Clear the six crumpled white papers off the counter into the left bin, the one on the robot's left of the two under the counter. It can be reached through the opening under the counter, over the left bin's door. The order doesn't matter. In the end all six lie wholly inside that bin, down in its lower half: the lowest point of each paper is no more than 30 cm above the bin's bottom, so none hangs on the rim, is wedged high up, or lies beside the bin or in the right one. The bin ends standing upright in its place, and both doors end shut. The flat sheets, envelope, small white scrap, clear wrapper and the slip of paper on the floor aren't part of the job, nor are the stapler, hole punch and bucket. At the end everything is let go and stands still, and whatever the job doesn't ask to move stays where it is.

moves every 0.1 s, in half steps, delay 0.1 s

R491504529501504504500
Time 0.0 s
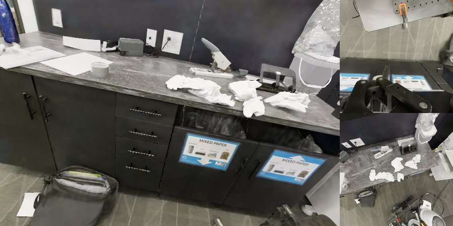C533 R614544331492600501400492500089e598461213

R484506558503508509500
R482506556503508509500
R478508571502512511500
R474510583502516512500
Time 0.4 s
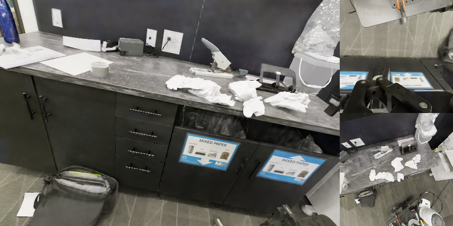C533 R613545336490599504400490501089e599459217

R470510596503518517500
R475508577502514512500
R476510581502514512500
R473512587504516513500
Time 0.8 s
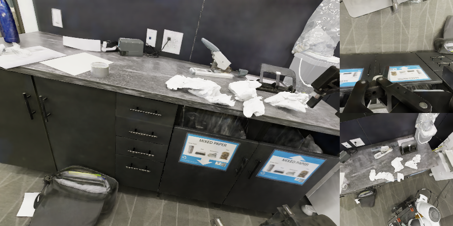C533 R609547347485599507401485507089e601454227

R469512598506518515500
R474510583504516513500
R476514585504516513500
R473516591504516515500
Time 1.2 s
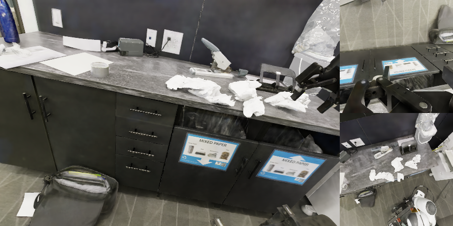C533 R605549358480597511403479512089e602450237

R469518598506518515500
R476514583504516513500
R476516585504516513500
R475518591506516513500
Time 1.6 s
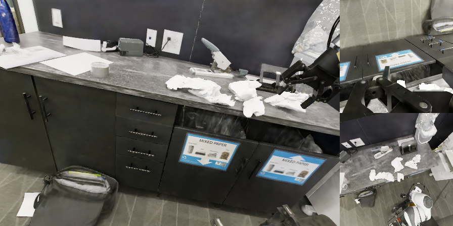C533 R601552369475595515406472518089e603448248

R471520599508518515500
R478518583506514511500
R478520585506512511500
R477520591508512512500
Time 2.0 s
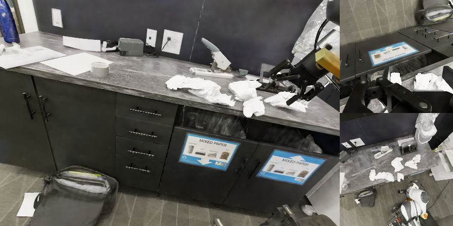C533 R597555381470593521410465525089e602447258

R475522601510512514500
R481520586508510512500
R481524588509510510500
R480524592510512512500
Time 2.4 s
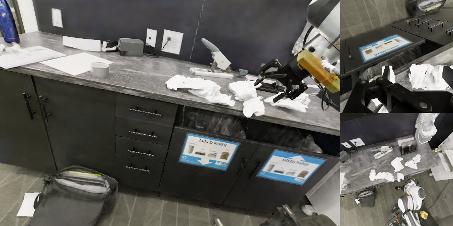C533 R594558392466590526414458529089e600448269

R475526599512512512500
R482522584511510510500
R484522581509508508500
R485520575509508508500
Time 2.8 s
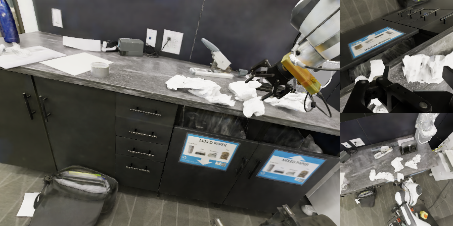C533 R590562403462586532419452533089e597449279

R486516571511508508500
R487516565509508506500
R489512551508506503500
R488508545508504503500
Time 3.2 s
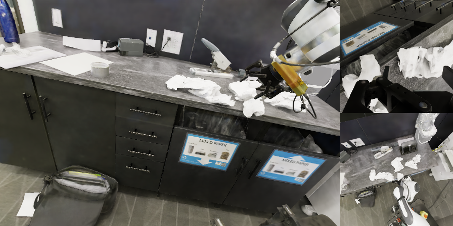C533 R588564411460584537422447535089e594452287

R489506539508504503500
R492504535508504503500
R492504533506504503500
R492504533506502501500
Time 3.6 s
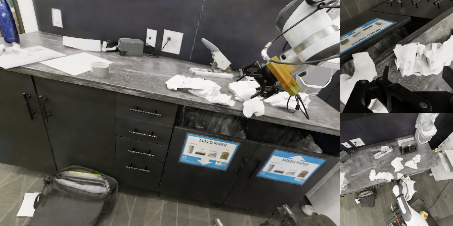C533 R587566415459582539424445536089e593453291

R492504533506502501500
R493504531506502501500
R496504524506502501500
R499502518
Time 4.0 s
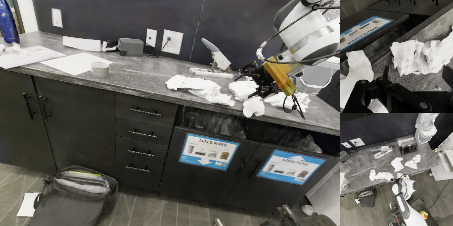C533 R586566418458581541425444536089e592454293

R500500514
R500498512
R500496512
R500498510
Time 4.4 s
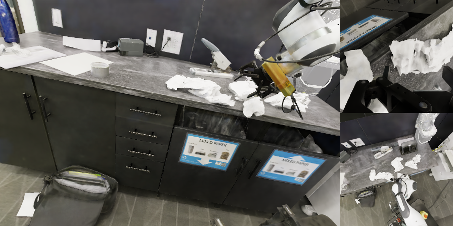C533 R586567419458581542426443536089e592454294

R499500506
hold
hold
hold
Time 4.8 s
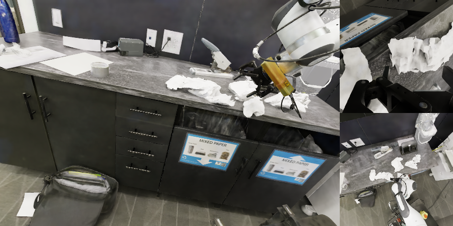C533 R585567420458580543426443535089e592455294

hold
hold
R495528503500500500475
R491558507500500500475
R483582517500498500479
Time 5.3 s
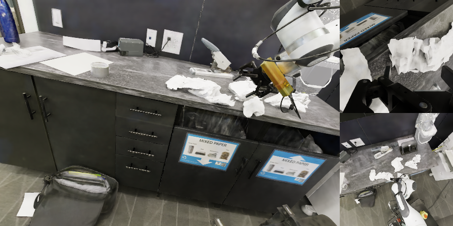C533 R585568420458580543426443535081e591455295

R477594527498498500488
R478584533
R480568535
R485546532
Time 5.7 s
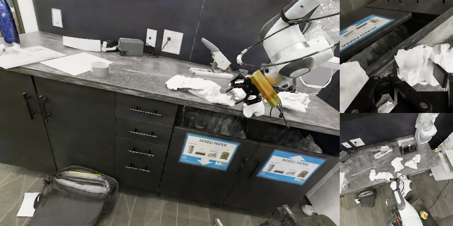C533 R581580422458580542426443535064e588460303

R489530527
R495514519
R498506512
R501500506
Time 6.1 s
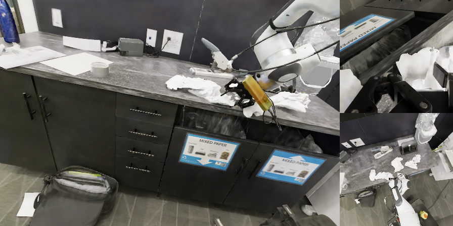C533 R579586425458580542426443535064e587463308

R501498504
R502498502
hold
R502498500500500500460
R502500500500500500460
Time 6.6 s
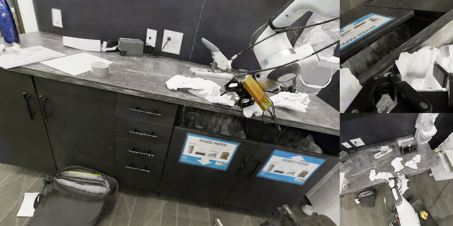C533 R579586426458580542426443535063e587464309

R500500500500500500460
R500500500500500500460
R500500500500500500460
R500500498500500500462
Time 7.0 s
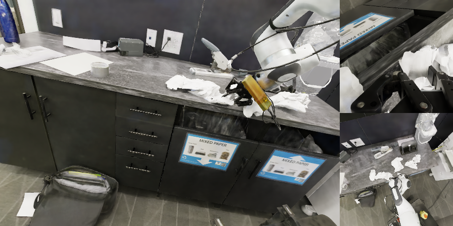C533 R579585426458580542426443534038e587464309

R501502496500500500462
R501502496500500500462
R501502496
R501502496
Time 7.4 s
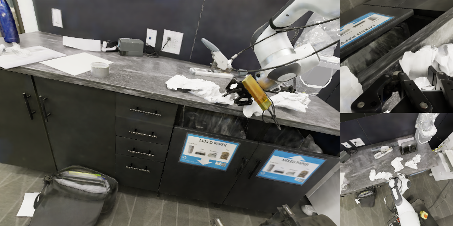C533 R579585426458580543426442534038e587463308

R501502496
R501502496
R499492492
R500482486
R499466480
R499450471
R497426457
R497410445496500497464
R496386440496502499466
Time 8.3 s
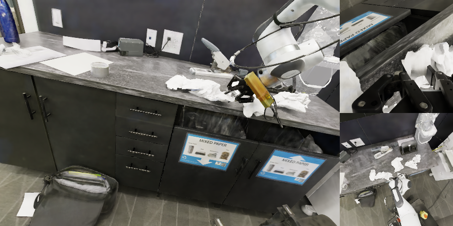C533 R579580425458579543425442533034e588461305

R492368442496502499467
R492398452496502501469
R491432460495502503471
R494470464495502503471
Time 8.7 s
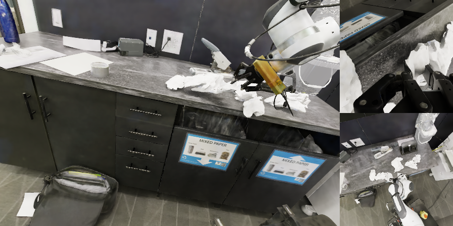C533 R579565422459580544425443533029e590455295

R495490471494502501471
R496496477494500501490
R495492483
R494488487
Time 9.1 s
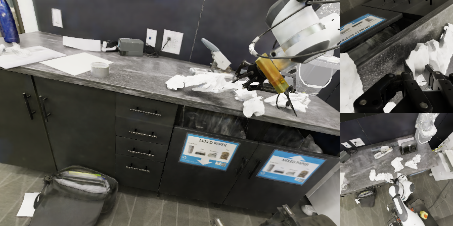C533 R579564419459580543425443533029e591453292

R494488489
R495490491
R499496496
hold
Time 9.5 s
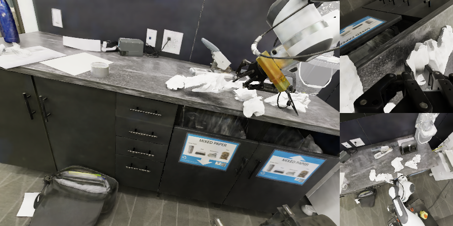C533 R578562418458580543425443534028e591453290

hold
hold
hold
hold
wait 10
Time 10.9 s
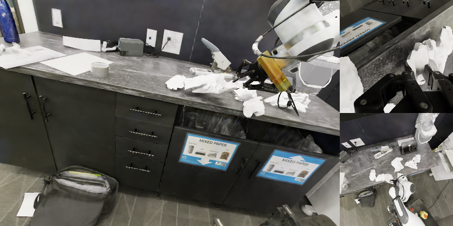C533 R578562417458580542426443534028e592453290

R499498504
R499498504
R499498504
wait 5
R492496472499500496490
R481494444497498491490
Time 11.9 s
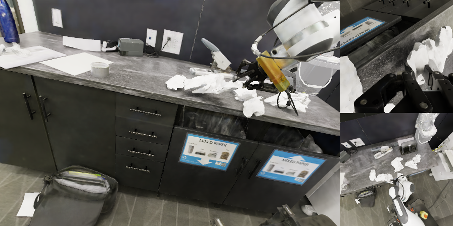C533 R578563418458580542425443534027e591453290

R481492442497500491490
R473490420498502489490
R469488406498502488490
R465490395498502486490
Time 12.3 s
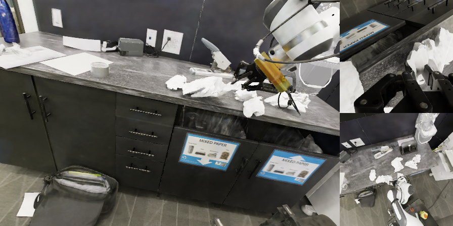C533 R576563413462583540421448533027e592451286

R462498388499502484490
R463508384499502482490
R463518382499504480490
R469538393502506478490
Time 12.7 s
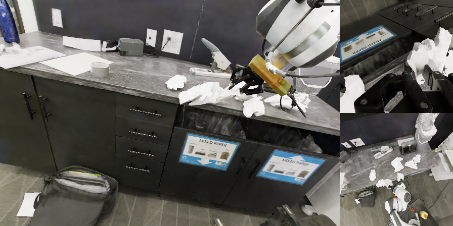C533 R570565401470587538416457533027e593449278

R475554407504508476490
R483562418504508476490
R490574441507510481490
R496582463508510487490
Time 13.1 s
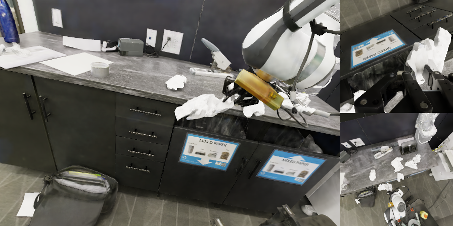C533 R565573389482590539411468533027e591448275

R497594479510510491490
R509600495513510494490
R519602507515510496490
R528602513516510501490
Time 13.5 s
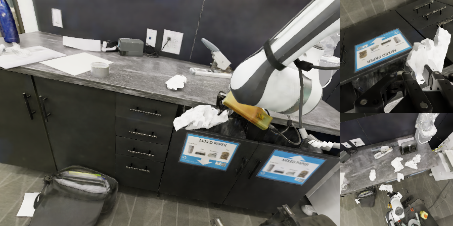C533 R564586386489589545411471534027e588451284

R525574510512510502490
R524570514512508512490
R525568520517504521490
R528566525518504527490
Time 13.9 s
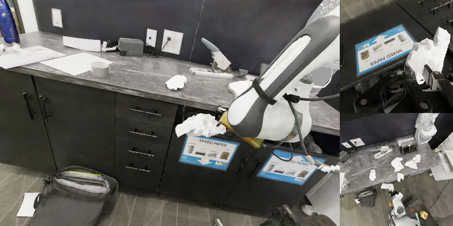C533 R568598388489585551412468534027e589458300

R545572534519504532490
R550570543521504534490
R538556541519504532490
R540548551522504528490e607606573
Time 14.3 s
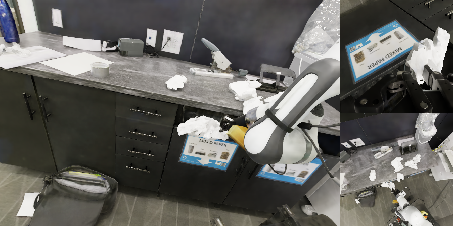C533 R575607392478578559417453531027e602470315

R538540563524504526490e606608558
R534530564523502522490
R543528572524500516490
R546526579524500512490
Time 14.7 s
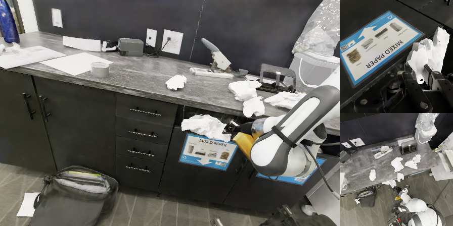C533 R582613399470568567424441527027e616484324

R542522576525500510490
R544522578525500506490
R543524580526500502490e560592514
R542522574524500500490e558588508
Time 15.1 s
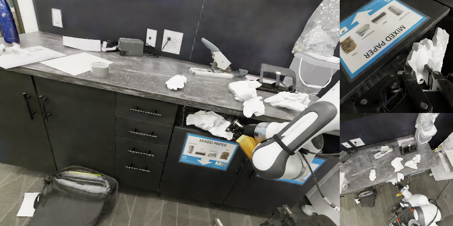C533 R589617410468560574426435520026e626496327

R541520572523500498490
R538520563521500495490
R531518556519500495490
R523514546517500495490e533560497
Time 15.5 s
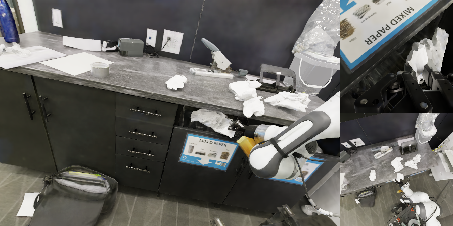C533 R596620420469553579426434515026e632507328

R513508533513498496490e534546493
R512506526511500496490
R513510520507500495490
R511510518505498495490e524530490
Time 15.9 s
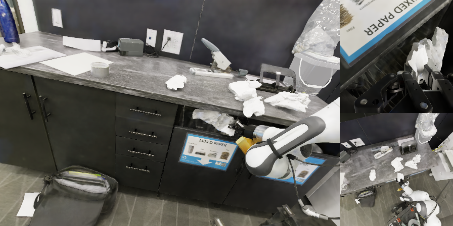C533 R599622425471548582425434512026e636514328

R507510517505498495490e526528490
R510510516505498497490
R510512514505498497490
R508512512503498496490
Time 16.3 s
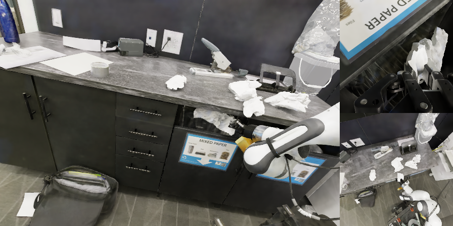C533 R600622428472546584425435511026e638517327

R503510507501498496530
R497508504501496496530e511512494
R496506499501496496530e511508494
R496506497499496496521
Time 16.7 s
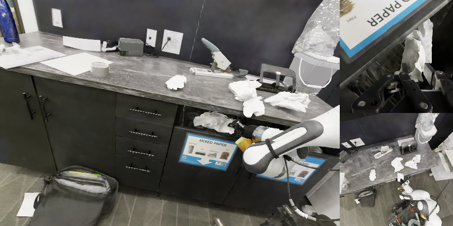C533 R601623429472545585425435510039e639520327

R497506495499496496513
R497506495
R494504497
R496502497
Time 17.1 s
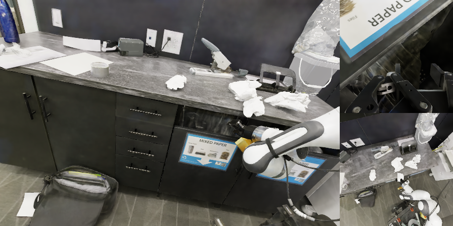C533 R601623429472546584424436509056e640520326

hold
hold
hold
hold
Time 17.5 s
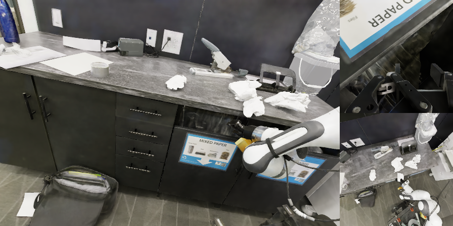C533 R601624429472546584423437509056e640520326

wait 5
R492498474493500493500
R486498451486500486500
R480486428478500476500
R476466415470502471500
R481458430474502473500e428360504
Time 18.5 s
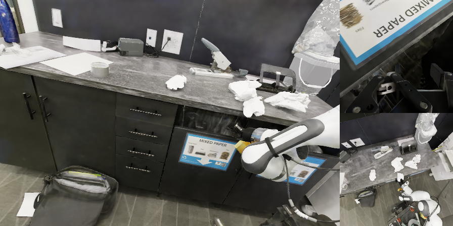C533 R598626423473552581420441512056e638516326

R487434423468502470508e407326486
R495420412463504467508
R508394406455504468505
R514368407452506470500
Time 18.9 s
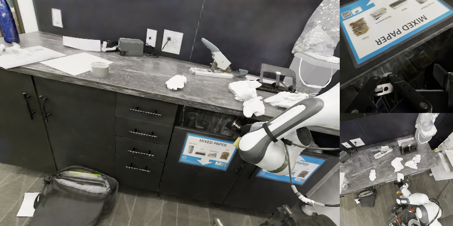C533 R594621414480566572414453519065e628497325

R530340420452510474500
R532366441467512480500
R535356449468518485500
R532358465470522487500
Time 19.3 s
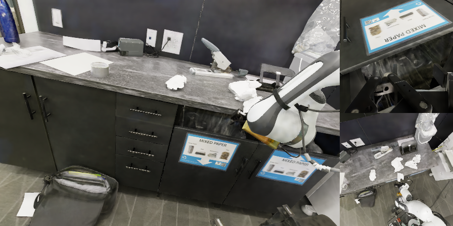C533 R596605406489582556409469527064e613470312

R529358485471524489500
R514368498483522493500
R498380514491522492500
R495406519497522491500
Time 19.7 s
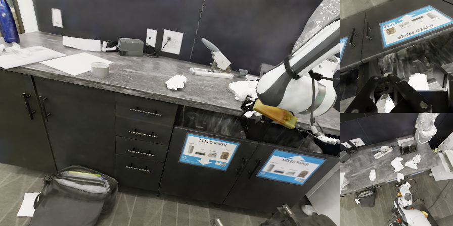C533 R601590403499590543409482537064e599456296

R501406533497526483500
R500416536502528478500
R497420540507530473500
R494434536510526475500
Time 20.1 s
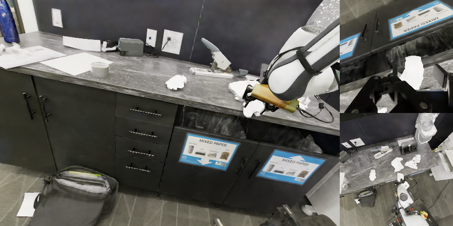C533 R602580405513591539411493545064e595453290

R491448531514524480500
R489460527512518488500
R490466523511512496500
R490470521508508499500
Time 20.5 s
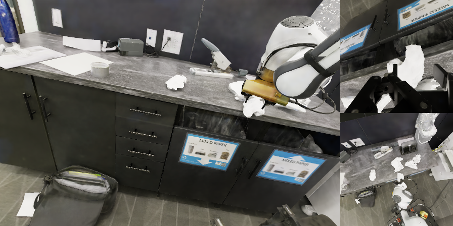C533 R602576406526588540414502552064e593452288

R491474519508506501500
R489474518508506501500
R485476518508506501500
R486478514506504501500
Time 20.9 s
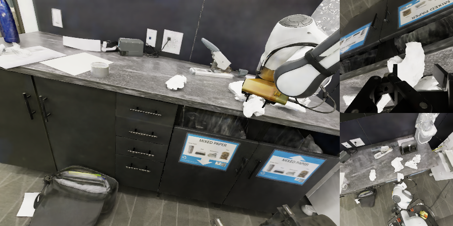C533 R602574408527587541415502553064e593452288

R490486509
R496490501
R500496498
R503498496
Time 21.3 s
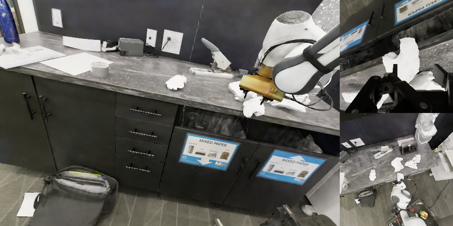C533 R601572409528586542416500555064e592452288

R501500496
R501502496
R499502496
R499502496
R499502496
R499502496
R499502496
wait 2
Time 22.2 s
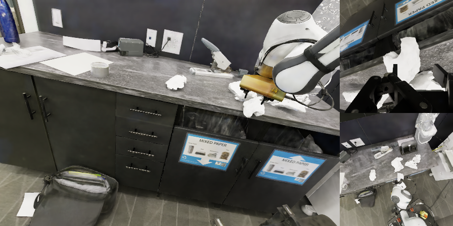C533 R601572409528586542416500555064e593452288

hold
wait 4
R504526503
R505550505
R510570514
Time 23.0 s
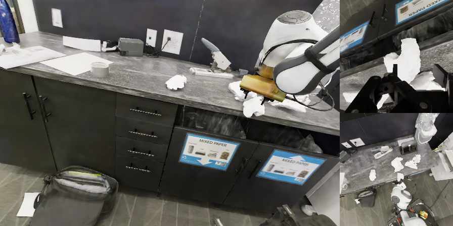C533 R601573408528586542416501554064e593452288

R514586525
R519586534
R519580542
R517564545
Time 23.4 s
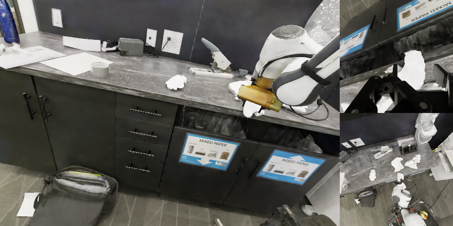C533 R602582407528587541416501554064e591454294

R515550545
R512536538
R509524534
R507516530
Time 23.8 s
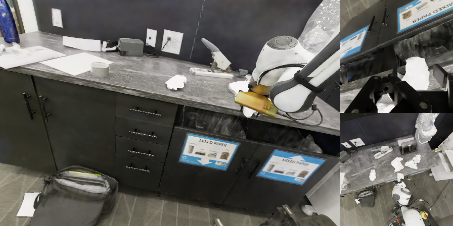C533 R603588410528587540416502554064e589457299

R508512528
R506512525
R506512523
R507514519502500502460
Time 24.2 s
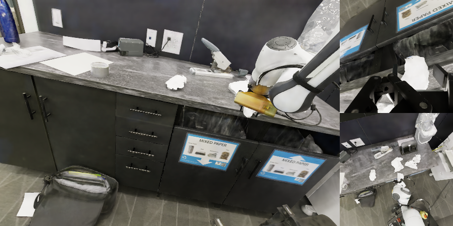C533 R603588411528587541416501554064e589458301

R506512515502500502460
R503506509500500500460
R497502504500500500460
R496498499500500500460
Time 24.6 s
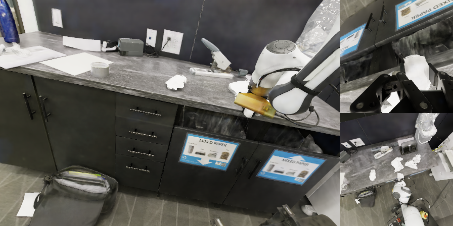C533 R605590413527587542416500554037e588460303

R494496497500500502468
R494496497500500502471
R497496495500500500471
R499496496500500500471
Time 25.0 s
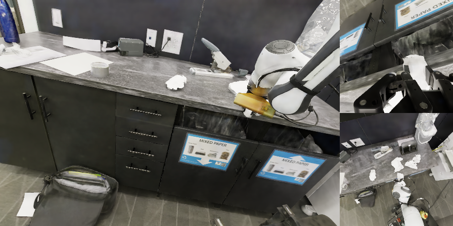C533 R604590414527587542416500554029e588460304

R499496496
R499496496
R499496496
R499496496
R499486492
R498476486
R498462477
R499450467
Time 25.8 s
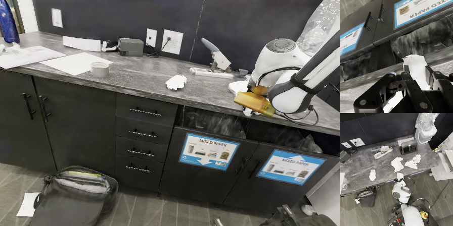C533 R604589414527586543416499554029e589459302

R499434455
R499420445
R500438449494500499490
R501462458494498499490
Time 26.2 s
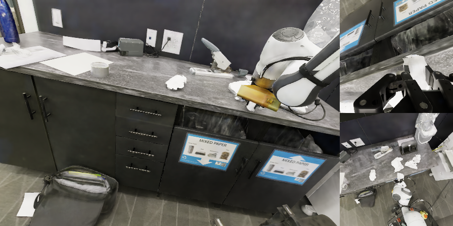C533 R603580412527586544417498555029e591455296

R502486466494498499490
R504502474492498499490
R505506481492498497490
R505504485494498497490
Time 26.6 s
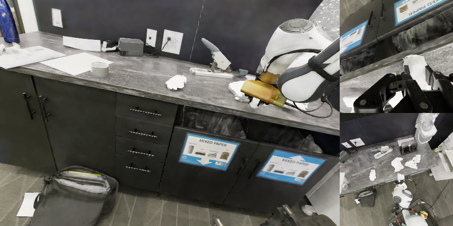C533 R603576408527586544417498555029e593453290

R504502490
R503498492
R503498496
hold
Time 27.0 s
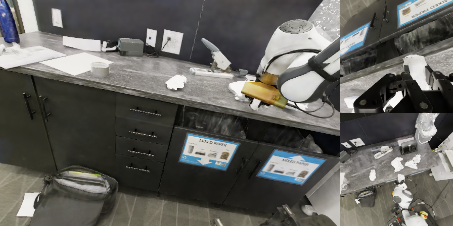C533 R603577407527587542416500555029e593453290

hold
hold
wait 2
R490508484496500510490
R481516468492498521490
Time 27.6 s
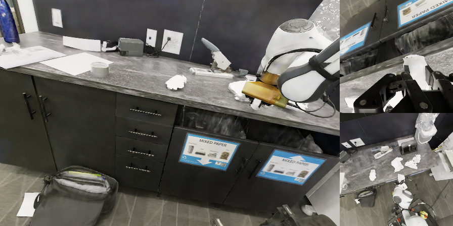C533 R603576407527587542416500555029e593452289

R468530450493496531490
R457540440494494536490
R463538445499494532490
R463550453504496525490
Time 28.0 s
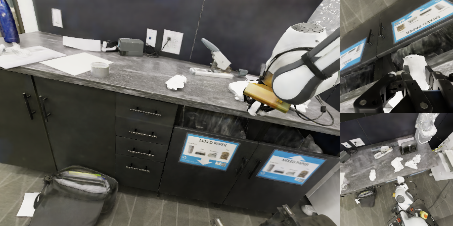C533 R599582400514592536417491554029e594452288

R467562466509498522490
R466572472511500518490
R469588489514500514490
R473598504516500513490
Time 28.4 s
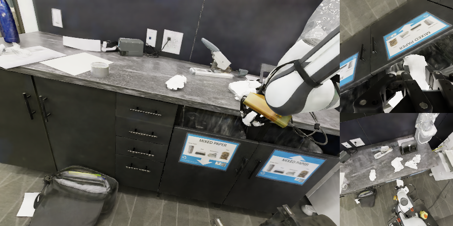C533 R593590392503592539417480553029e594453290

R475606516518500511490
R482586521515500509490
R484586534517500505490
R484586546522500504490
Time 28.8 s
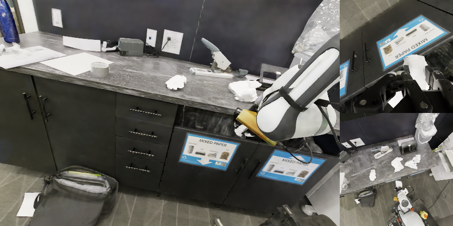C533 R589602391497589545418472551029e592459302

R480590558524498502490
R476594573529496499490
R473594587531496495490
R474590595534496493490
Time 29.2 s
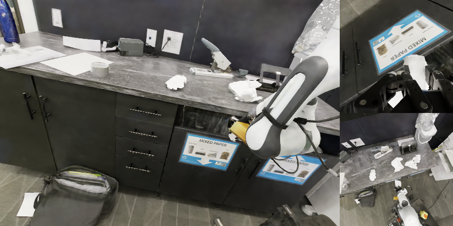C533 R587611396496584554419466547029e588469315

R474578605536494490490e443644600
R477566612538492488490
R478556616539492486490
R480544618539492486490
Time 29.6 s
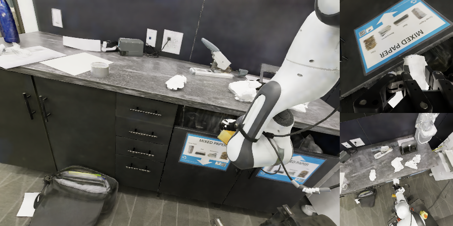C533 R584620408498575566416463540029e582485327

R480538618539492484490
R478532616537490484490
R482528607536490482490
R482524594531490483490
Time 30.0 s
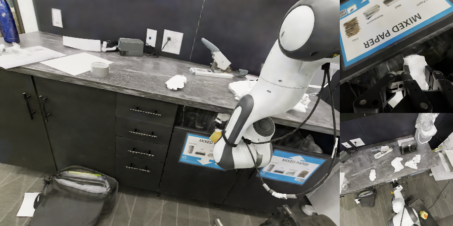C533 R583623423501564577413463532029e577499334

R484522581529492485490
R482518568524492488490
R483516550520492491490
R485516542518492491490
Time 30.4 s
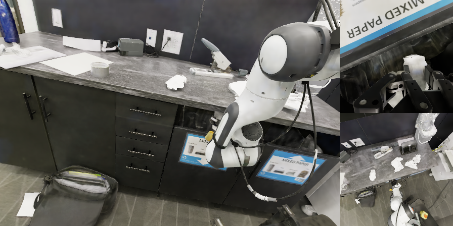C533 R582625433503556583410465527029e573509336

R488514535516492490490
R486514532515492492490
R485514528515492492490e466564498
R483516528515494492490e464564498
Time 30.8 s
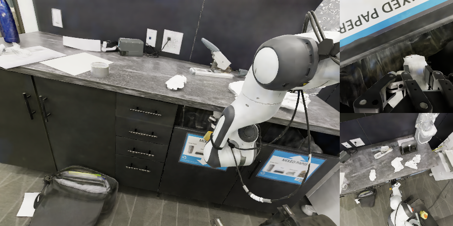C533 R582626437504552585409466525029e572514337

R482516525515494492490
R478516523513494496490
R479512517511494498528
R482510511511494498528
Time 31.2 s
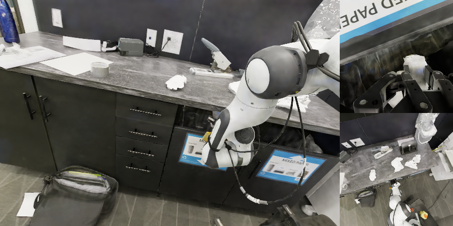C533 R582627440505549587408468523029e570518337

R485508508509494497528
R485508506509494497521
R483508503508494499512
R486510502506496499500
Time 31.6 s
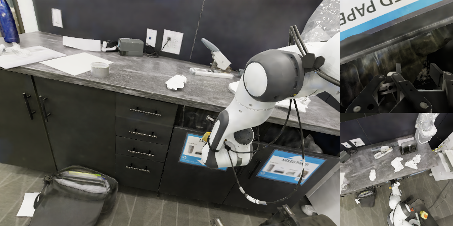C533 R582627441505548588408469522056e570520337

R490508500
R494504501
hold
R502496502
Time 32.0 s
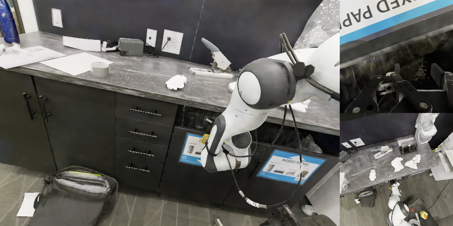C533 R580628441503546589407469519058e568523336

R504496501
R504498499
hold
hold
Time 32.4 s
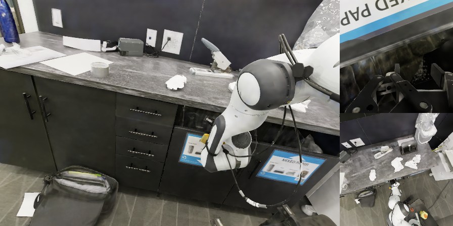C533 R580628442503545589407468520058e568523336

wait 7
R503494470490500498500
R506490442480502497500
R507476420470500495500
R506466406463500494500
R499460411464498494500
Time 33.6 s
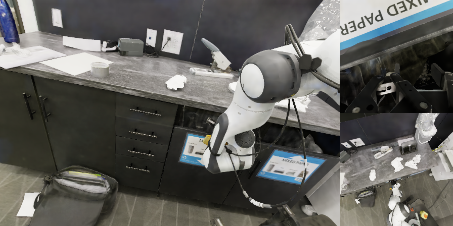C533 R583628436506551586408470524058e568517336

R506442404458496497500
R513428397452494498500
R525412397449492504519
R533396400450492510519
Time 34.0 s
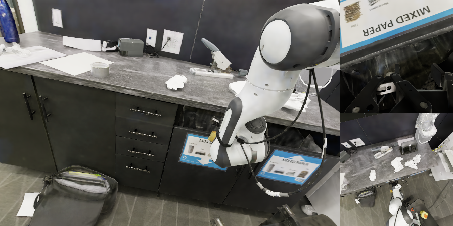C533 R584622425506566575408475529059e570498331

R543380414453496512516
R549370427459500513507
R547358451466510510500
R541352470472516508500
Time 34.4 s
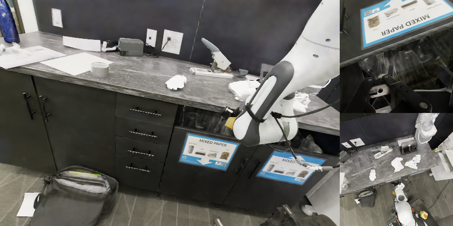C533 R591607415502581558409478535077e583474318

R533354495487526506500
R526360515497534506500
R523388530507542505500
R515412541515546507500
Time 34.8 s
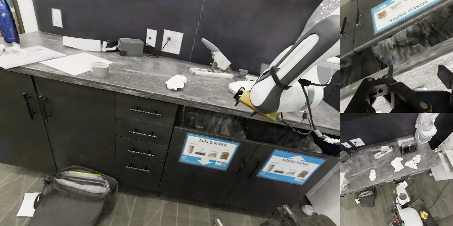C533 R599586415508585552416478549077e588459302

R507432552522546504500
R510442562526544500500
R511448569529544497500
R513448579534544493500
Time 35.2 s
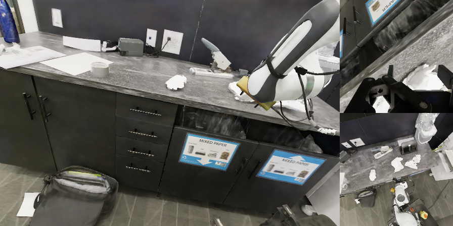C533 R601577418516581556431469565077e577458297

R512446587538542490500
R511442593540540489500
R507448588537532486500
R505454580531524485500
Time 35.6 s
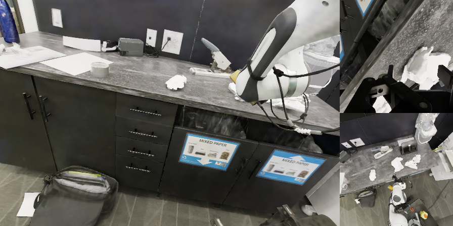C533 R603573424529574560447460575077e562464298

R502458571527516486500
R499460565524512488500
R495464554518508491500
R491464551518506491500
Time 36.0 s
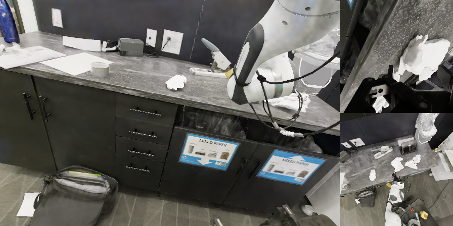C533 R605571429538568563455454577077e551472301

R490464549517506493500
R488464549517506493500
R484466544515504492500
R483470540512500492500
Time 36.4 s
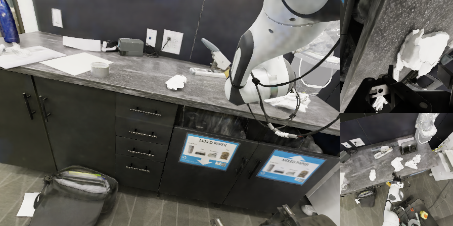C533 R606570432542564564458451577077e547476302

R480472535509498493500
R481472531507498493500
R481472531507496495500
R479472529507496495500
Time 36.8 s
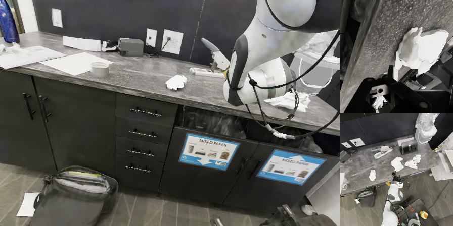C533 R606569433544563565459450576077e545479302

R482478525505498497500
R489486516
R497496508
hold
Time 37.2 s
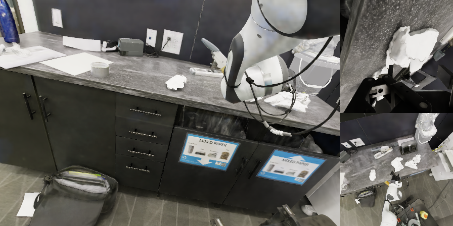C533 R604566437544560567457449574077e544480302

R502502498
R503502496
hold
hold
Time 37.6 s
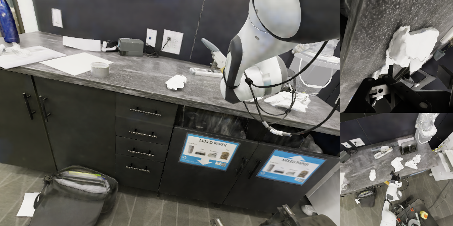C533 R604566437544560567457449574077e543481302

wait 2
R501528508
R501556518500504500500
R510578534500506500500
R522588550502508498500
R531580554502506498500
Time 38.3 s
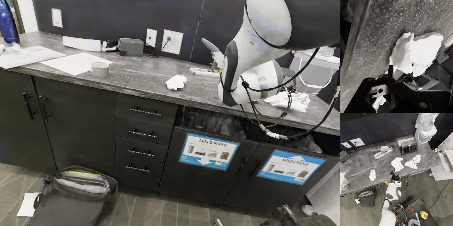C533 R604572438545561565459449576077e542484305

R535570555
R529552547
R522538540
R511524530
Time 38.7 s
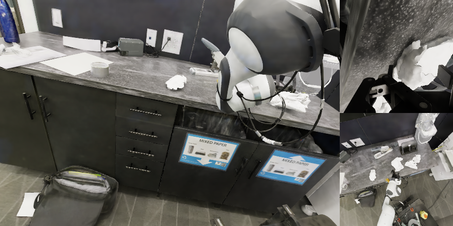C533 R608581443547561564460450577077e543493312

R505516521
R502512514
R502510511
R503510509
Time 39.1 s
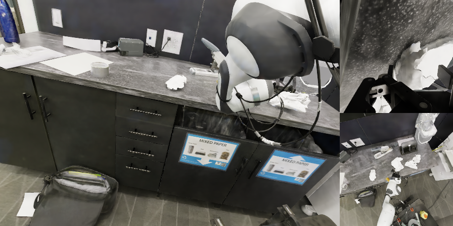C533 R609583445547560564460450577077e544495314

R505508507
R505504507502498500460
R503502505502498498460
R500500502500498498460
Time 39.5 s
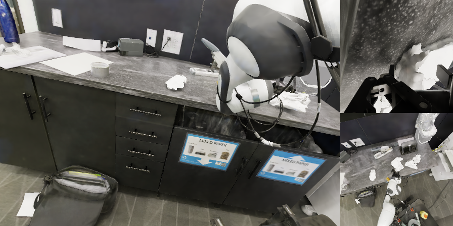C533 R609584446547560565461449576069e545495315

R498500500500498498460
R496500497500498500460
R498498498500500500460
R500498498498500500464
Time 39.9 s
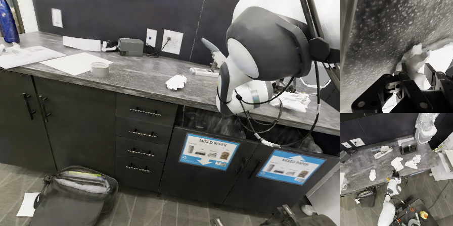C533 R609584447546560565460448576033e545496316

R501498496498500500470
R501498496498500500470
R501498496498500500470
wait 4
R501490492
R500480488
R499462480
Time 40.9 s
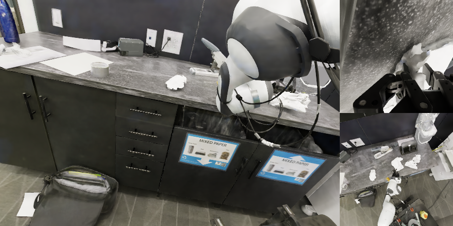C533 R609584447547560565460448576030e545495315

R495450471
R491434456
R489424445
R488444449495500503490
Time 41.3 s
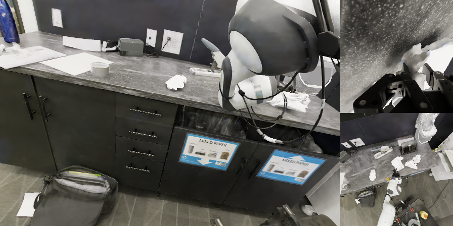C533 R610576446548558566459448575030e544492313

R489468460495500505490
R491492470495500505490
R495500479
R496500485
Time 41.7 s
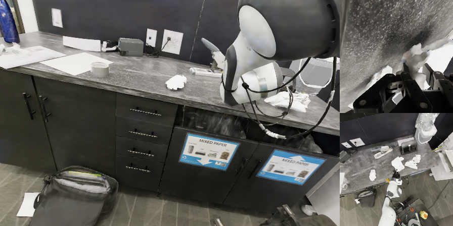C533 R609570442547559566460448575030e543487308

R494498489
R493498491
R493496493
R497496495
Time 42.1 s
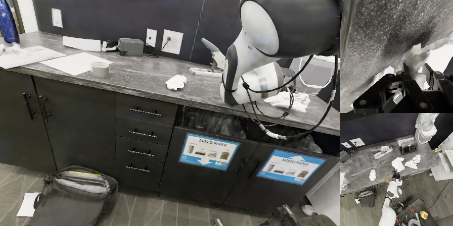C533 R609571440547560565460449576030e544486307

hold
hold
hold
hold
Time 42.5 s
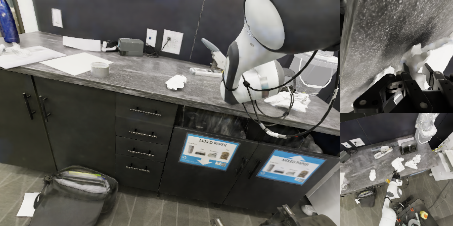C533 R608570440546560565460449576030e544485307

hold
hold
R504490474495502503490
R507482446490504509490
R505482446490502509490
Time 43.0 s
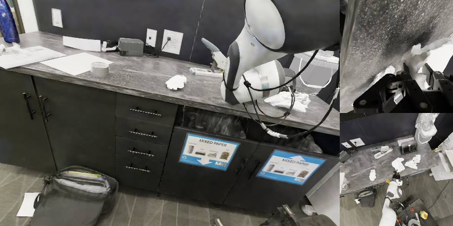C533 R609570439547561564460450577030e544483306

R502478429488502512490
R501478419487502516490
R503476407485504518490
R498482427487502514490
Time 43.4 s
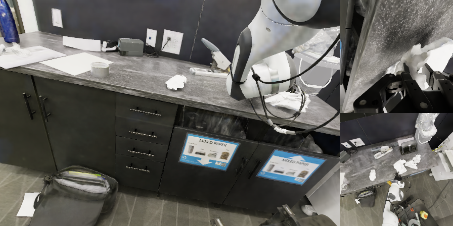C533 R611567429546566559465453581030e546476299

R496484424487500514490
R499484421487502514490
R505480412487502514490
R500480429492502513490
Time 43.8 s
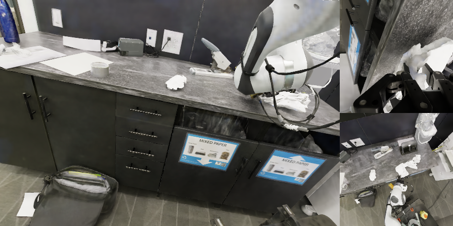C533 R613565417544573552469457585029e549468290

R498482429492502513490
R498480427492504513490
R501476419490504511490
R500474441494504509490
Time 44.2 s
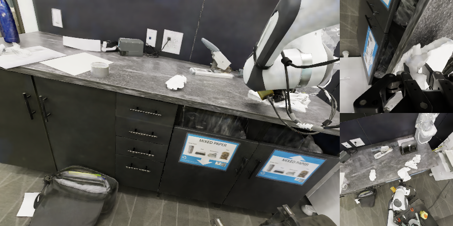C533 R614565403541579545474463589029e551462280

R498476441497504508490
R498476439497504508490
R499472433497506508490
R497468457501506506490
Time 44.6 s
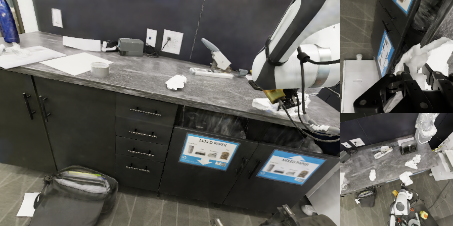C533 R615566389539585536477471593029e553459271

R492478462501504504490
R490490462498504502490
R492492464500506500490
R489506484501504496490
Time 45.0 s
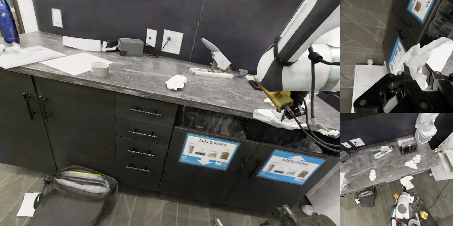C533 R613571377535589528479478595029e554458265

R485518504503502494490
R483528517503500492490
R483540532507498493490
R482546546513498494490
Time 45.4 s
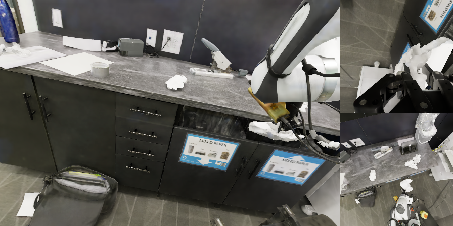C533 R609580371536591522476486596029e552458266

R481554554515496496490
R487532553516500499490
R483532562518498499490
R478536573523492498490
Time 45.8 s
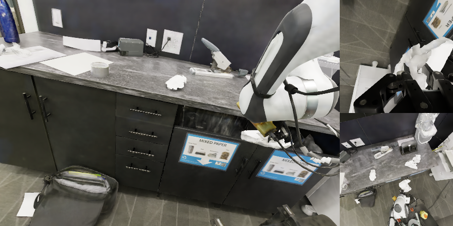C533 R606590371537590523470489595029e551461274

R470546580525490496490
R471548590527486496490
R473546599529484495490
R480546604530484493490
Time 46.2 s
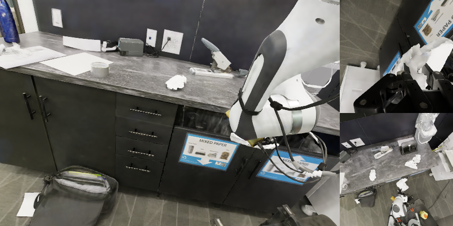C533 R599599377535588532461483590028e550464284

R488546609530484489490
R494550610531482487490
R496554609531482487490
R500560608531480487490
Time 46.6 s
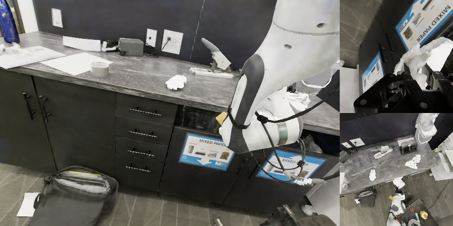C533 R594605389532582547449473582028e549471296

R500562608530478489490
R504558594526482490490
R504560596524482490490
R500560595526480488490
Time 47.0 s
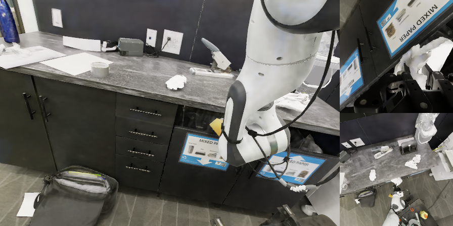C533 R591611401529575560437467571028e546483307

R500554585524482490490
R501554577522484491490
R503552569518486491490
R504548563517486493490
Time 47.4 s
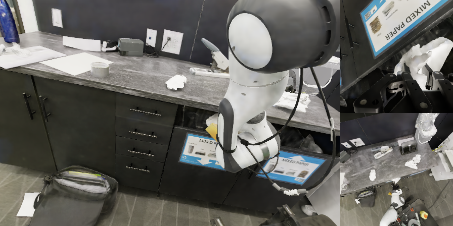C533 R588615412525567570428465560028e543495314

R505544558515488494490
R509538542513492496490
R510536536511494498490
R511534530509494497490
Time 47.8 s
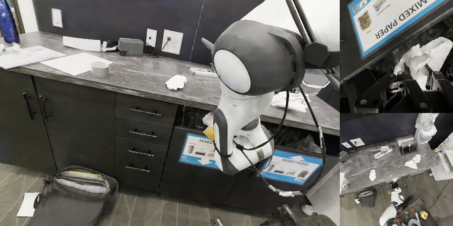C533 R587618418523563574423465554028e541504317

R509532528509496497490
R511532528509496497490
R512530526509494497490
R516530527509494497490
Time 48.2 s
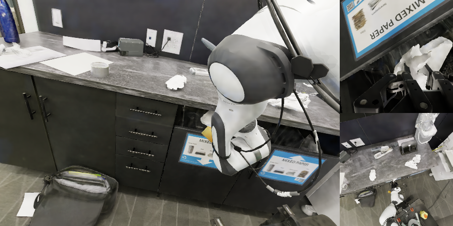C533 R585619421522561576421465550028e541508318

R519528521509496497490
R519526517506498499530
R518524511504500499530
R519522509504500499530
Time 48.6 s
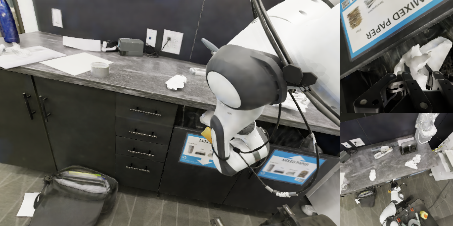C533 R585620423521559578420464548032e541510319

R519522507504500499522
R519522505504500499513
R519520505
R513516504
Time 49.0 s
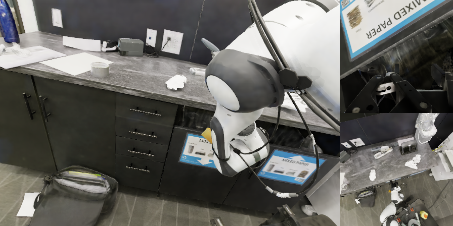C533 R586621424521559578419465548058e541512319

R506510503
hold
R494498499
R494494499
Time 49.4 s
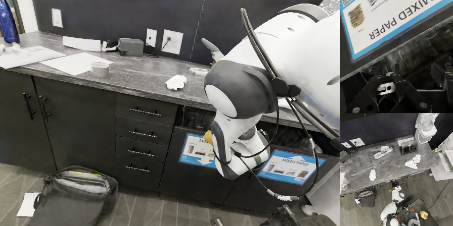C533 R588623425521558579419465547058e542516321

R498494498
R499494496
R499496496
R499496496
R499496496
R499496496
R499496496
R499496496
R501496494
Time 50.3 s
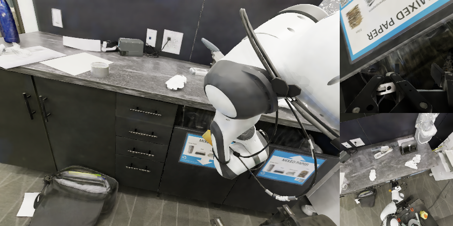C533 R587623425521557579420464547058e542516321

R501498494
R503498494
R503500496
hold
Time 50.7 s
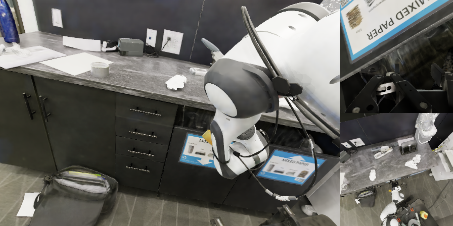C533 R587623425521557579420463547058e542515320

hold
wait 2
R479492480498496502500
R458482462495490505500
R460482463495490505500
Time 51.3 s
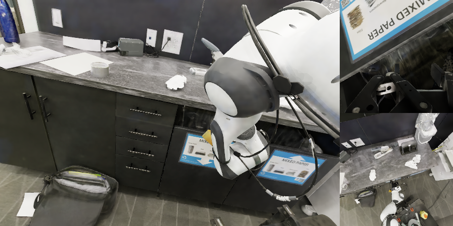C533 R586622424520558579420464547058e541514320

R441460454493486507530
R427440449490482509530
R415416453490478511527
R407398460492478511519
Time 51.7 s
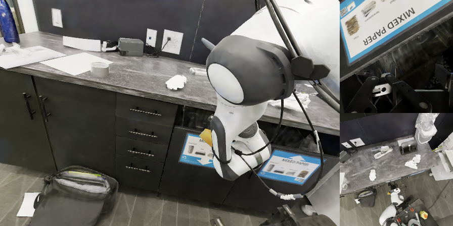C533 R578618418514560579419462544074e540505316

R408384479495480507510
R410378493495482503500
R411384513494484501500
R410388527494484499500
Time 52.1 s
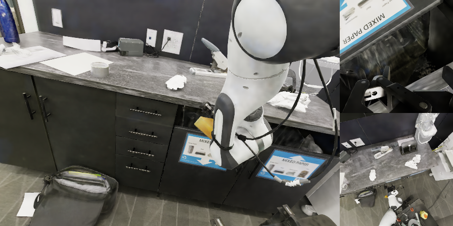C533 R563602416504562579417458537088e543489309

R415394549496486497500
R418398567498486498500
R426414579501488496500
R435426584501490494500
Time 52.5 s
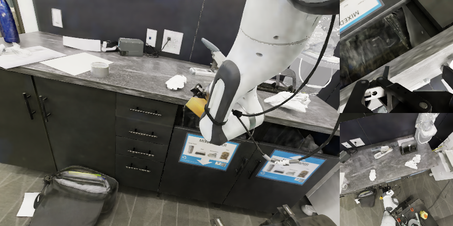C533 R549587421499563577416458534088e546477301

R443438586503490492500
R445444588503490492500
R444448590503490492500
R448450593504490490500
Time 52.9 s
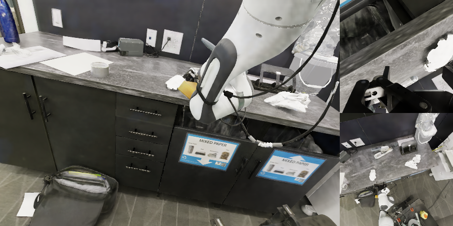C533 R540579430497564577415458532088e548475300

R465464577504492490500
R469470576505492493500
R472478570505494493500
R470482570505494493500
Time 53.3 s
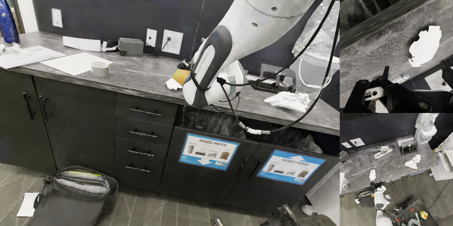C533 R534572438496563577414458530088e548475301

R473486566504494490500
R478494557504494490500
R481496554503494492500
R485498550505494493500
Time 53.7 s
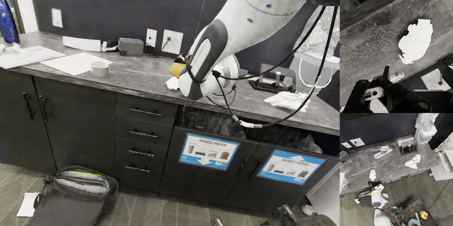C533 R530569443496563577414459529088e548476302

R486498548505494493500
R488500547503494492500
R486500544503494492500
R486500544503494492500
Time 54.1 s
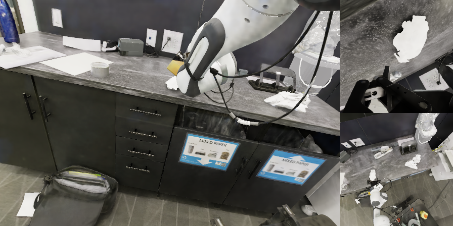C533 R528568446496563577414459529088e548477303

R489500541503494492500
R492504537503494492500
R495506532503494492500
R497508530503494492500
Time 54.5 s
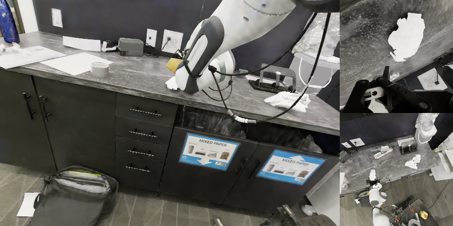C533 R527567447495563577413459528088e549477304

R499508528503496492500
R499508528503496492500
R498508524503496494500
R497506518503498496500
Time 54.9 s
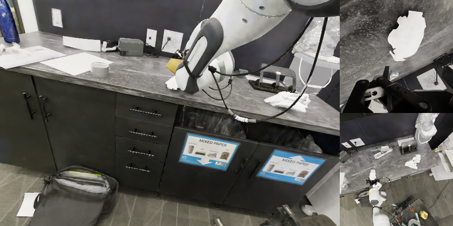C533 R527567449495563578412460527088e548478305

R496502512
R497498504
R498496500
R501496496
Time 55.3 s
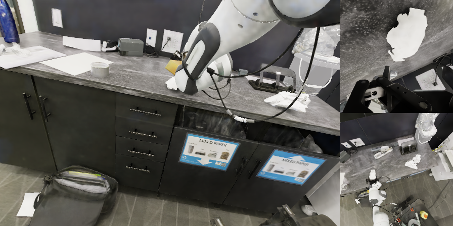C533 R526568451496562578411462526088e548481307

R501498496
R503498496
R503498496
R503498496
R503498496
R503498496
R503498496
R503498496
R503498496
R501498494
R501498494
R501500494
R499500494
R499500494
R499498496
R499498496
hold
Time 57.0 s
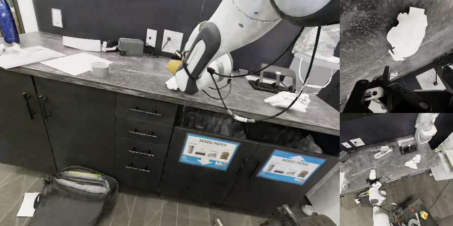C533 R527568451496562578412461526088e548480307

hold
hold
hold
hold
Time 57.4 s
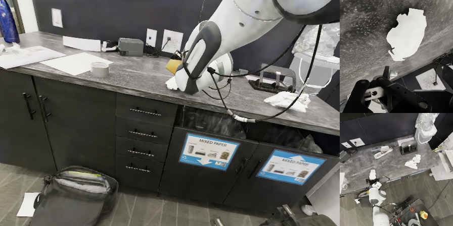C533 R527568451496562578412461526088e548480306

hold
R498528512
R496556524
R496556524
R493572543
R491576563504498501500
R491562563506498501500
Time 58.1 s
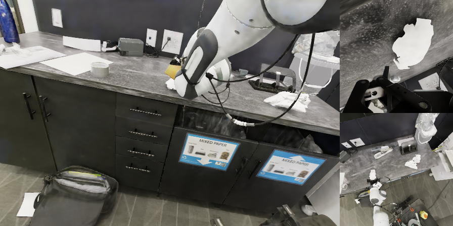C533 R527574451496564577411462527088e547483308

R491556565506498501500
R491554565506498501500
R488546559
R489542555
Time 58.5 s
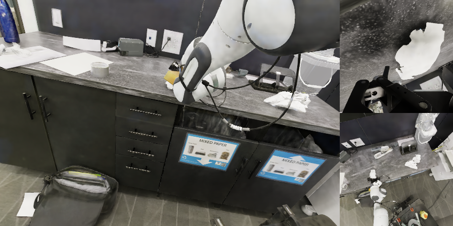C533 R527581456496563577411463526088e547490314

R490534545
R490526537
R491522529
R492518525
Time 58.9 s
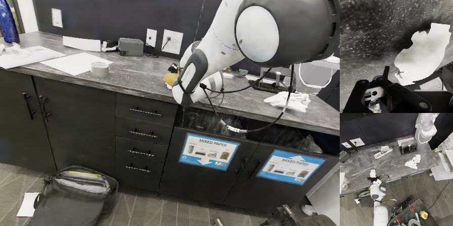C533 R526584460496563578411463526088e547494316

R494518521
R496518522
R499518520502500502460
R497512516502500502460
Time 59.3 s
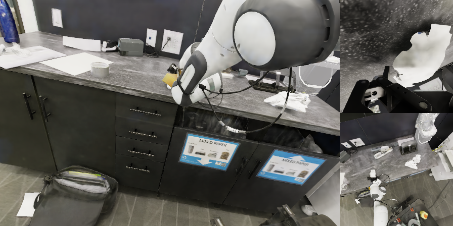C533 R526585461496562578411462525087e547496318

R496504510502500502460
R495498503502500500460
R496496499500500500460
R499496496500500500460
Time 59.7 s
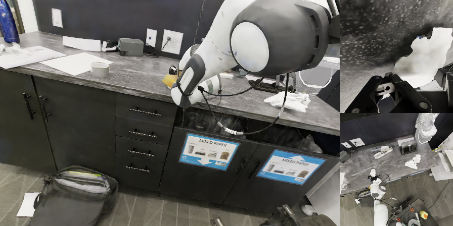C533 R526586463495562578411461525061e548498319

R501498494500500500460
R501498494500500500460
R501498494
R501498494
R501500494
R501500494
R502490490
R501480484
R502464478
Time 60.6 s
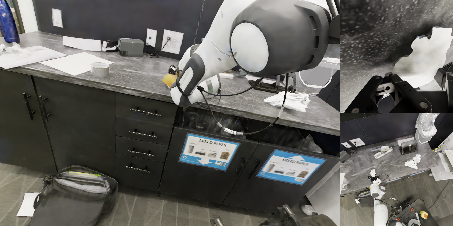C533 R525586463495561579412460525061e547498319

R503448470
R505426460
R507412448
R508432453
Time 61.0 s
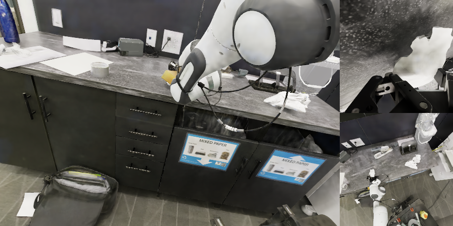C533 R524579461494560580412460524061e547494316

R511460461494500497490
R515486470493500495490
R515498480493500495490
R514500486493500495490
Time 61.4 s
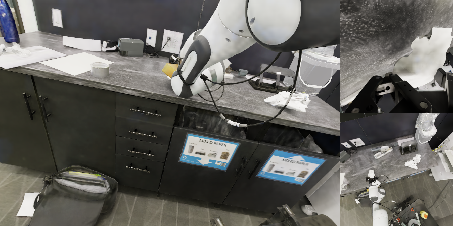C533 R523573458494560580412458524061e547488312

R512496490495500495490
R508494491495500495490
R503494492
R501496494
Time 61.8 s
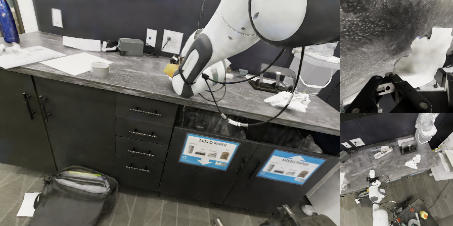C533 R525573457495561579412460525061e547487312

hold
hold
hold
hold
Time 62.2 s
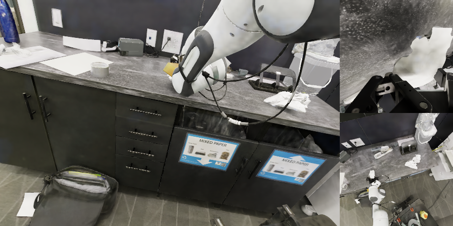C533 R525572456495562578411461526060e548485311

R499500504
R499500504
R499500504
R497500504
R497500504
R497500504
R497500504
R497500504
R497500504
R497500504
R499500504
R499500504
R510498475495498503490
R519498446487496506490
R522496443487496508490
R527492421482494511490
R530486406480492513490
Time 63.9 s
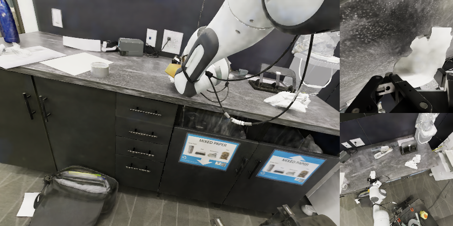C533 R527573452495565576412461527060e550482310

R533486390477490514490
R534484380477490514490
R535482376478490512490
R536480372480490513490
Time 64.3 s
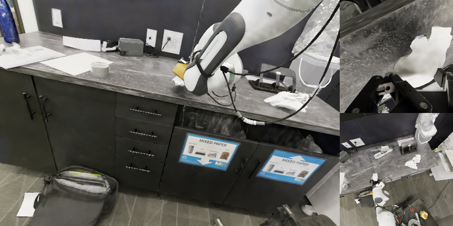C533 R531574442489571569413459528060e561472308

R528482395484492510490
R530486394485494508490
R532490392487494506490
R536496384487494506490
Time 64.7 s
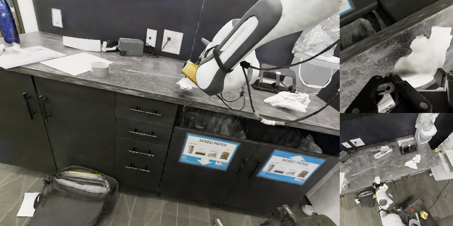C533 R535573429484576564414457529060e571463303

R530494404489494504490
R538500409491496505490
R542506410493496503490
R546514406495498503490
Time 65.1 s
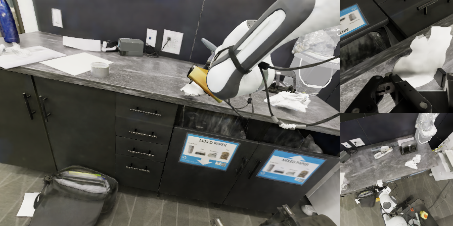C533 R540575417481579558415458530060e578459299

R549530415
R551542425
R549548437
R550558458506502499490
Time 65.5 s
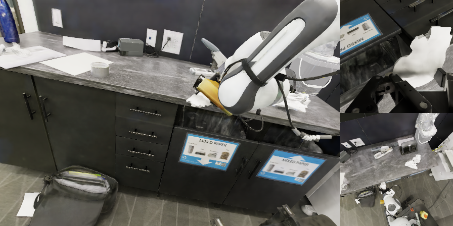C533 R546581406481580556415458531060e581457297

R549568476509504497490
R549578488511506496490
R535560496509504495490
R535562508513506492490
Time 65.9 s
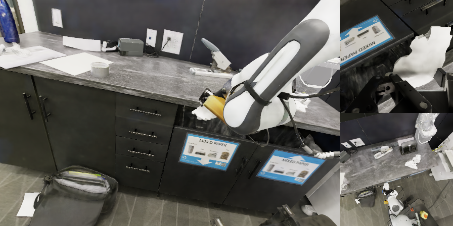C533 R554591401483580558414459531060e580460302

R539562519516508489490
R543568523521510485490
R545574536525512482490
R547578548528514478490
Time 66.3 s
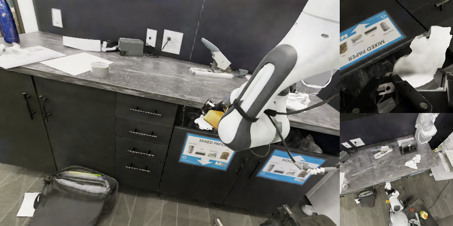C533 R559601402489577563414461532060e573468310

R542568552528512478490
R542564562532514477490
R545560570537514474490
R540548565532512477490
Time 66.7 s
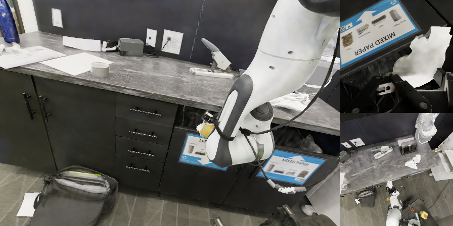C533 R566611407500570572412466534060e562482318

R541544572537512476490
R543538580539512476490
R539526571536510480490
R538522577536510480490
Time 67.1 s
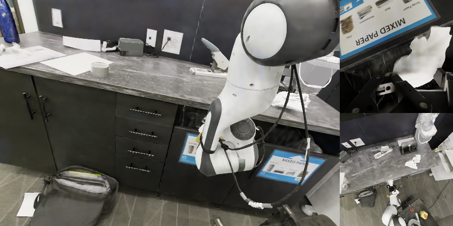C533 R572617416512558581411470535060e552500323

R543516584540512480490e447648501
R533508566531508485490e451622492
R529504572533506485490
R529504572532508489490
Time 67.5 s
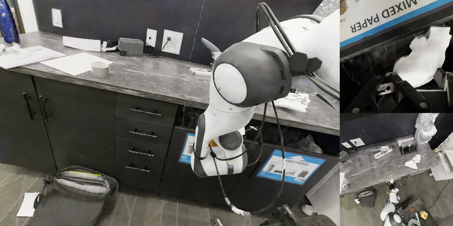C533 R577620426520545587410473535060e546516324

R526502561529508495490
R527504559527506496490e487606492
R530504554523506496490e491600490
R528502549521506497490
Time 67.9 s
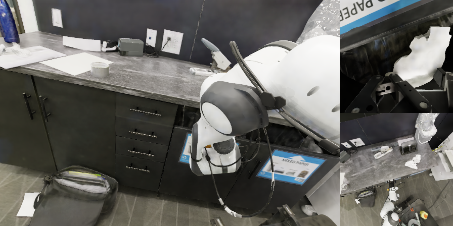C533 R581620435524534591410473534060e544529324

R521506542518506499490
R517508533516504501490
R518508527514504500490
R519508521512504502490
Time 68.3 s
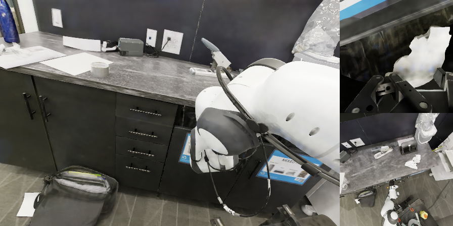C533 R583619442525526593409473532059e544538323

R521506520510506502490e507546495
R525506518508506501490e507542497
R525506518508506501490
R520506514508506503490
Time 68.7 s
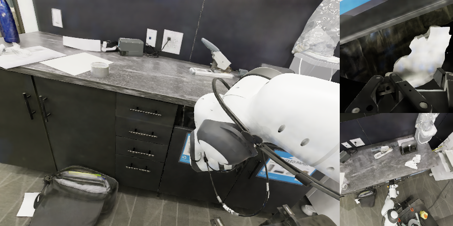C533 R584619445526523594409472532059e545543323

R517508505508504503529
R514508500506504503529
R517508497504504503529
R517506497503506505521
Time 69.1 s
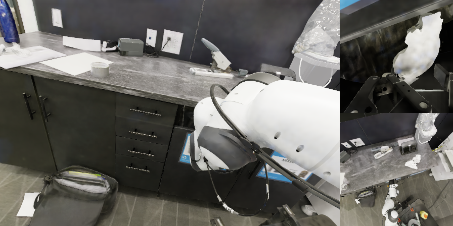C533 R584620447526522594409472531071e545545323

R517504495503506505512
R515504496503504505500
R511504498
R506502499
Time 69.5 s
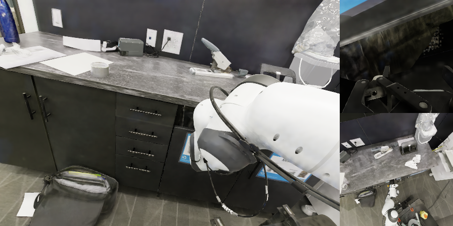C533 R586620446527521594410470532088e546546323

R504500501
R502496500
R502496500
hold
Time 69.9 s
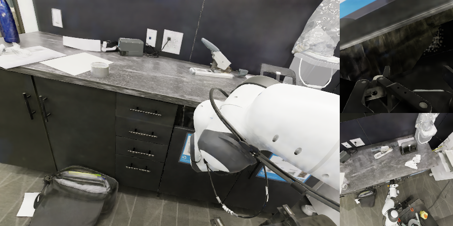C533 R586620446527521594410470533088e546547323

hold
hold
hold
hold
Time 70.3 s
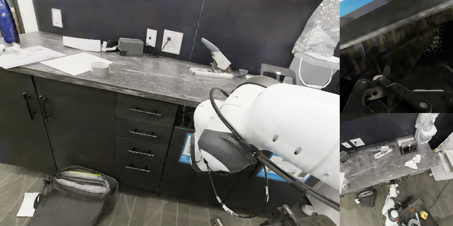C533 R587620446527521594410470533088e546547323

hold
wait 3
R504508478490502498500
R509516459480502499500
R515518436470504497500
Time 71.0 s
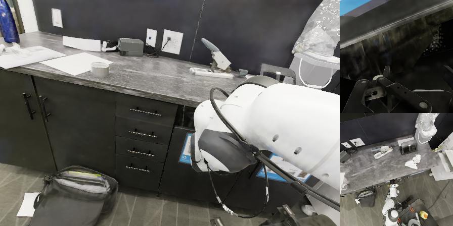C533 R587620446527521594410470533088e546546323

R520516418462506498500
R526504403456508499500
R530496392450508498500
R523494409458508499500
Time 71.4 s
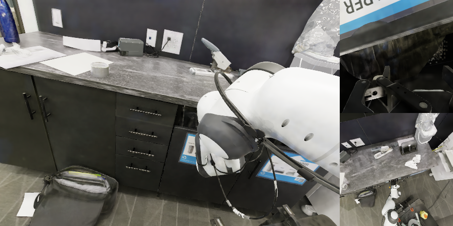C533 R590623438528532591409477536088e544538323

R528484405456508499500
R533480400453508500500e495352481
R532480404456506499500e501362480
R548458396451504500500
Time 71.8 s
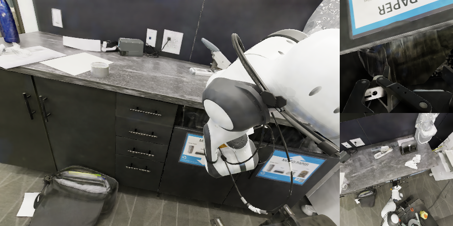C533 R595622429530547583410485540088e544522323

R559440388447504499500
R573418393443502501500
R580402400443500503500
R583392415442496506500
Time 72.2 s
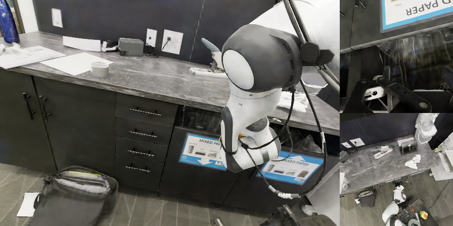C533 R604615419531562572410496543088e550501321

R583386427446494509500
R582386447451492512500
R577388462457492515500
R576392482465490512500
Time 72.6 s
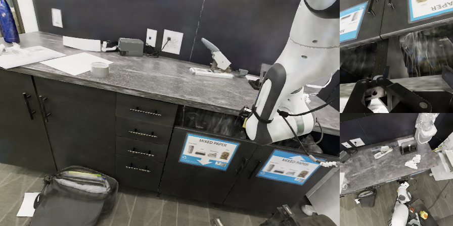C533 R618600414529578556409504542088e569475315

R575396498472490509500
R582396520479490505500
R590402533482490501500
R585422539486490502500
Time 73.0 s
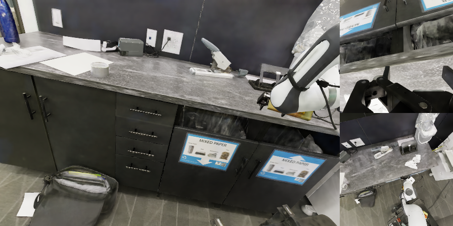C533 R632584416524585547408504539088e591461305

R577440539489490502500
R566458540491490505500
R542480527491492505500
R540488529493492505500
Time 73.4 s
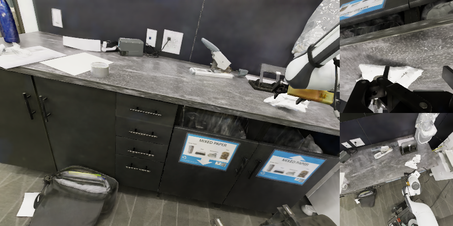C533 R645572423522585547407505535088e601459301

R545492534495490507500
R558492542496490510500
R549500535497492508500
R554504540499490508500
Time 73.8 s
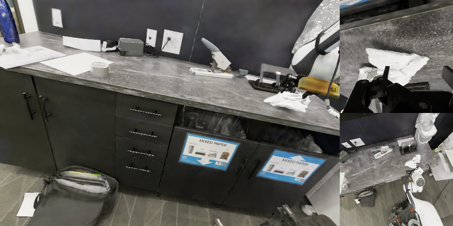C533 R653566428519585549405502532088e606460302

R553506545500488510500
R560504553502488512500
R546510542500490510500
R549514545502490511500
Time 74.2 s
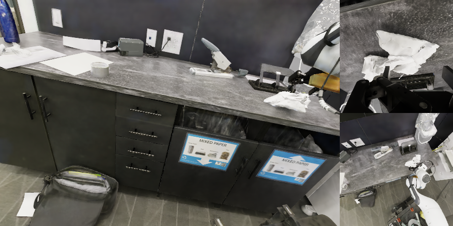C533 R663562434515584553404499529088e612462304

R548516551506488511500
R555516558508486512500
R564518564510486512500
R568520568512486512500
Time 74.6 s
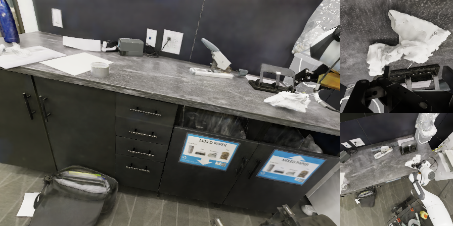C533 R672560440511581557403495525088e619467307

R563524569514486513500
R563528573514488513500
R562530577514488513500
R562532579516488511500
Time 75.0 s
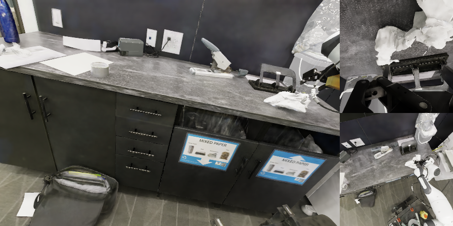C533 R684559448506577564402491520088e628475310

R540532565512490510500
R534534561511490510500
R529532558511490510500
R525528555509490508500
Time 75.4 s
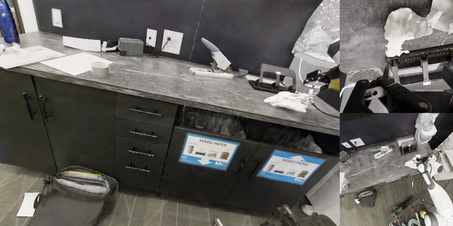C533 R693560455503572569402488517088e636484314

R522530548509490508500
R514530539507492507500
R507530534505492507500
R501530529505492507500
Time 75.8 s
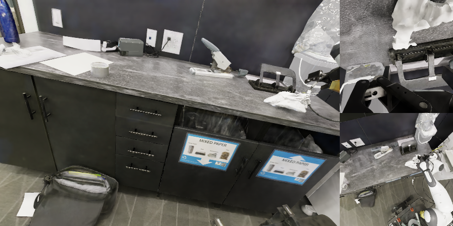C533 R699561461501569573402486515088e639492317

R499530528503492507500
R498530526503492507500
R498530524503492507500
R496530524503492507500
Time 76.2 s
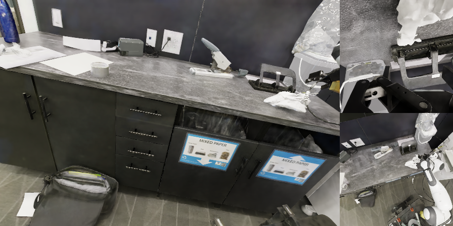C533 R701561463501567574402485514088e641496318

R494532521501492506500
R489530516501492506500
R486530512499492504500
R480530509499492504500
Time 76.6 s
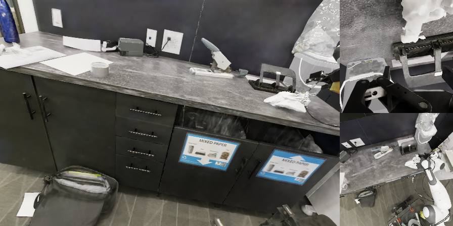C533 R703561465500565576402485514088e641500319

R478530509497492506500
R479530507497494506500
R479530507497494506500
R483526505497494504500
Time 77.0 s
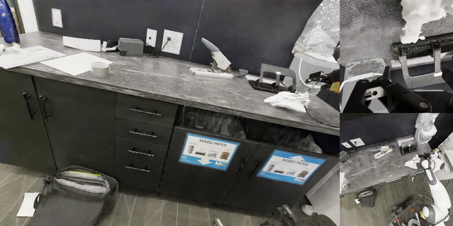C533 R703562465499566576402484512088e642501320

R487518506
R491508507
R497500504
hold
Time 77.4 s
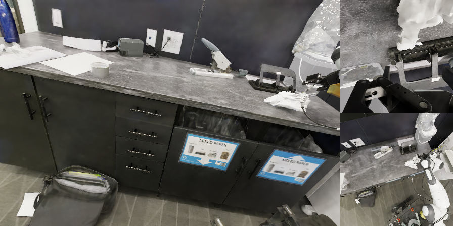C533 R701565466496566575402482510088e642503320

hold
R503500496
R503502496
hold
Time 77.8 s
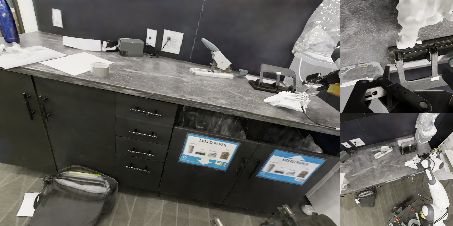C533 R701565467496566575402483510088e641503321

hold
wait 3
R496522499
R494544499500502500500
R494566499
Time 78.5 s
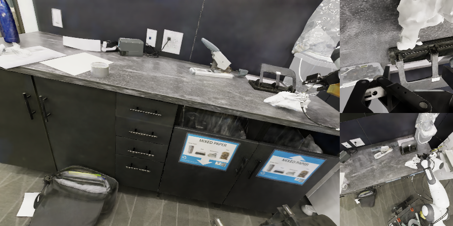C533 R701566466496566575402482510088e641503321

R496580499
R500578500
R502570502
R501550504
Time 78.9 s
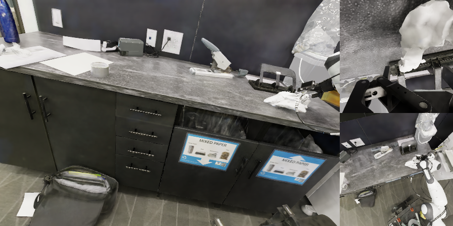C533 R700577466495568574402482510088e642507322

R503534507504504499500
R503516509506504499500
R505506509507504497500
R505500509507502497500
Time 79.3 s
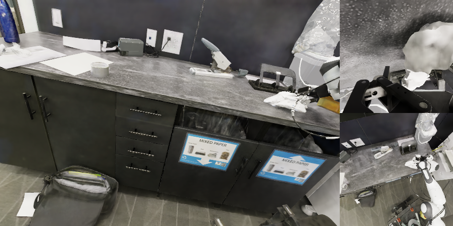C533 R700583465496568573402482511088e642510323

R505498509507502497500
R503498509506502499500
R505498507506502499500
R503500505504502499460
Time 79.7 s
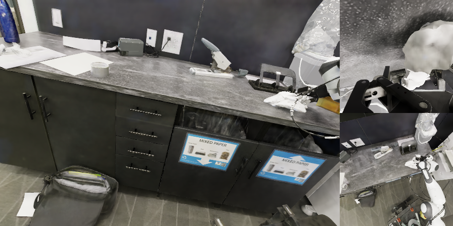C533 R699583466496567574402483511088e642510323

R506500501502502500460
R506500499502500500460
R504498499500500500460
R502498498500500500460
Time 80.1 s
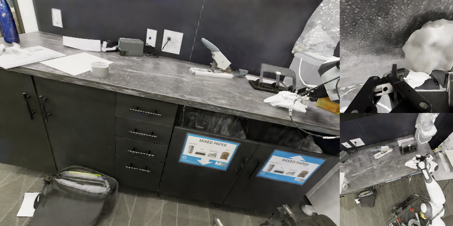C533 R700583466497566575402483512061e642511323

R498500500500500500460
R496500499498500500460
R496504499498500500462
R496504499498498500471
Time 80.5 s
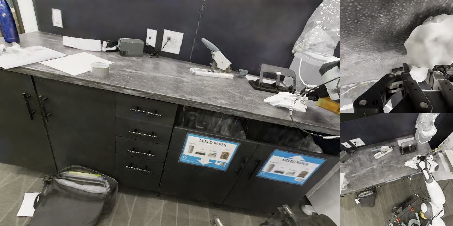C533 R700582466497565576402483512030e643511323

R496504499498498500471
R496504497498498500471
R496504497
R496504497
R496504497
R496504497
R500494498
R507484497
R515468496
R523450496
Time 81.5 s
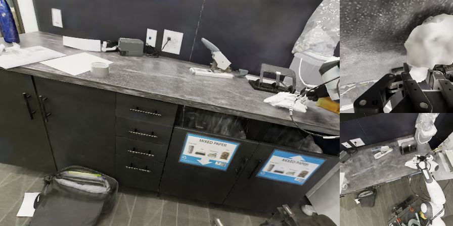C533 R700582467497566575402483511030e643511323

R530426489
R531408483
R523422484
R515446484
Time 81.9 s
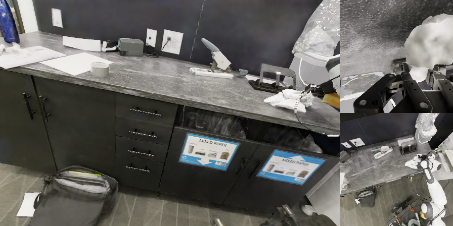C533 R703574466496565576402484509030e643510322

R508470487497506504490
R504486488495506503490
R502490488495506503490
R504490488495506503490
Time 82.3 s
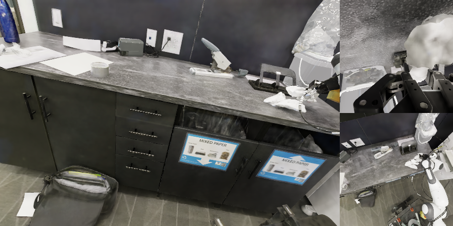C533 R705570466497565576402484509030e643507321

R502490490497504504490
R499490492
R497494493
R497498495
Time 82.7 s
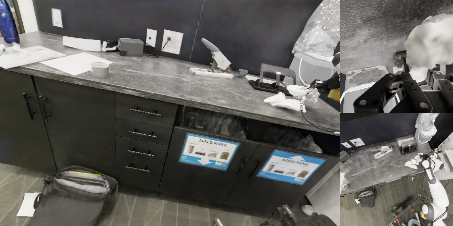C533 R705569465497566575402483511029e643506321

hold
hold
hold
hold
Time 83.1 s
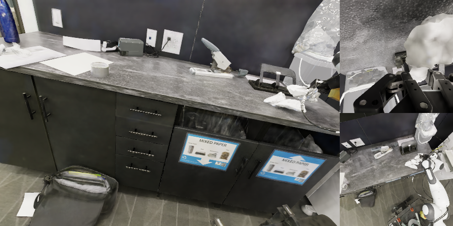C533 R705569464497566575402483512029e643505320

hold
hold
hold
hold
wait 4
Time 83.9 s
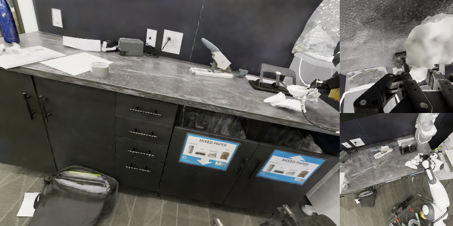C533 R705569464497566575402482512029e643505320

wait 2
R482484487494506501490
R460470473488514502490
R460472471488514502490
R448464457484520499490
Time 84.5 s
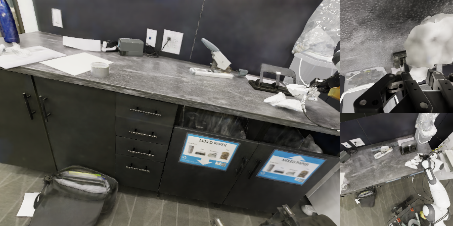C533 R702567464497567574403481513029e642501320

R445464444482524499490
R440466435480526499490
R433466426480528499490
R432466420480528497490
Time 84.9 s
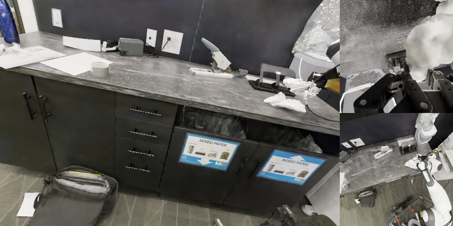C533 R694562460501572569404481522029e635489318

R433468418482528497490
R431474415486528498490
R427478415488528496490
R429484417490528496490
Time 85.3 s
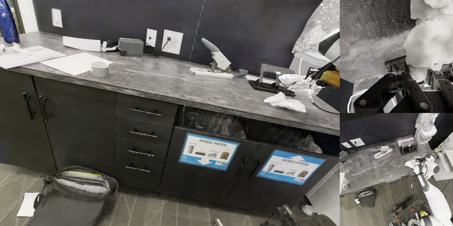C533 R684558451509578562407483534029e625476314

R427490417492526497490
R425494416494526497490
R426496419497524495490
R426502421499522496490
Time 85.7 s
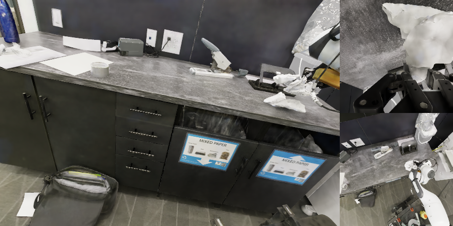C533 R673559441516581557412486545029e614467309

R424506422500520498490
R424508422502518498490
R443500442504514499490
R445502444506512501490
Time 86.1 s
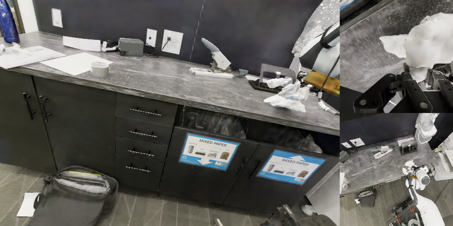C533 R663562430522582553416489553029e606461304

R443506444508512501490
R438512437510512502490
R445506452510508502490
R441510452510506502490
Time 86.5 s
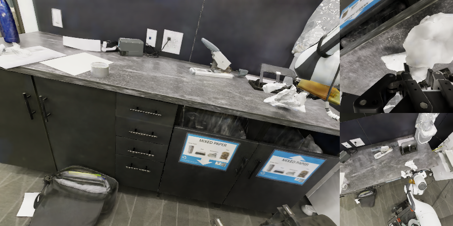C533 R656566421525582552419487558029e602458300

R443510452512506502490
R438516447514508502490
R448508461512506502490
R443512462512504502490
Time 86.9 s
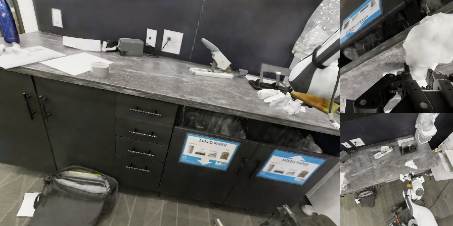C533 R649572412526581553421485560029e598456297

R441516466514506502490
R437520463516506501490
R433528464516508499490
R432532468517510495490
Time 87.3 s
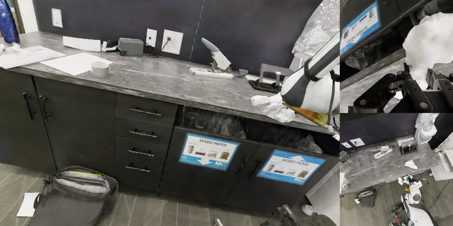C533 R641578405526579556423482561029e595456297

R439534476515512492490
R442542484516512487490
R444546493517512483490
R444552497520514479490
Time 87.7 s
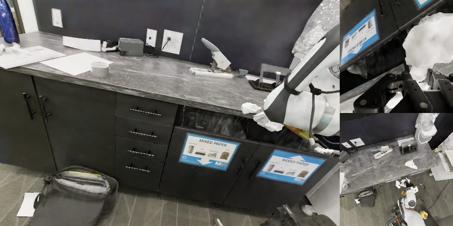C533 R630585398530576558425481563029e587458300

R459538505517510483490
R455540513519508481490
R454542519522508479490
R445550523524510478490
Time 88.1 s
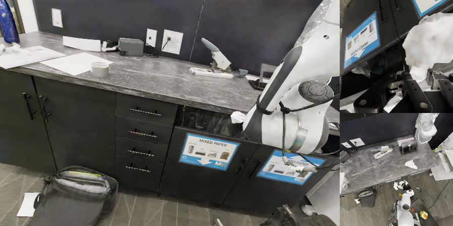C533 R623593394538571560427483566029e575467309

R453540529521508481490
R448546544528504480490
R450548556532504477490
R449550562534504477490e373664533
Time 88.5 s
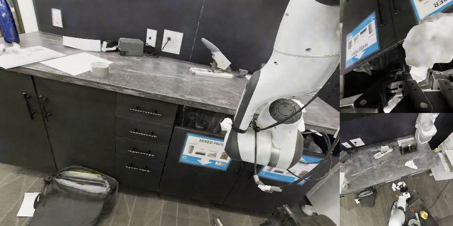C533 R616601393545563563428484568029e562479315

R446554578539500476490e372682525
R444550594544496477490
R454536592542494481490
R464528604541494483490e419674497
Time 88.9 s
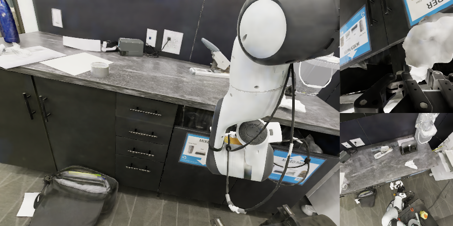C533 R609610399551551569428481567029e548498319

R471520613541492485490e433672489
R474504595535492488490
R470506592532490491490
R471508590529492495490e465622480
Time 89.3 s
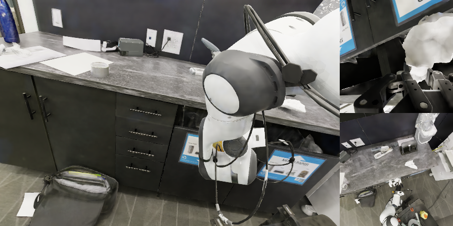C533 R608614410552538576426477563029e541517320

R474504593529492497490e473616479
R472504593527492498490
R469506586525490498490
R470508582522490500490
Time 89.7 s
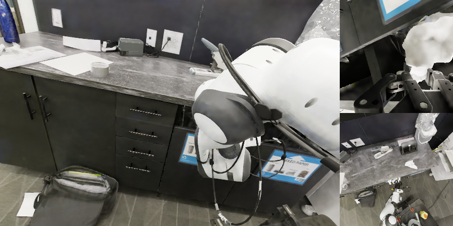C533 R608616420552530580425472560029e539529319

R474510583520490501490
R478510582518492501490e516582501
R482510582518492503490e523576506
R482508582518492503490
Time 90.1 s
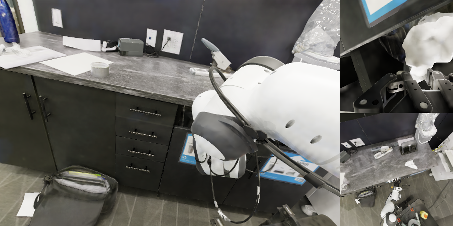C533 R607617429550526583423469556029e540537320

R479506563516492503490
R478506559514492502490
R477506555512492502490
R475506553512492502490
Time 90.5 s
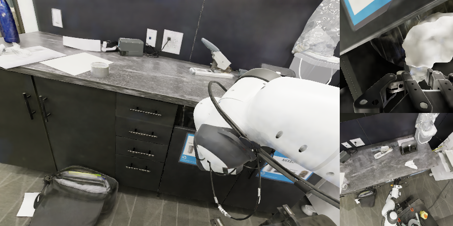C533 R608619436549523584423466554028e544543322

R474504544512492502490
R475502540510494502490e526528513
R476502536510494502490e526522513
R476500536508494501490
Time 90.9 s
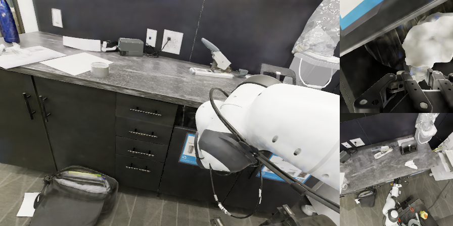C533 R609620440547522585423463552028e546547323

R474500536508494499490
R472500536508492499490
R471502530509492497490
R472502522507494497529
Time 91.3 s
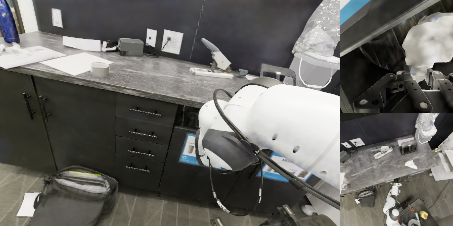C533 R609620444547521586423461551028e549548325

R471500517505494497529e513514504
R471496513505494497529e510510504
R471494513507494497521
R470494511507494497512
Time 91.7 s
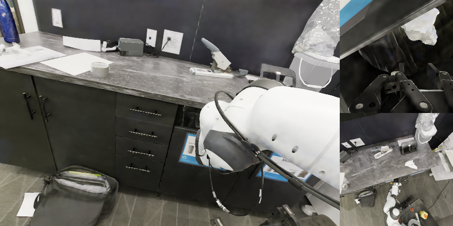C533 R609621445546521586423461550049e550549325

R474496510505496497500
R485498506
R493500503
hold
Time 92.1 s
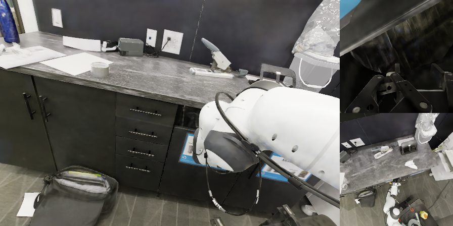C533 R605620446544519588421461548057e551550325

hold
hold
hold
hold
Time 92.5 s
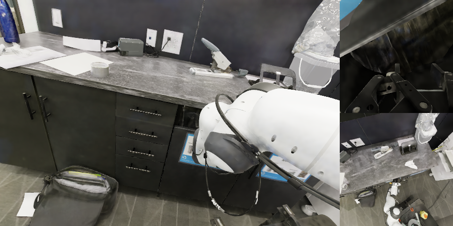C533 R606620446545518588421461548057e551550325

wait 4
R501506482490500500500
R502514462480500501500
R502520441469500501500
R500522425461500504500
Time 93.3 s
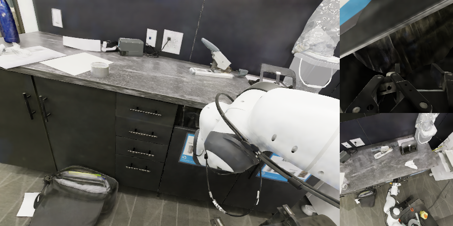C533 R606621445544520587420464549057e551549325

R503518411455500505500
R508514402450498506500
R516504393444498505500
R525496387442496505500
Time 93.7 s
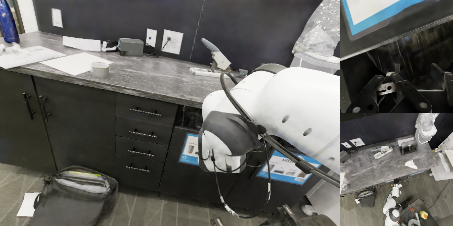C533 R607624437542533585417475551057e548538326

R532482382439496504500
R536472380436494506500
R542456385437492504500
R547442390437488502500
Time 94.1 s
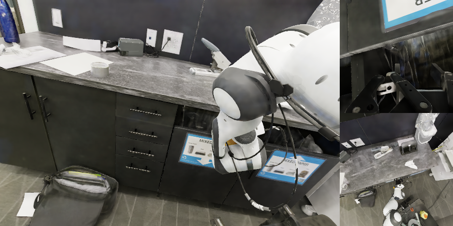C533 R611622427539551577414491550057e550518327

R550432397439486500531
R549430401439484502531
R546428408441482502529
R545424414442480505519
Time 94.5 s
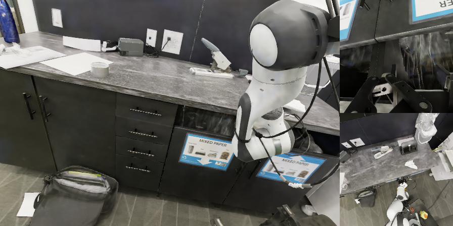C533 R619613419535568564410507543073e561494325

R549416425446478505511
R552410434448474506500
R560400447451472504500
R560394459453470502500
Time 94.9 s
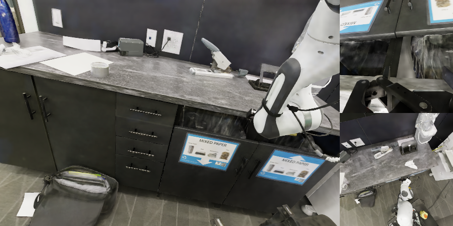C533 R628602415530582549406517529088e579473317

R568386483459466501500
R573384502465462500500
R581398514473456506500
R584416520476454512500
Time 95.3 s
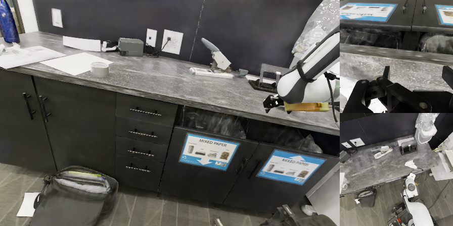C533 R639583416522589539402521508088e599461304

R578444521483454519500
R571462524486454524500
R548486514490466521500
R546498518494466521500
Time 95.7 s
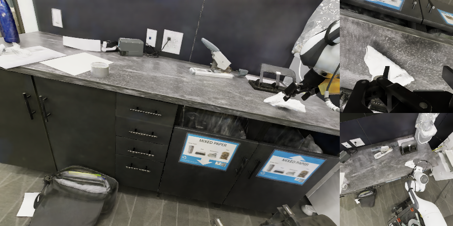C533 R653569421507592538402514484088e609459300

R545508522498464526500
R551512523499460528500
R559514522503460529500
R542520515500472522500
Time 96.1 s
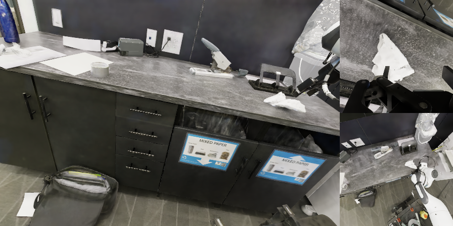C533 R660565425490591539407505464088e617462301

R536528514502474523500
R524532514502474523500
R518530511502478523500
R521532508503480521500
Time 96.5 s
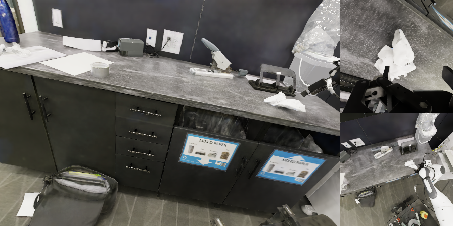C533 R667564427476588541413500450088e625467304

R520534503501482518500
R516534501501484518500
R512534500499486518500
R505532497498490514500
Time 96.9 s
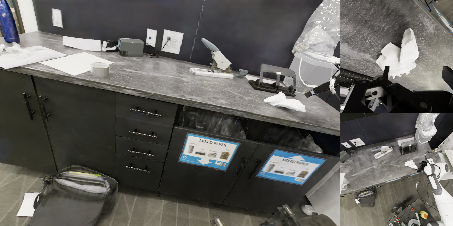C533 R671565429467584542419497442088e631472305

R505532495498492514500
R503532494498490514500
R503532492497490516500
R502532490496492513500
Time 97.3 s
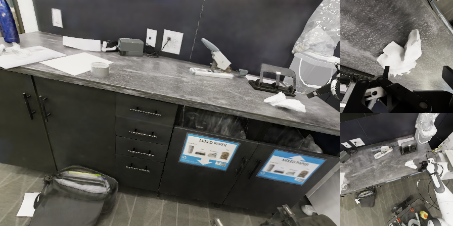C533 R673565430462582543422497437088e634476307

R498532489494496511500
R494532489492498509500
R488530488492500509500
R488528486490500509500
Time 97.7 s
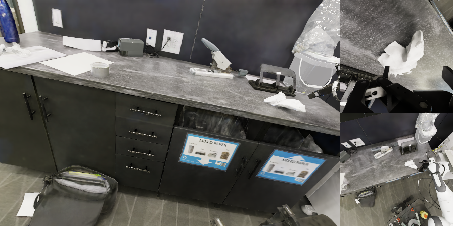C533 R675566431459581543424497435088e637478307

R489528484490502509500
R492526487491502507500
R497518491493504505500
R499508494495504503500
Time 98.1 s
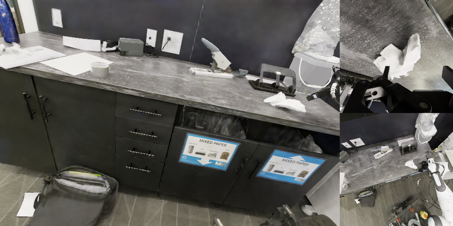C533 R673569429457580541425493434088e637479308

hold
R502496498
hold
hold
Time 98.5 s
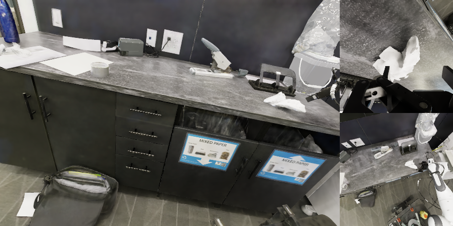C533 R673569429456580541424491435088e638479308

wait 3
R489522504
R478542510498502498500
R471562517498504498500
R468576523500508498500
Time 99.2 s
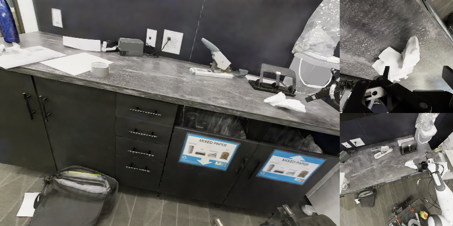C533 R672571429456580540424490436088e638480309

R471576526500508498500
R476568524502506498500
R485552520
R489540516
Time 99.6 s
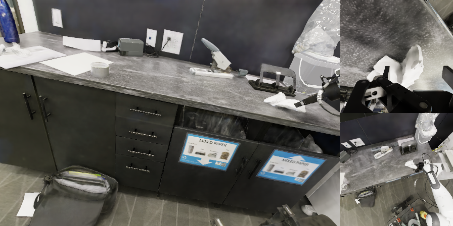C533 R668581432456581540423489437088e637483312

R496526513
R498516512
R500510510
R500506510
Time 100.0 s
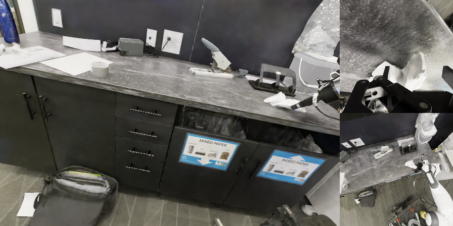C533 R667584433456581540423489437088e637485313

R500506510
R499506508
R497506504503500496460
R498506500500498498460
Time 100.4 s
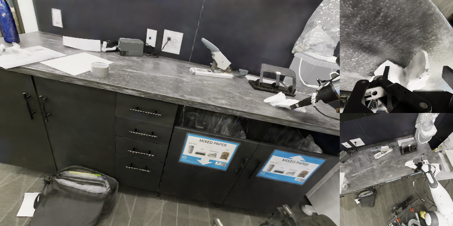C533 R667585434458580542422490439087e637485313

R498502498500498498460
R501500496500498498460
R501500496500498500460
R501498496500500500460
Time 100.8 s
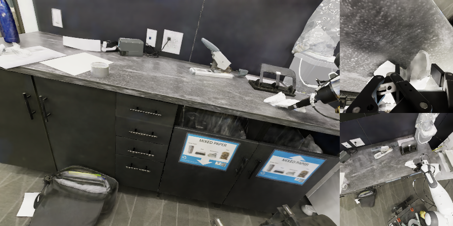C533 R666585435458581542422491438052e637485313

R501498496500500500460
R501498496500500500462
R500498498500500500469
R498498498500500500472
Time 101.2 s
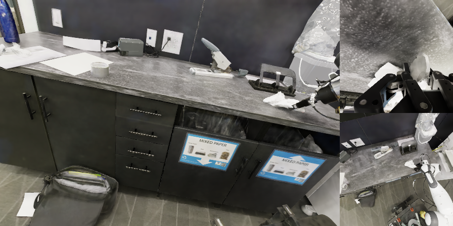C533 R667586434458581542422491438028e637485313

R498498498500500500472
R498496498500500500473
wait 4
R499488494
R498478489
R499464482
R498452475
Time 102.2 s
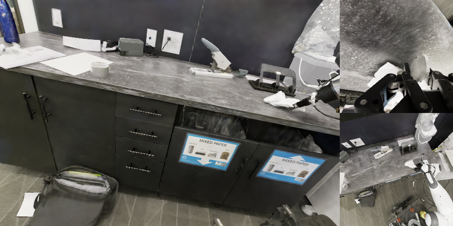C533 R666584434458581542422492438027e637483313

R496434463
R494420452
R493438458
R491460468
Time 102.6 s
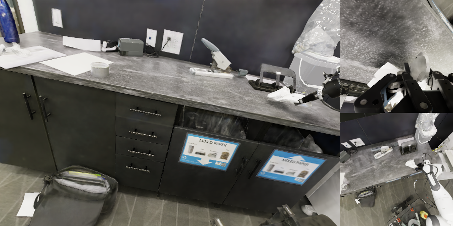C533 R667575431460581543422494438027e634478309

R491484478
R490500486495498505490
R493504491497498506490
R497502495
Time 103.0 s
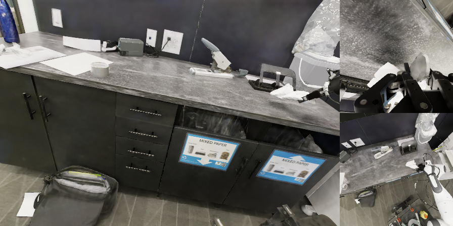C533 R666572428459581542422493438027e633474307

hold
hold
R501498506
R501498506
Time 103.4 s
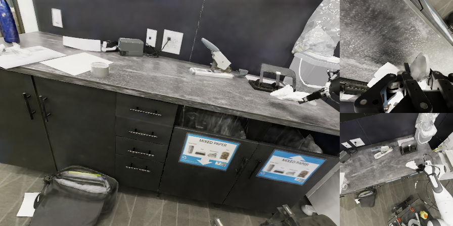C533 R666572427458581541422491438027e633474306

R501498506
R501498506
R501498506
R501498506
R501500504
R501500504
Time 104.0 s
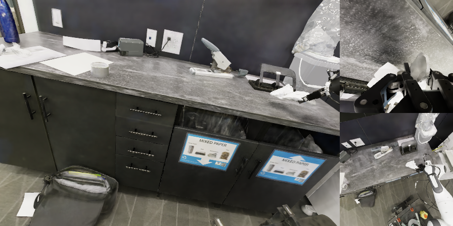C533 R666571427458581542422491438027e633474306

R502502502
R502502502
R502504502
R502504502
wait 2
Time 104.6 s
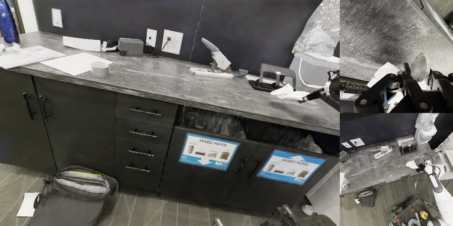C533 R666572428458580542422491438027e633475307

hold
hold
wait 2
R482496477493506493490
R463492453488512488490
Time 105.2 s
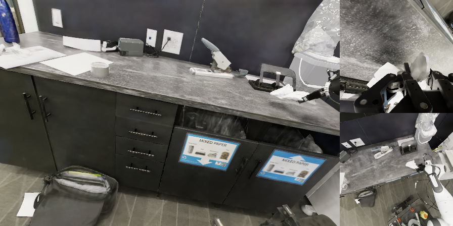C533 R666572428457580542422491438027e633474306

R445488430485516481490
R434484412482518475490
R430482395481520470490
R450484409484514473490
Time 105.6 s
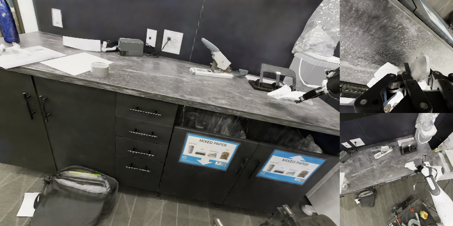C533 R659571424463584540418490444027e628469304

R456486401486514473490
R456490397486516473490
R452494388487518471490
R459494404490514476490
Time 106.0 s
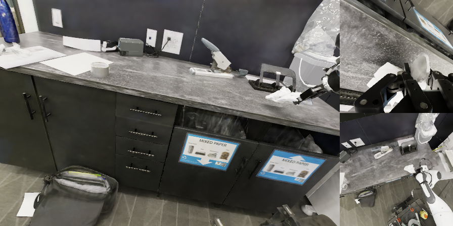C533 R651570415473589537414494450027e618460297

R453492403492514476490
R454492401492516476490
R449494394492518474490
R456492410496514477490
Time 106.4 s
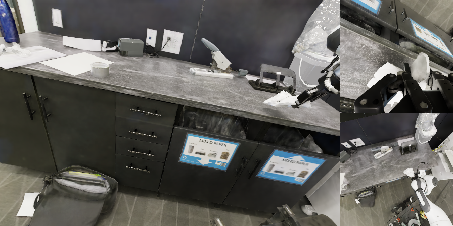C533 R644570405482592534410498457027e610454290

R452496409497512479490
R450502409497512479490
R447508406498514477490
R442522411499514480490
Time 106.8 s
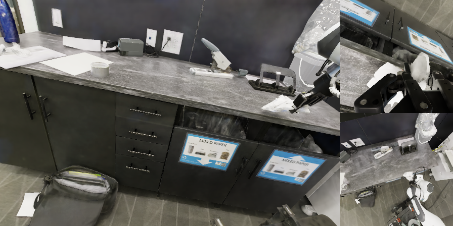C533 R636571395490594532407503463027e603451282

R437532416501514480490
R440538425503512482490
R443548440504510487490
R445556454506510489490
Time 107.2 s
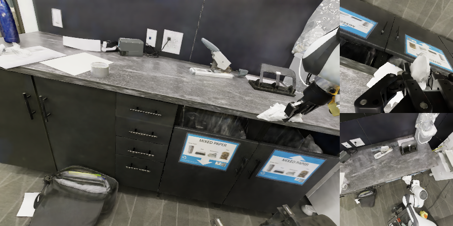C533 R627578386499595531405508470027e599449278

R447560465508508491490
R446570481509506495490
R446578493510504500490
R447582501510504502490
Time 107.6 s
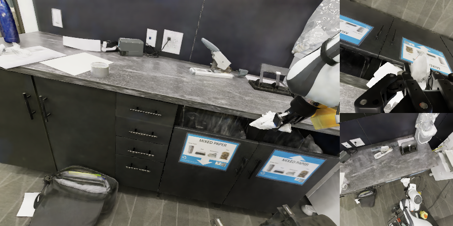C533 R619587382502595533404511475027e599450281

R459564503508502501490
R462566512510502502490
R462566520512502502490
R459572526514502502490
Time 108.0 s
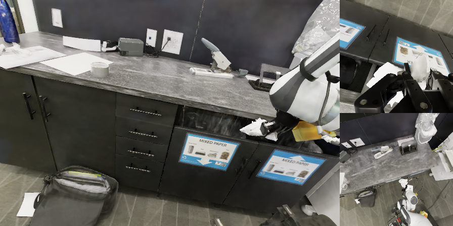C533 R612598383500593535403509477027e602454292

R472558524512502502490
R472560534512504502490
R470558546514504502490
R467556551516504503490
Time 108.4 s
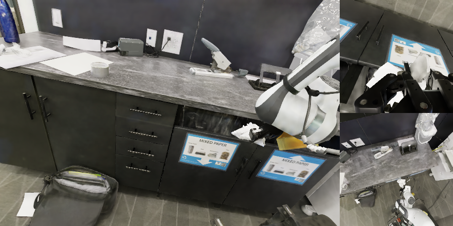C533 R606608386499592540403508479027e607461303

R459558562520502503490
R454556569522502504490
R455552574522502504490e506584584
R454546581524500504490e501586579
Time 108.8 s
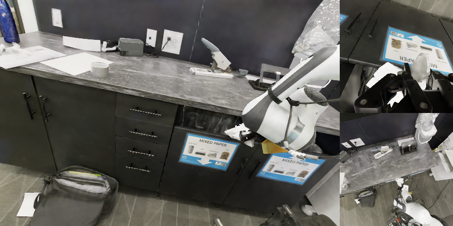C533 R601616394497589546402506482027e612471314

R457540588526500502490
R460536593526498502490
R472526570520498499490
R474524573522498500490
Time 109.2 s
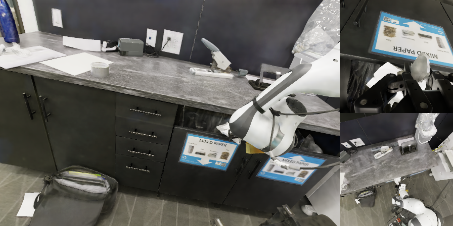C533 R595622406495583555401504484027e613482324

R473520577524498500490
R467520586528498501490
R473516566522498500490
R471516564522498500490
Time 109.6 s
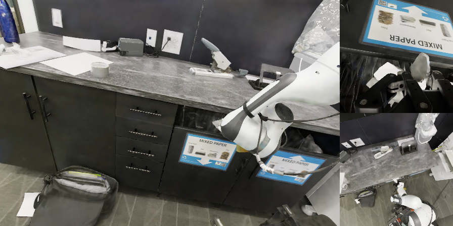C533 R591625416494578563401504486027e614492330

R470512560520496499490
R470508558520496499490
R471506552520496499490
R477502541516496499490
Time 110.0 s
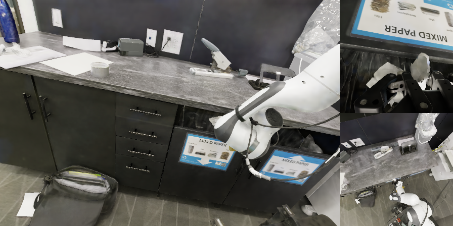C533 R589628424493573568401503486027e613500333

R478502533514496498490
R479498529514496498490
R479496527514496498490
R480496523512496498490e476522512
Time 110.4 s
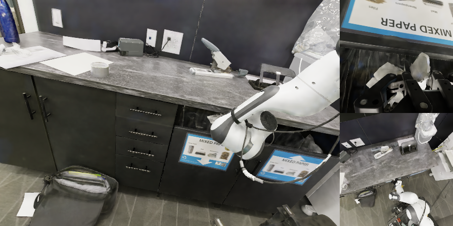C533 R587630429493570571401503487027e613506335

R480496521512496498490e476520512
R480496521513496496490
R483494517513496496490
R486494512511496496528
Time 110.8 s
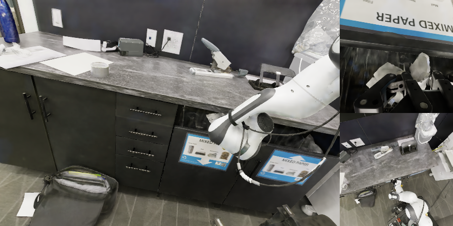C533 R586630432492568573401502487028e612509336

R489494506509496495528
R491492503507494495528
R491490503507494495521
R492490501507494495512
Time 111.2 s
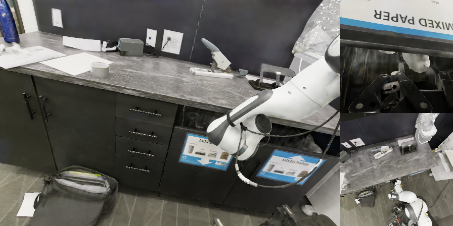C533 R585631433492566574401502488048e612510337

R492492499505496495500
R492496497
R494496497
hold
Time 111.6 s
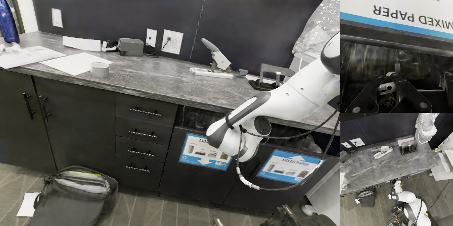C533 R584630433492564576401505486056e610510337

R502498498
R504498499
R504498499
hold
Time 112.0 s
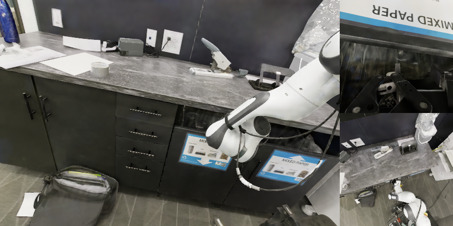C533 R584630433492564576401505486056e609510338

hold
hold
hold
hold
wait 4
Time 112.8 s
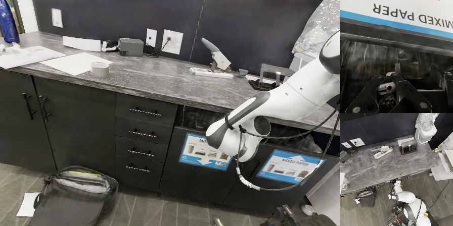C533 R584630433492564576401505486056e609510337

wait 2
R495488471496504501500
R491476448496508501500
R491462423491516503500
R491452409489520502500
R491448409490522500500
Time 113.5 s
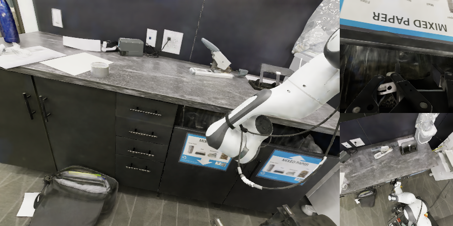C533 R584628427494566575401503490056e609506336

R494450416492520501500
R495458424494518501500
R499466435496516501500e454444482
R501472445496516499500e454454484
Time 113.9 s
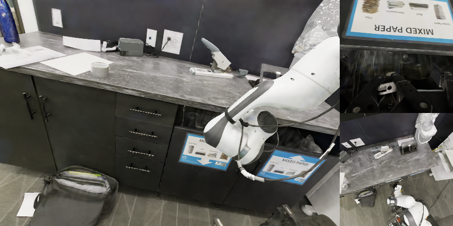C533 R582622416500569572400501499056e606497334

R500478462498512498500
R499480469500510498532
R502482476500508498532
R504484478502508498529e464480494
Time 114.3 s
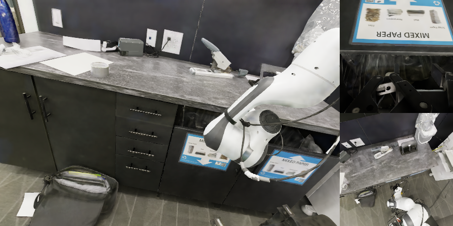C533 R582620410502570571400500503063e602493332

R503486480502508498520e461482493
R499484482502508498511
R495484481502508498500
R496484485503506496500
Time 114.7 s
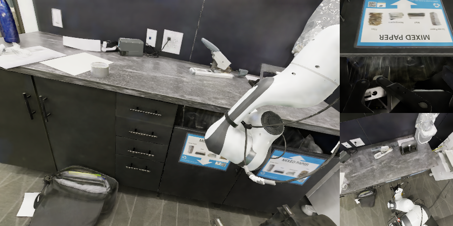C533 R583619407504571571400499506088e600491331

R499486492503506496500
R500490498503504496500
R500490500
R500492502
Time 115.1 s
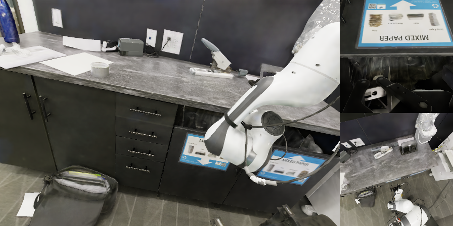C533 R582618405504571571400498508088e599490331

R500492502
R498494502
R498496502
hold
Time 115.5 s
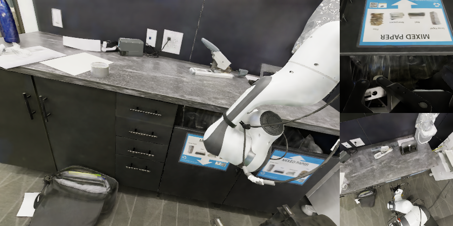C533 R582617405506570571400500509088e597489331

Re490498498
Re492498499
hold
hold
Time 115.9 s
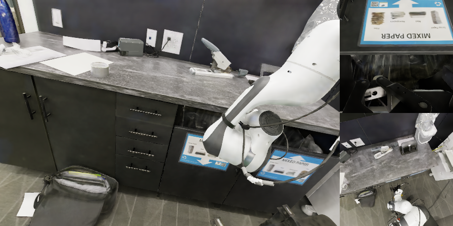C533 R583617405507570572400500509088e596489331

hold
hold
hold
hold
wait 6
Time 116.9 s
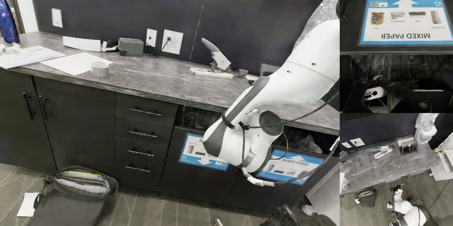C533 R583617405507570572400500509088e596489331

hold
hold
hold
hold
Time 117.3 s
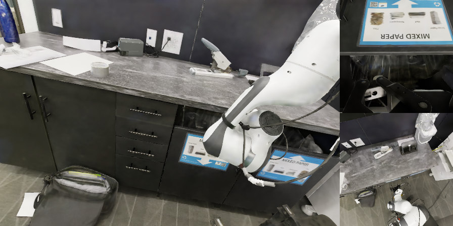C533 R582617405506570571400500509088e596489331

done
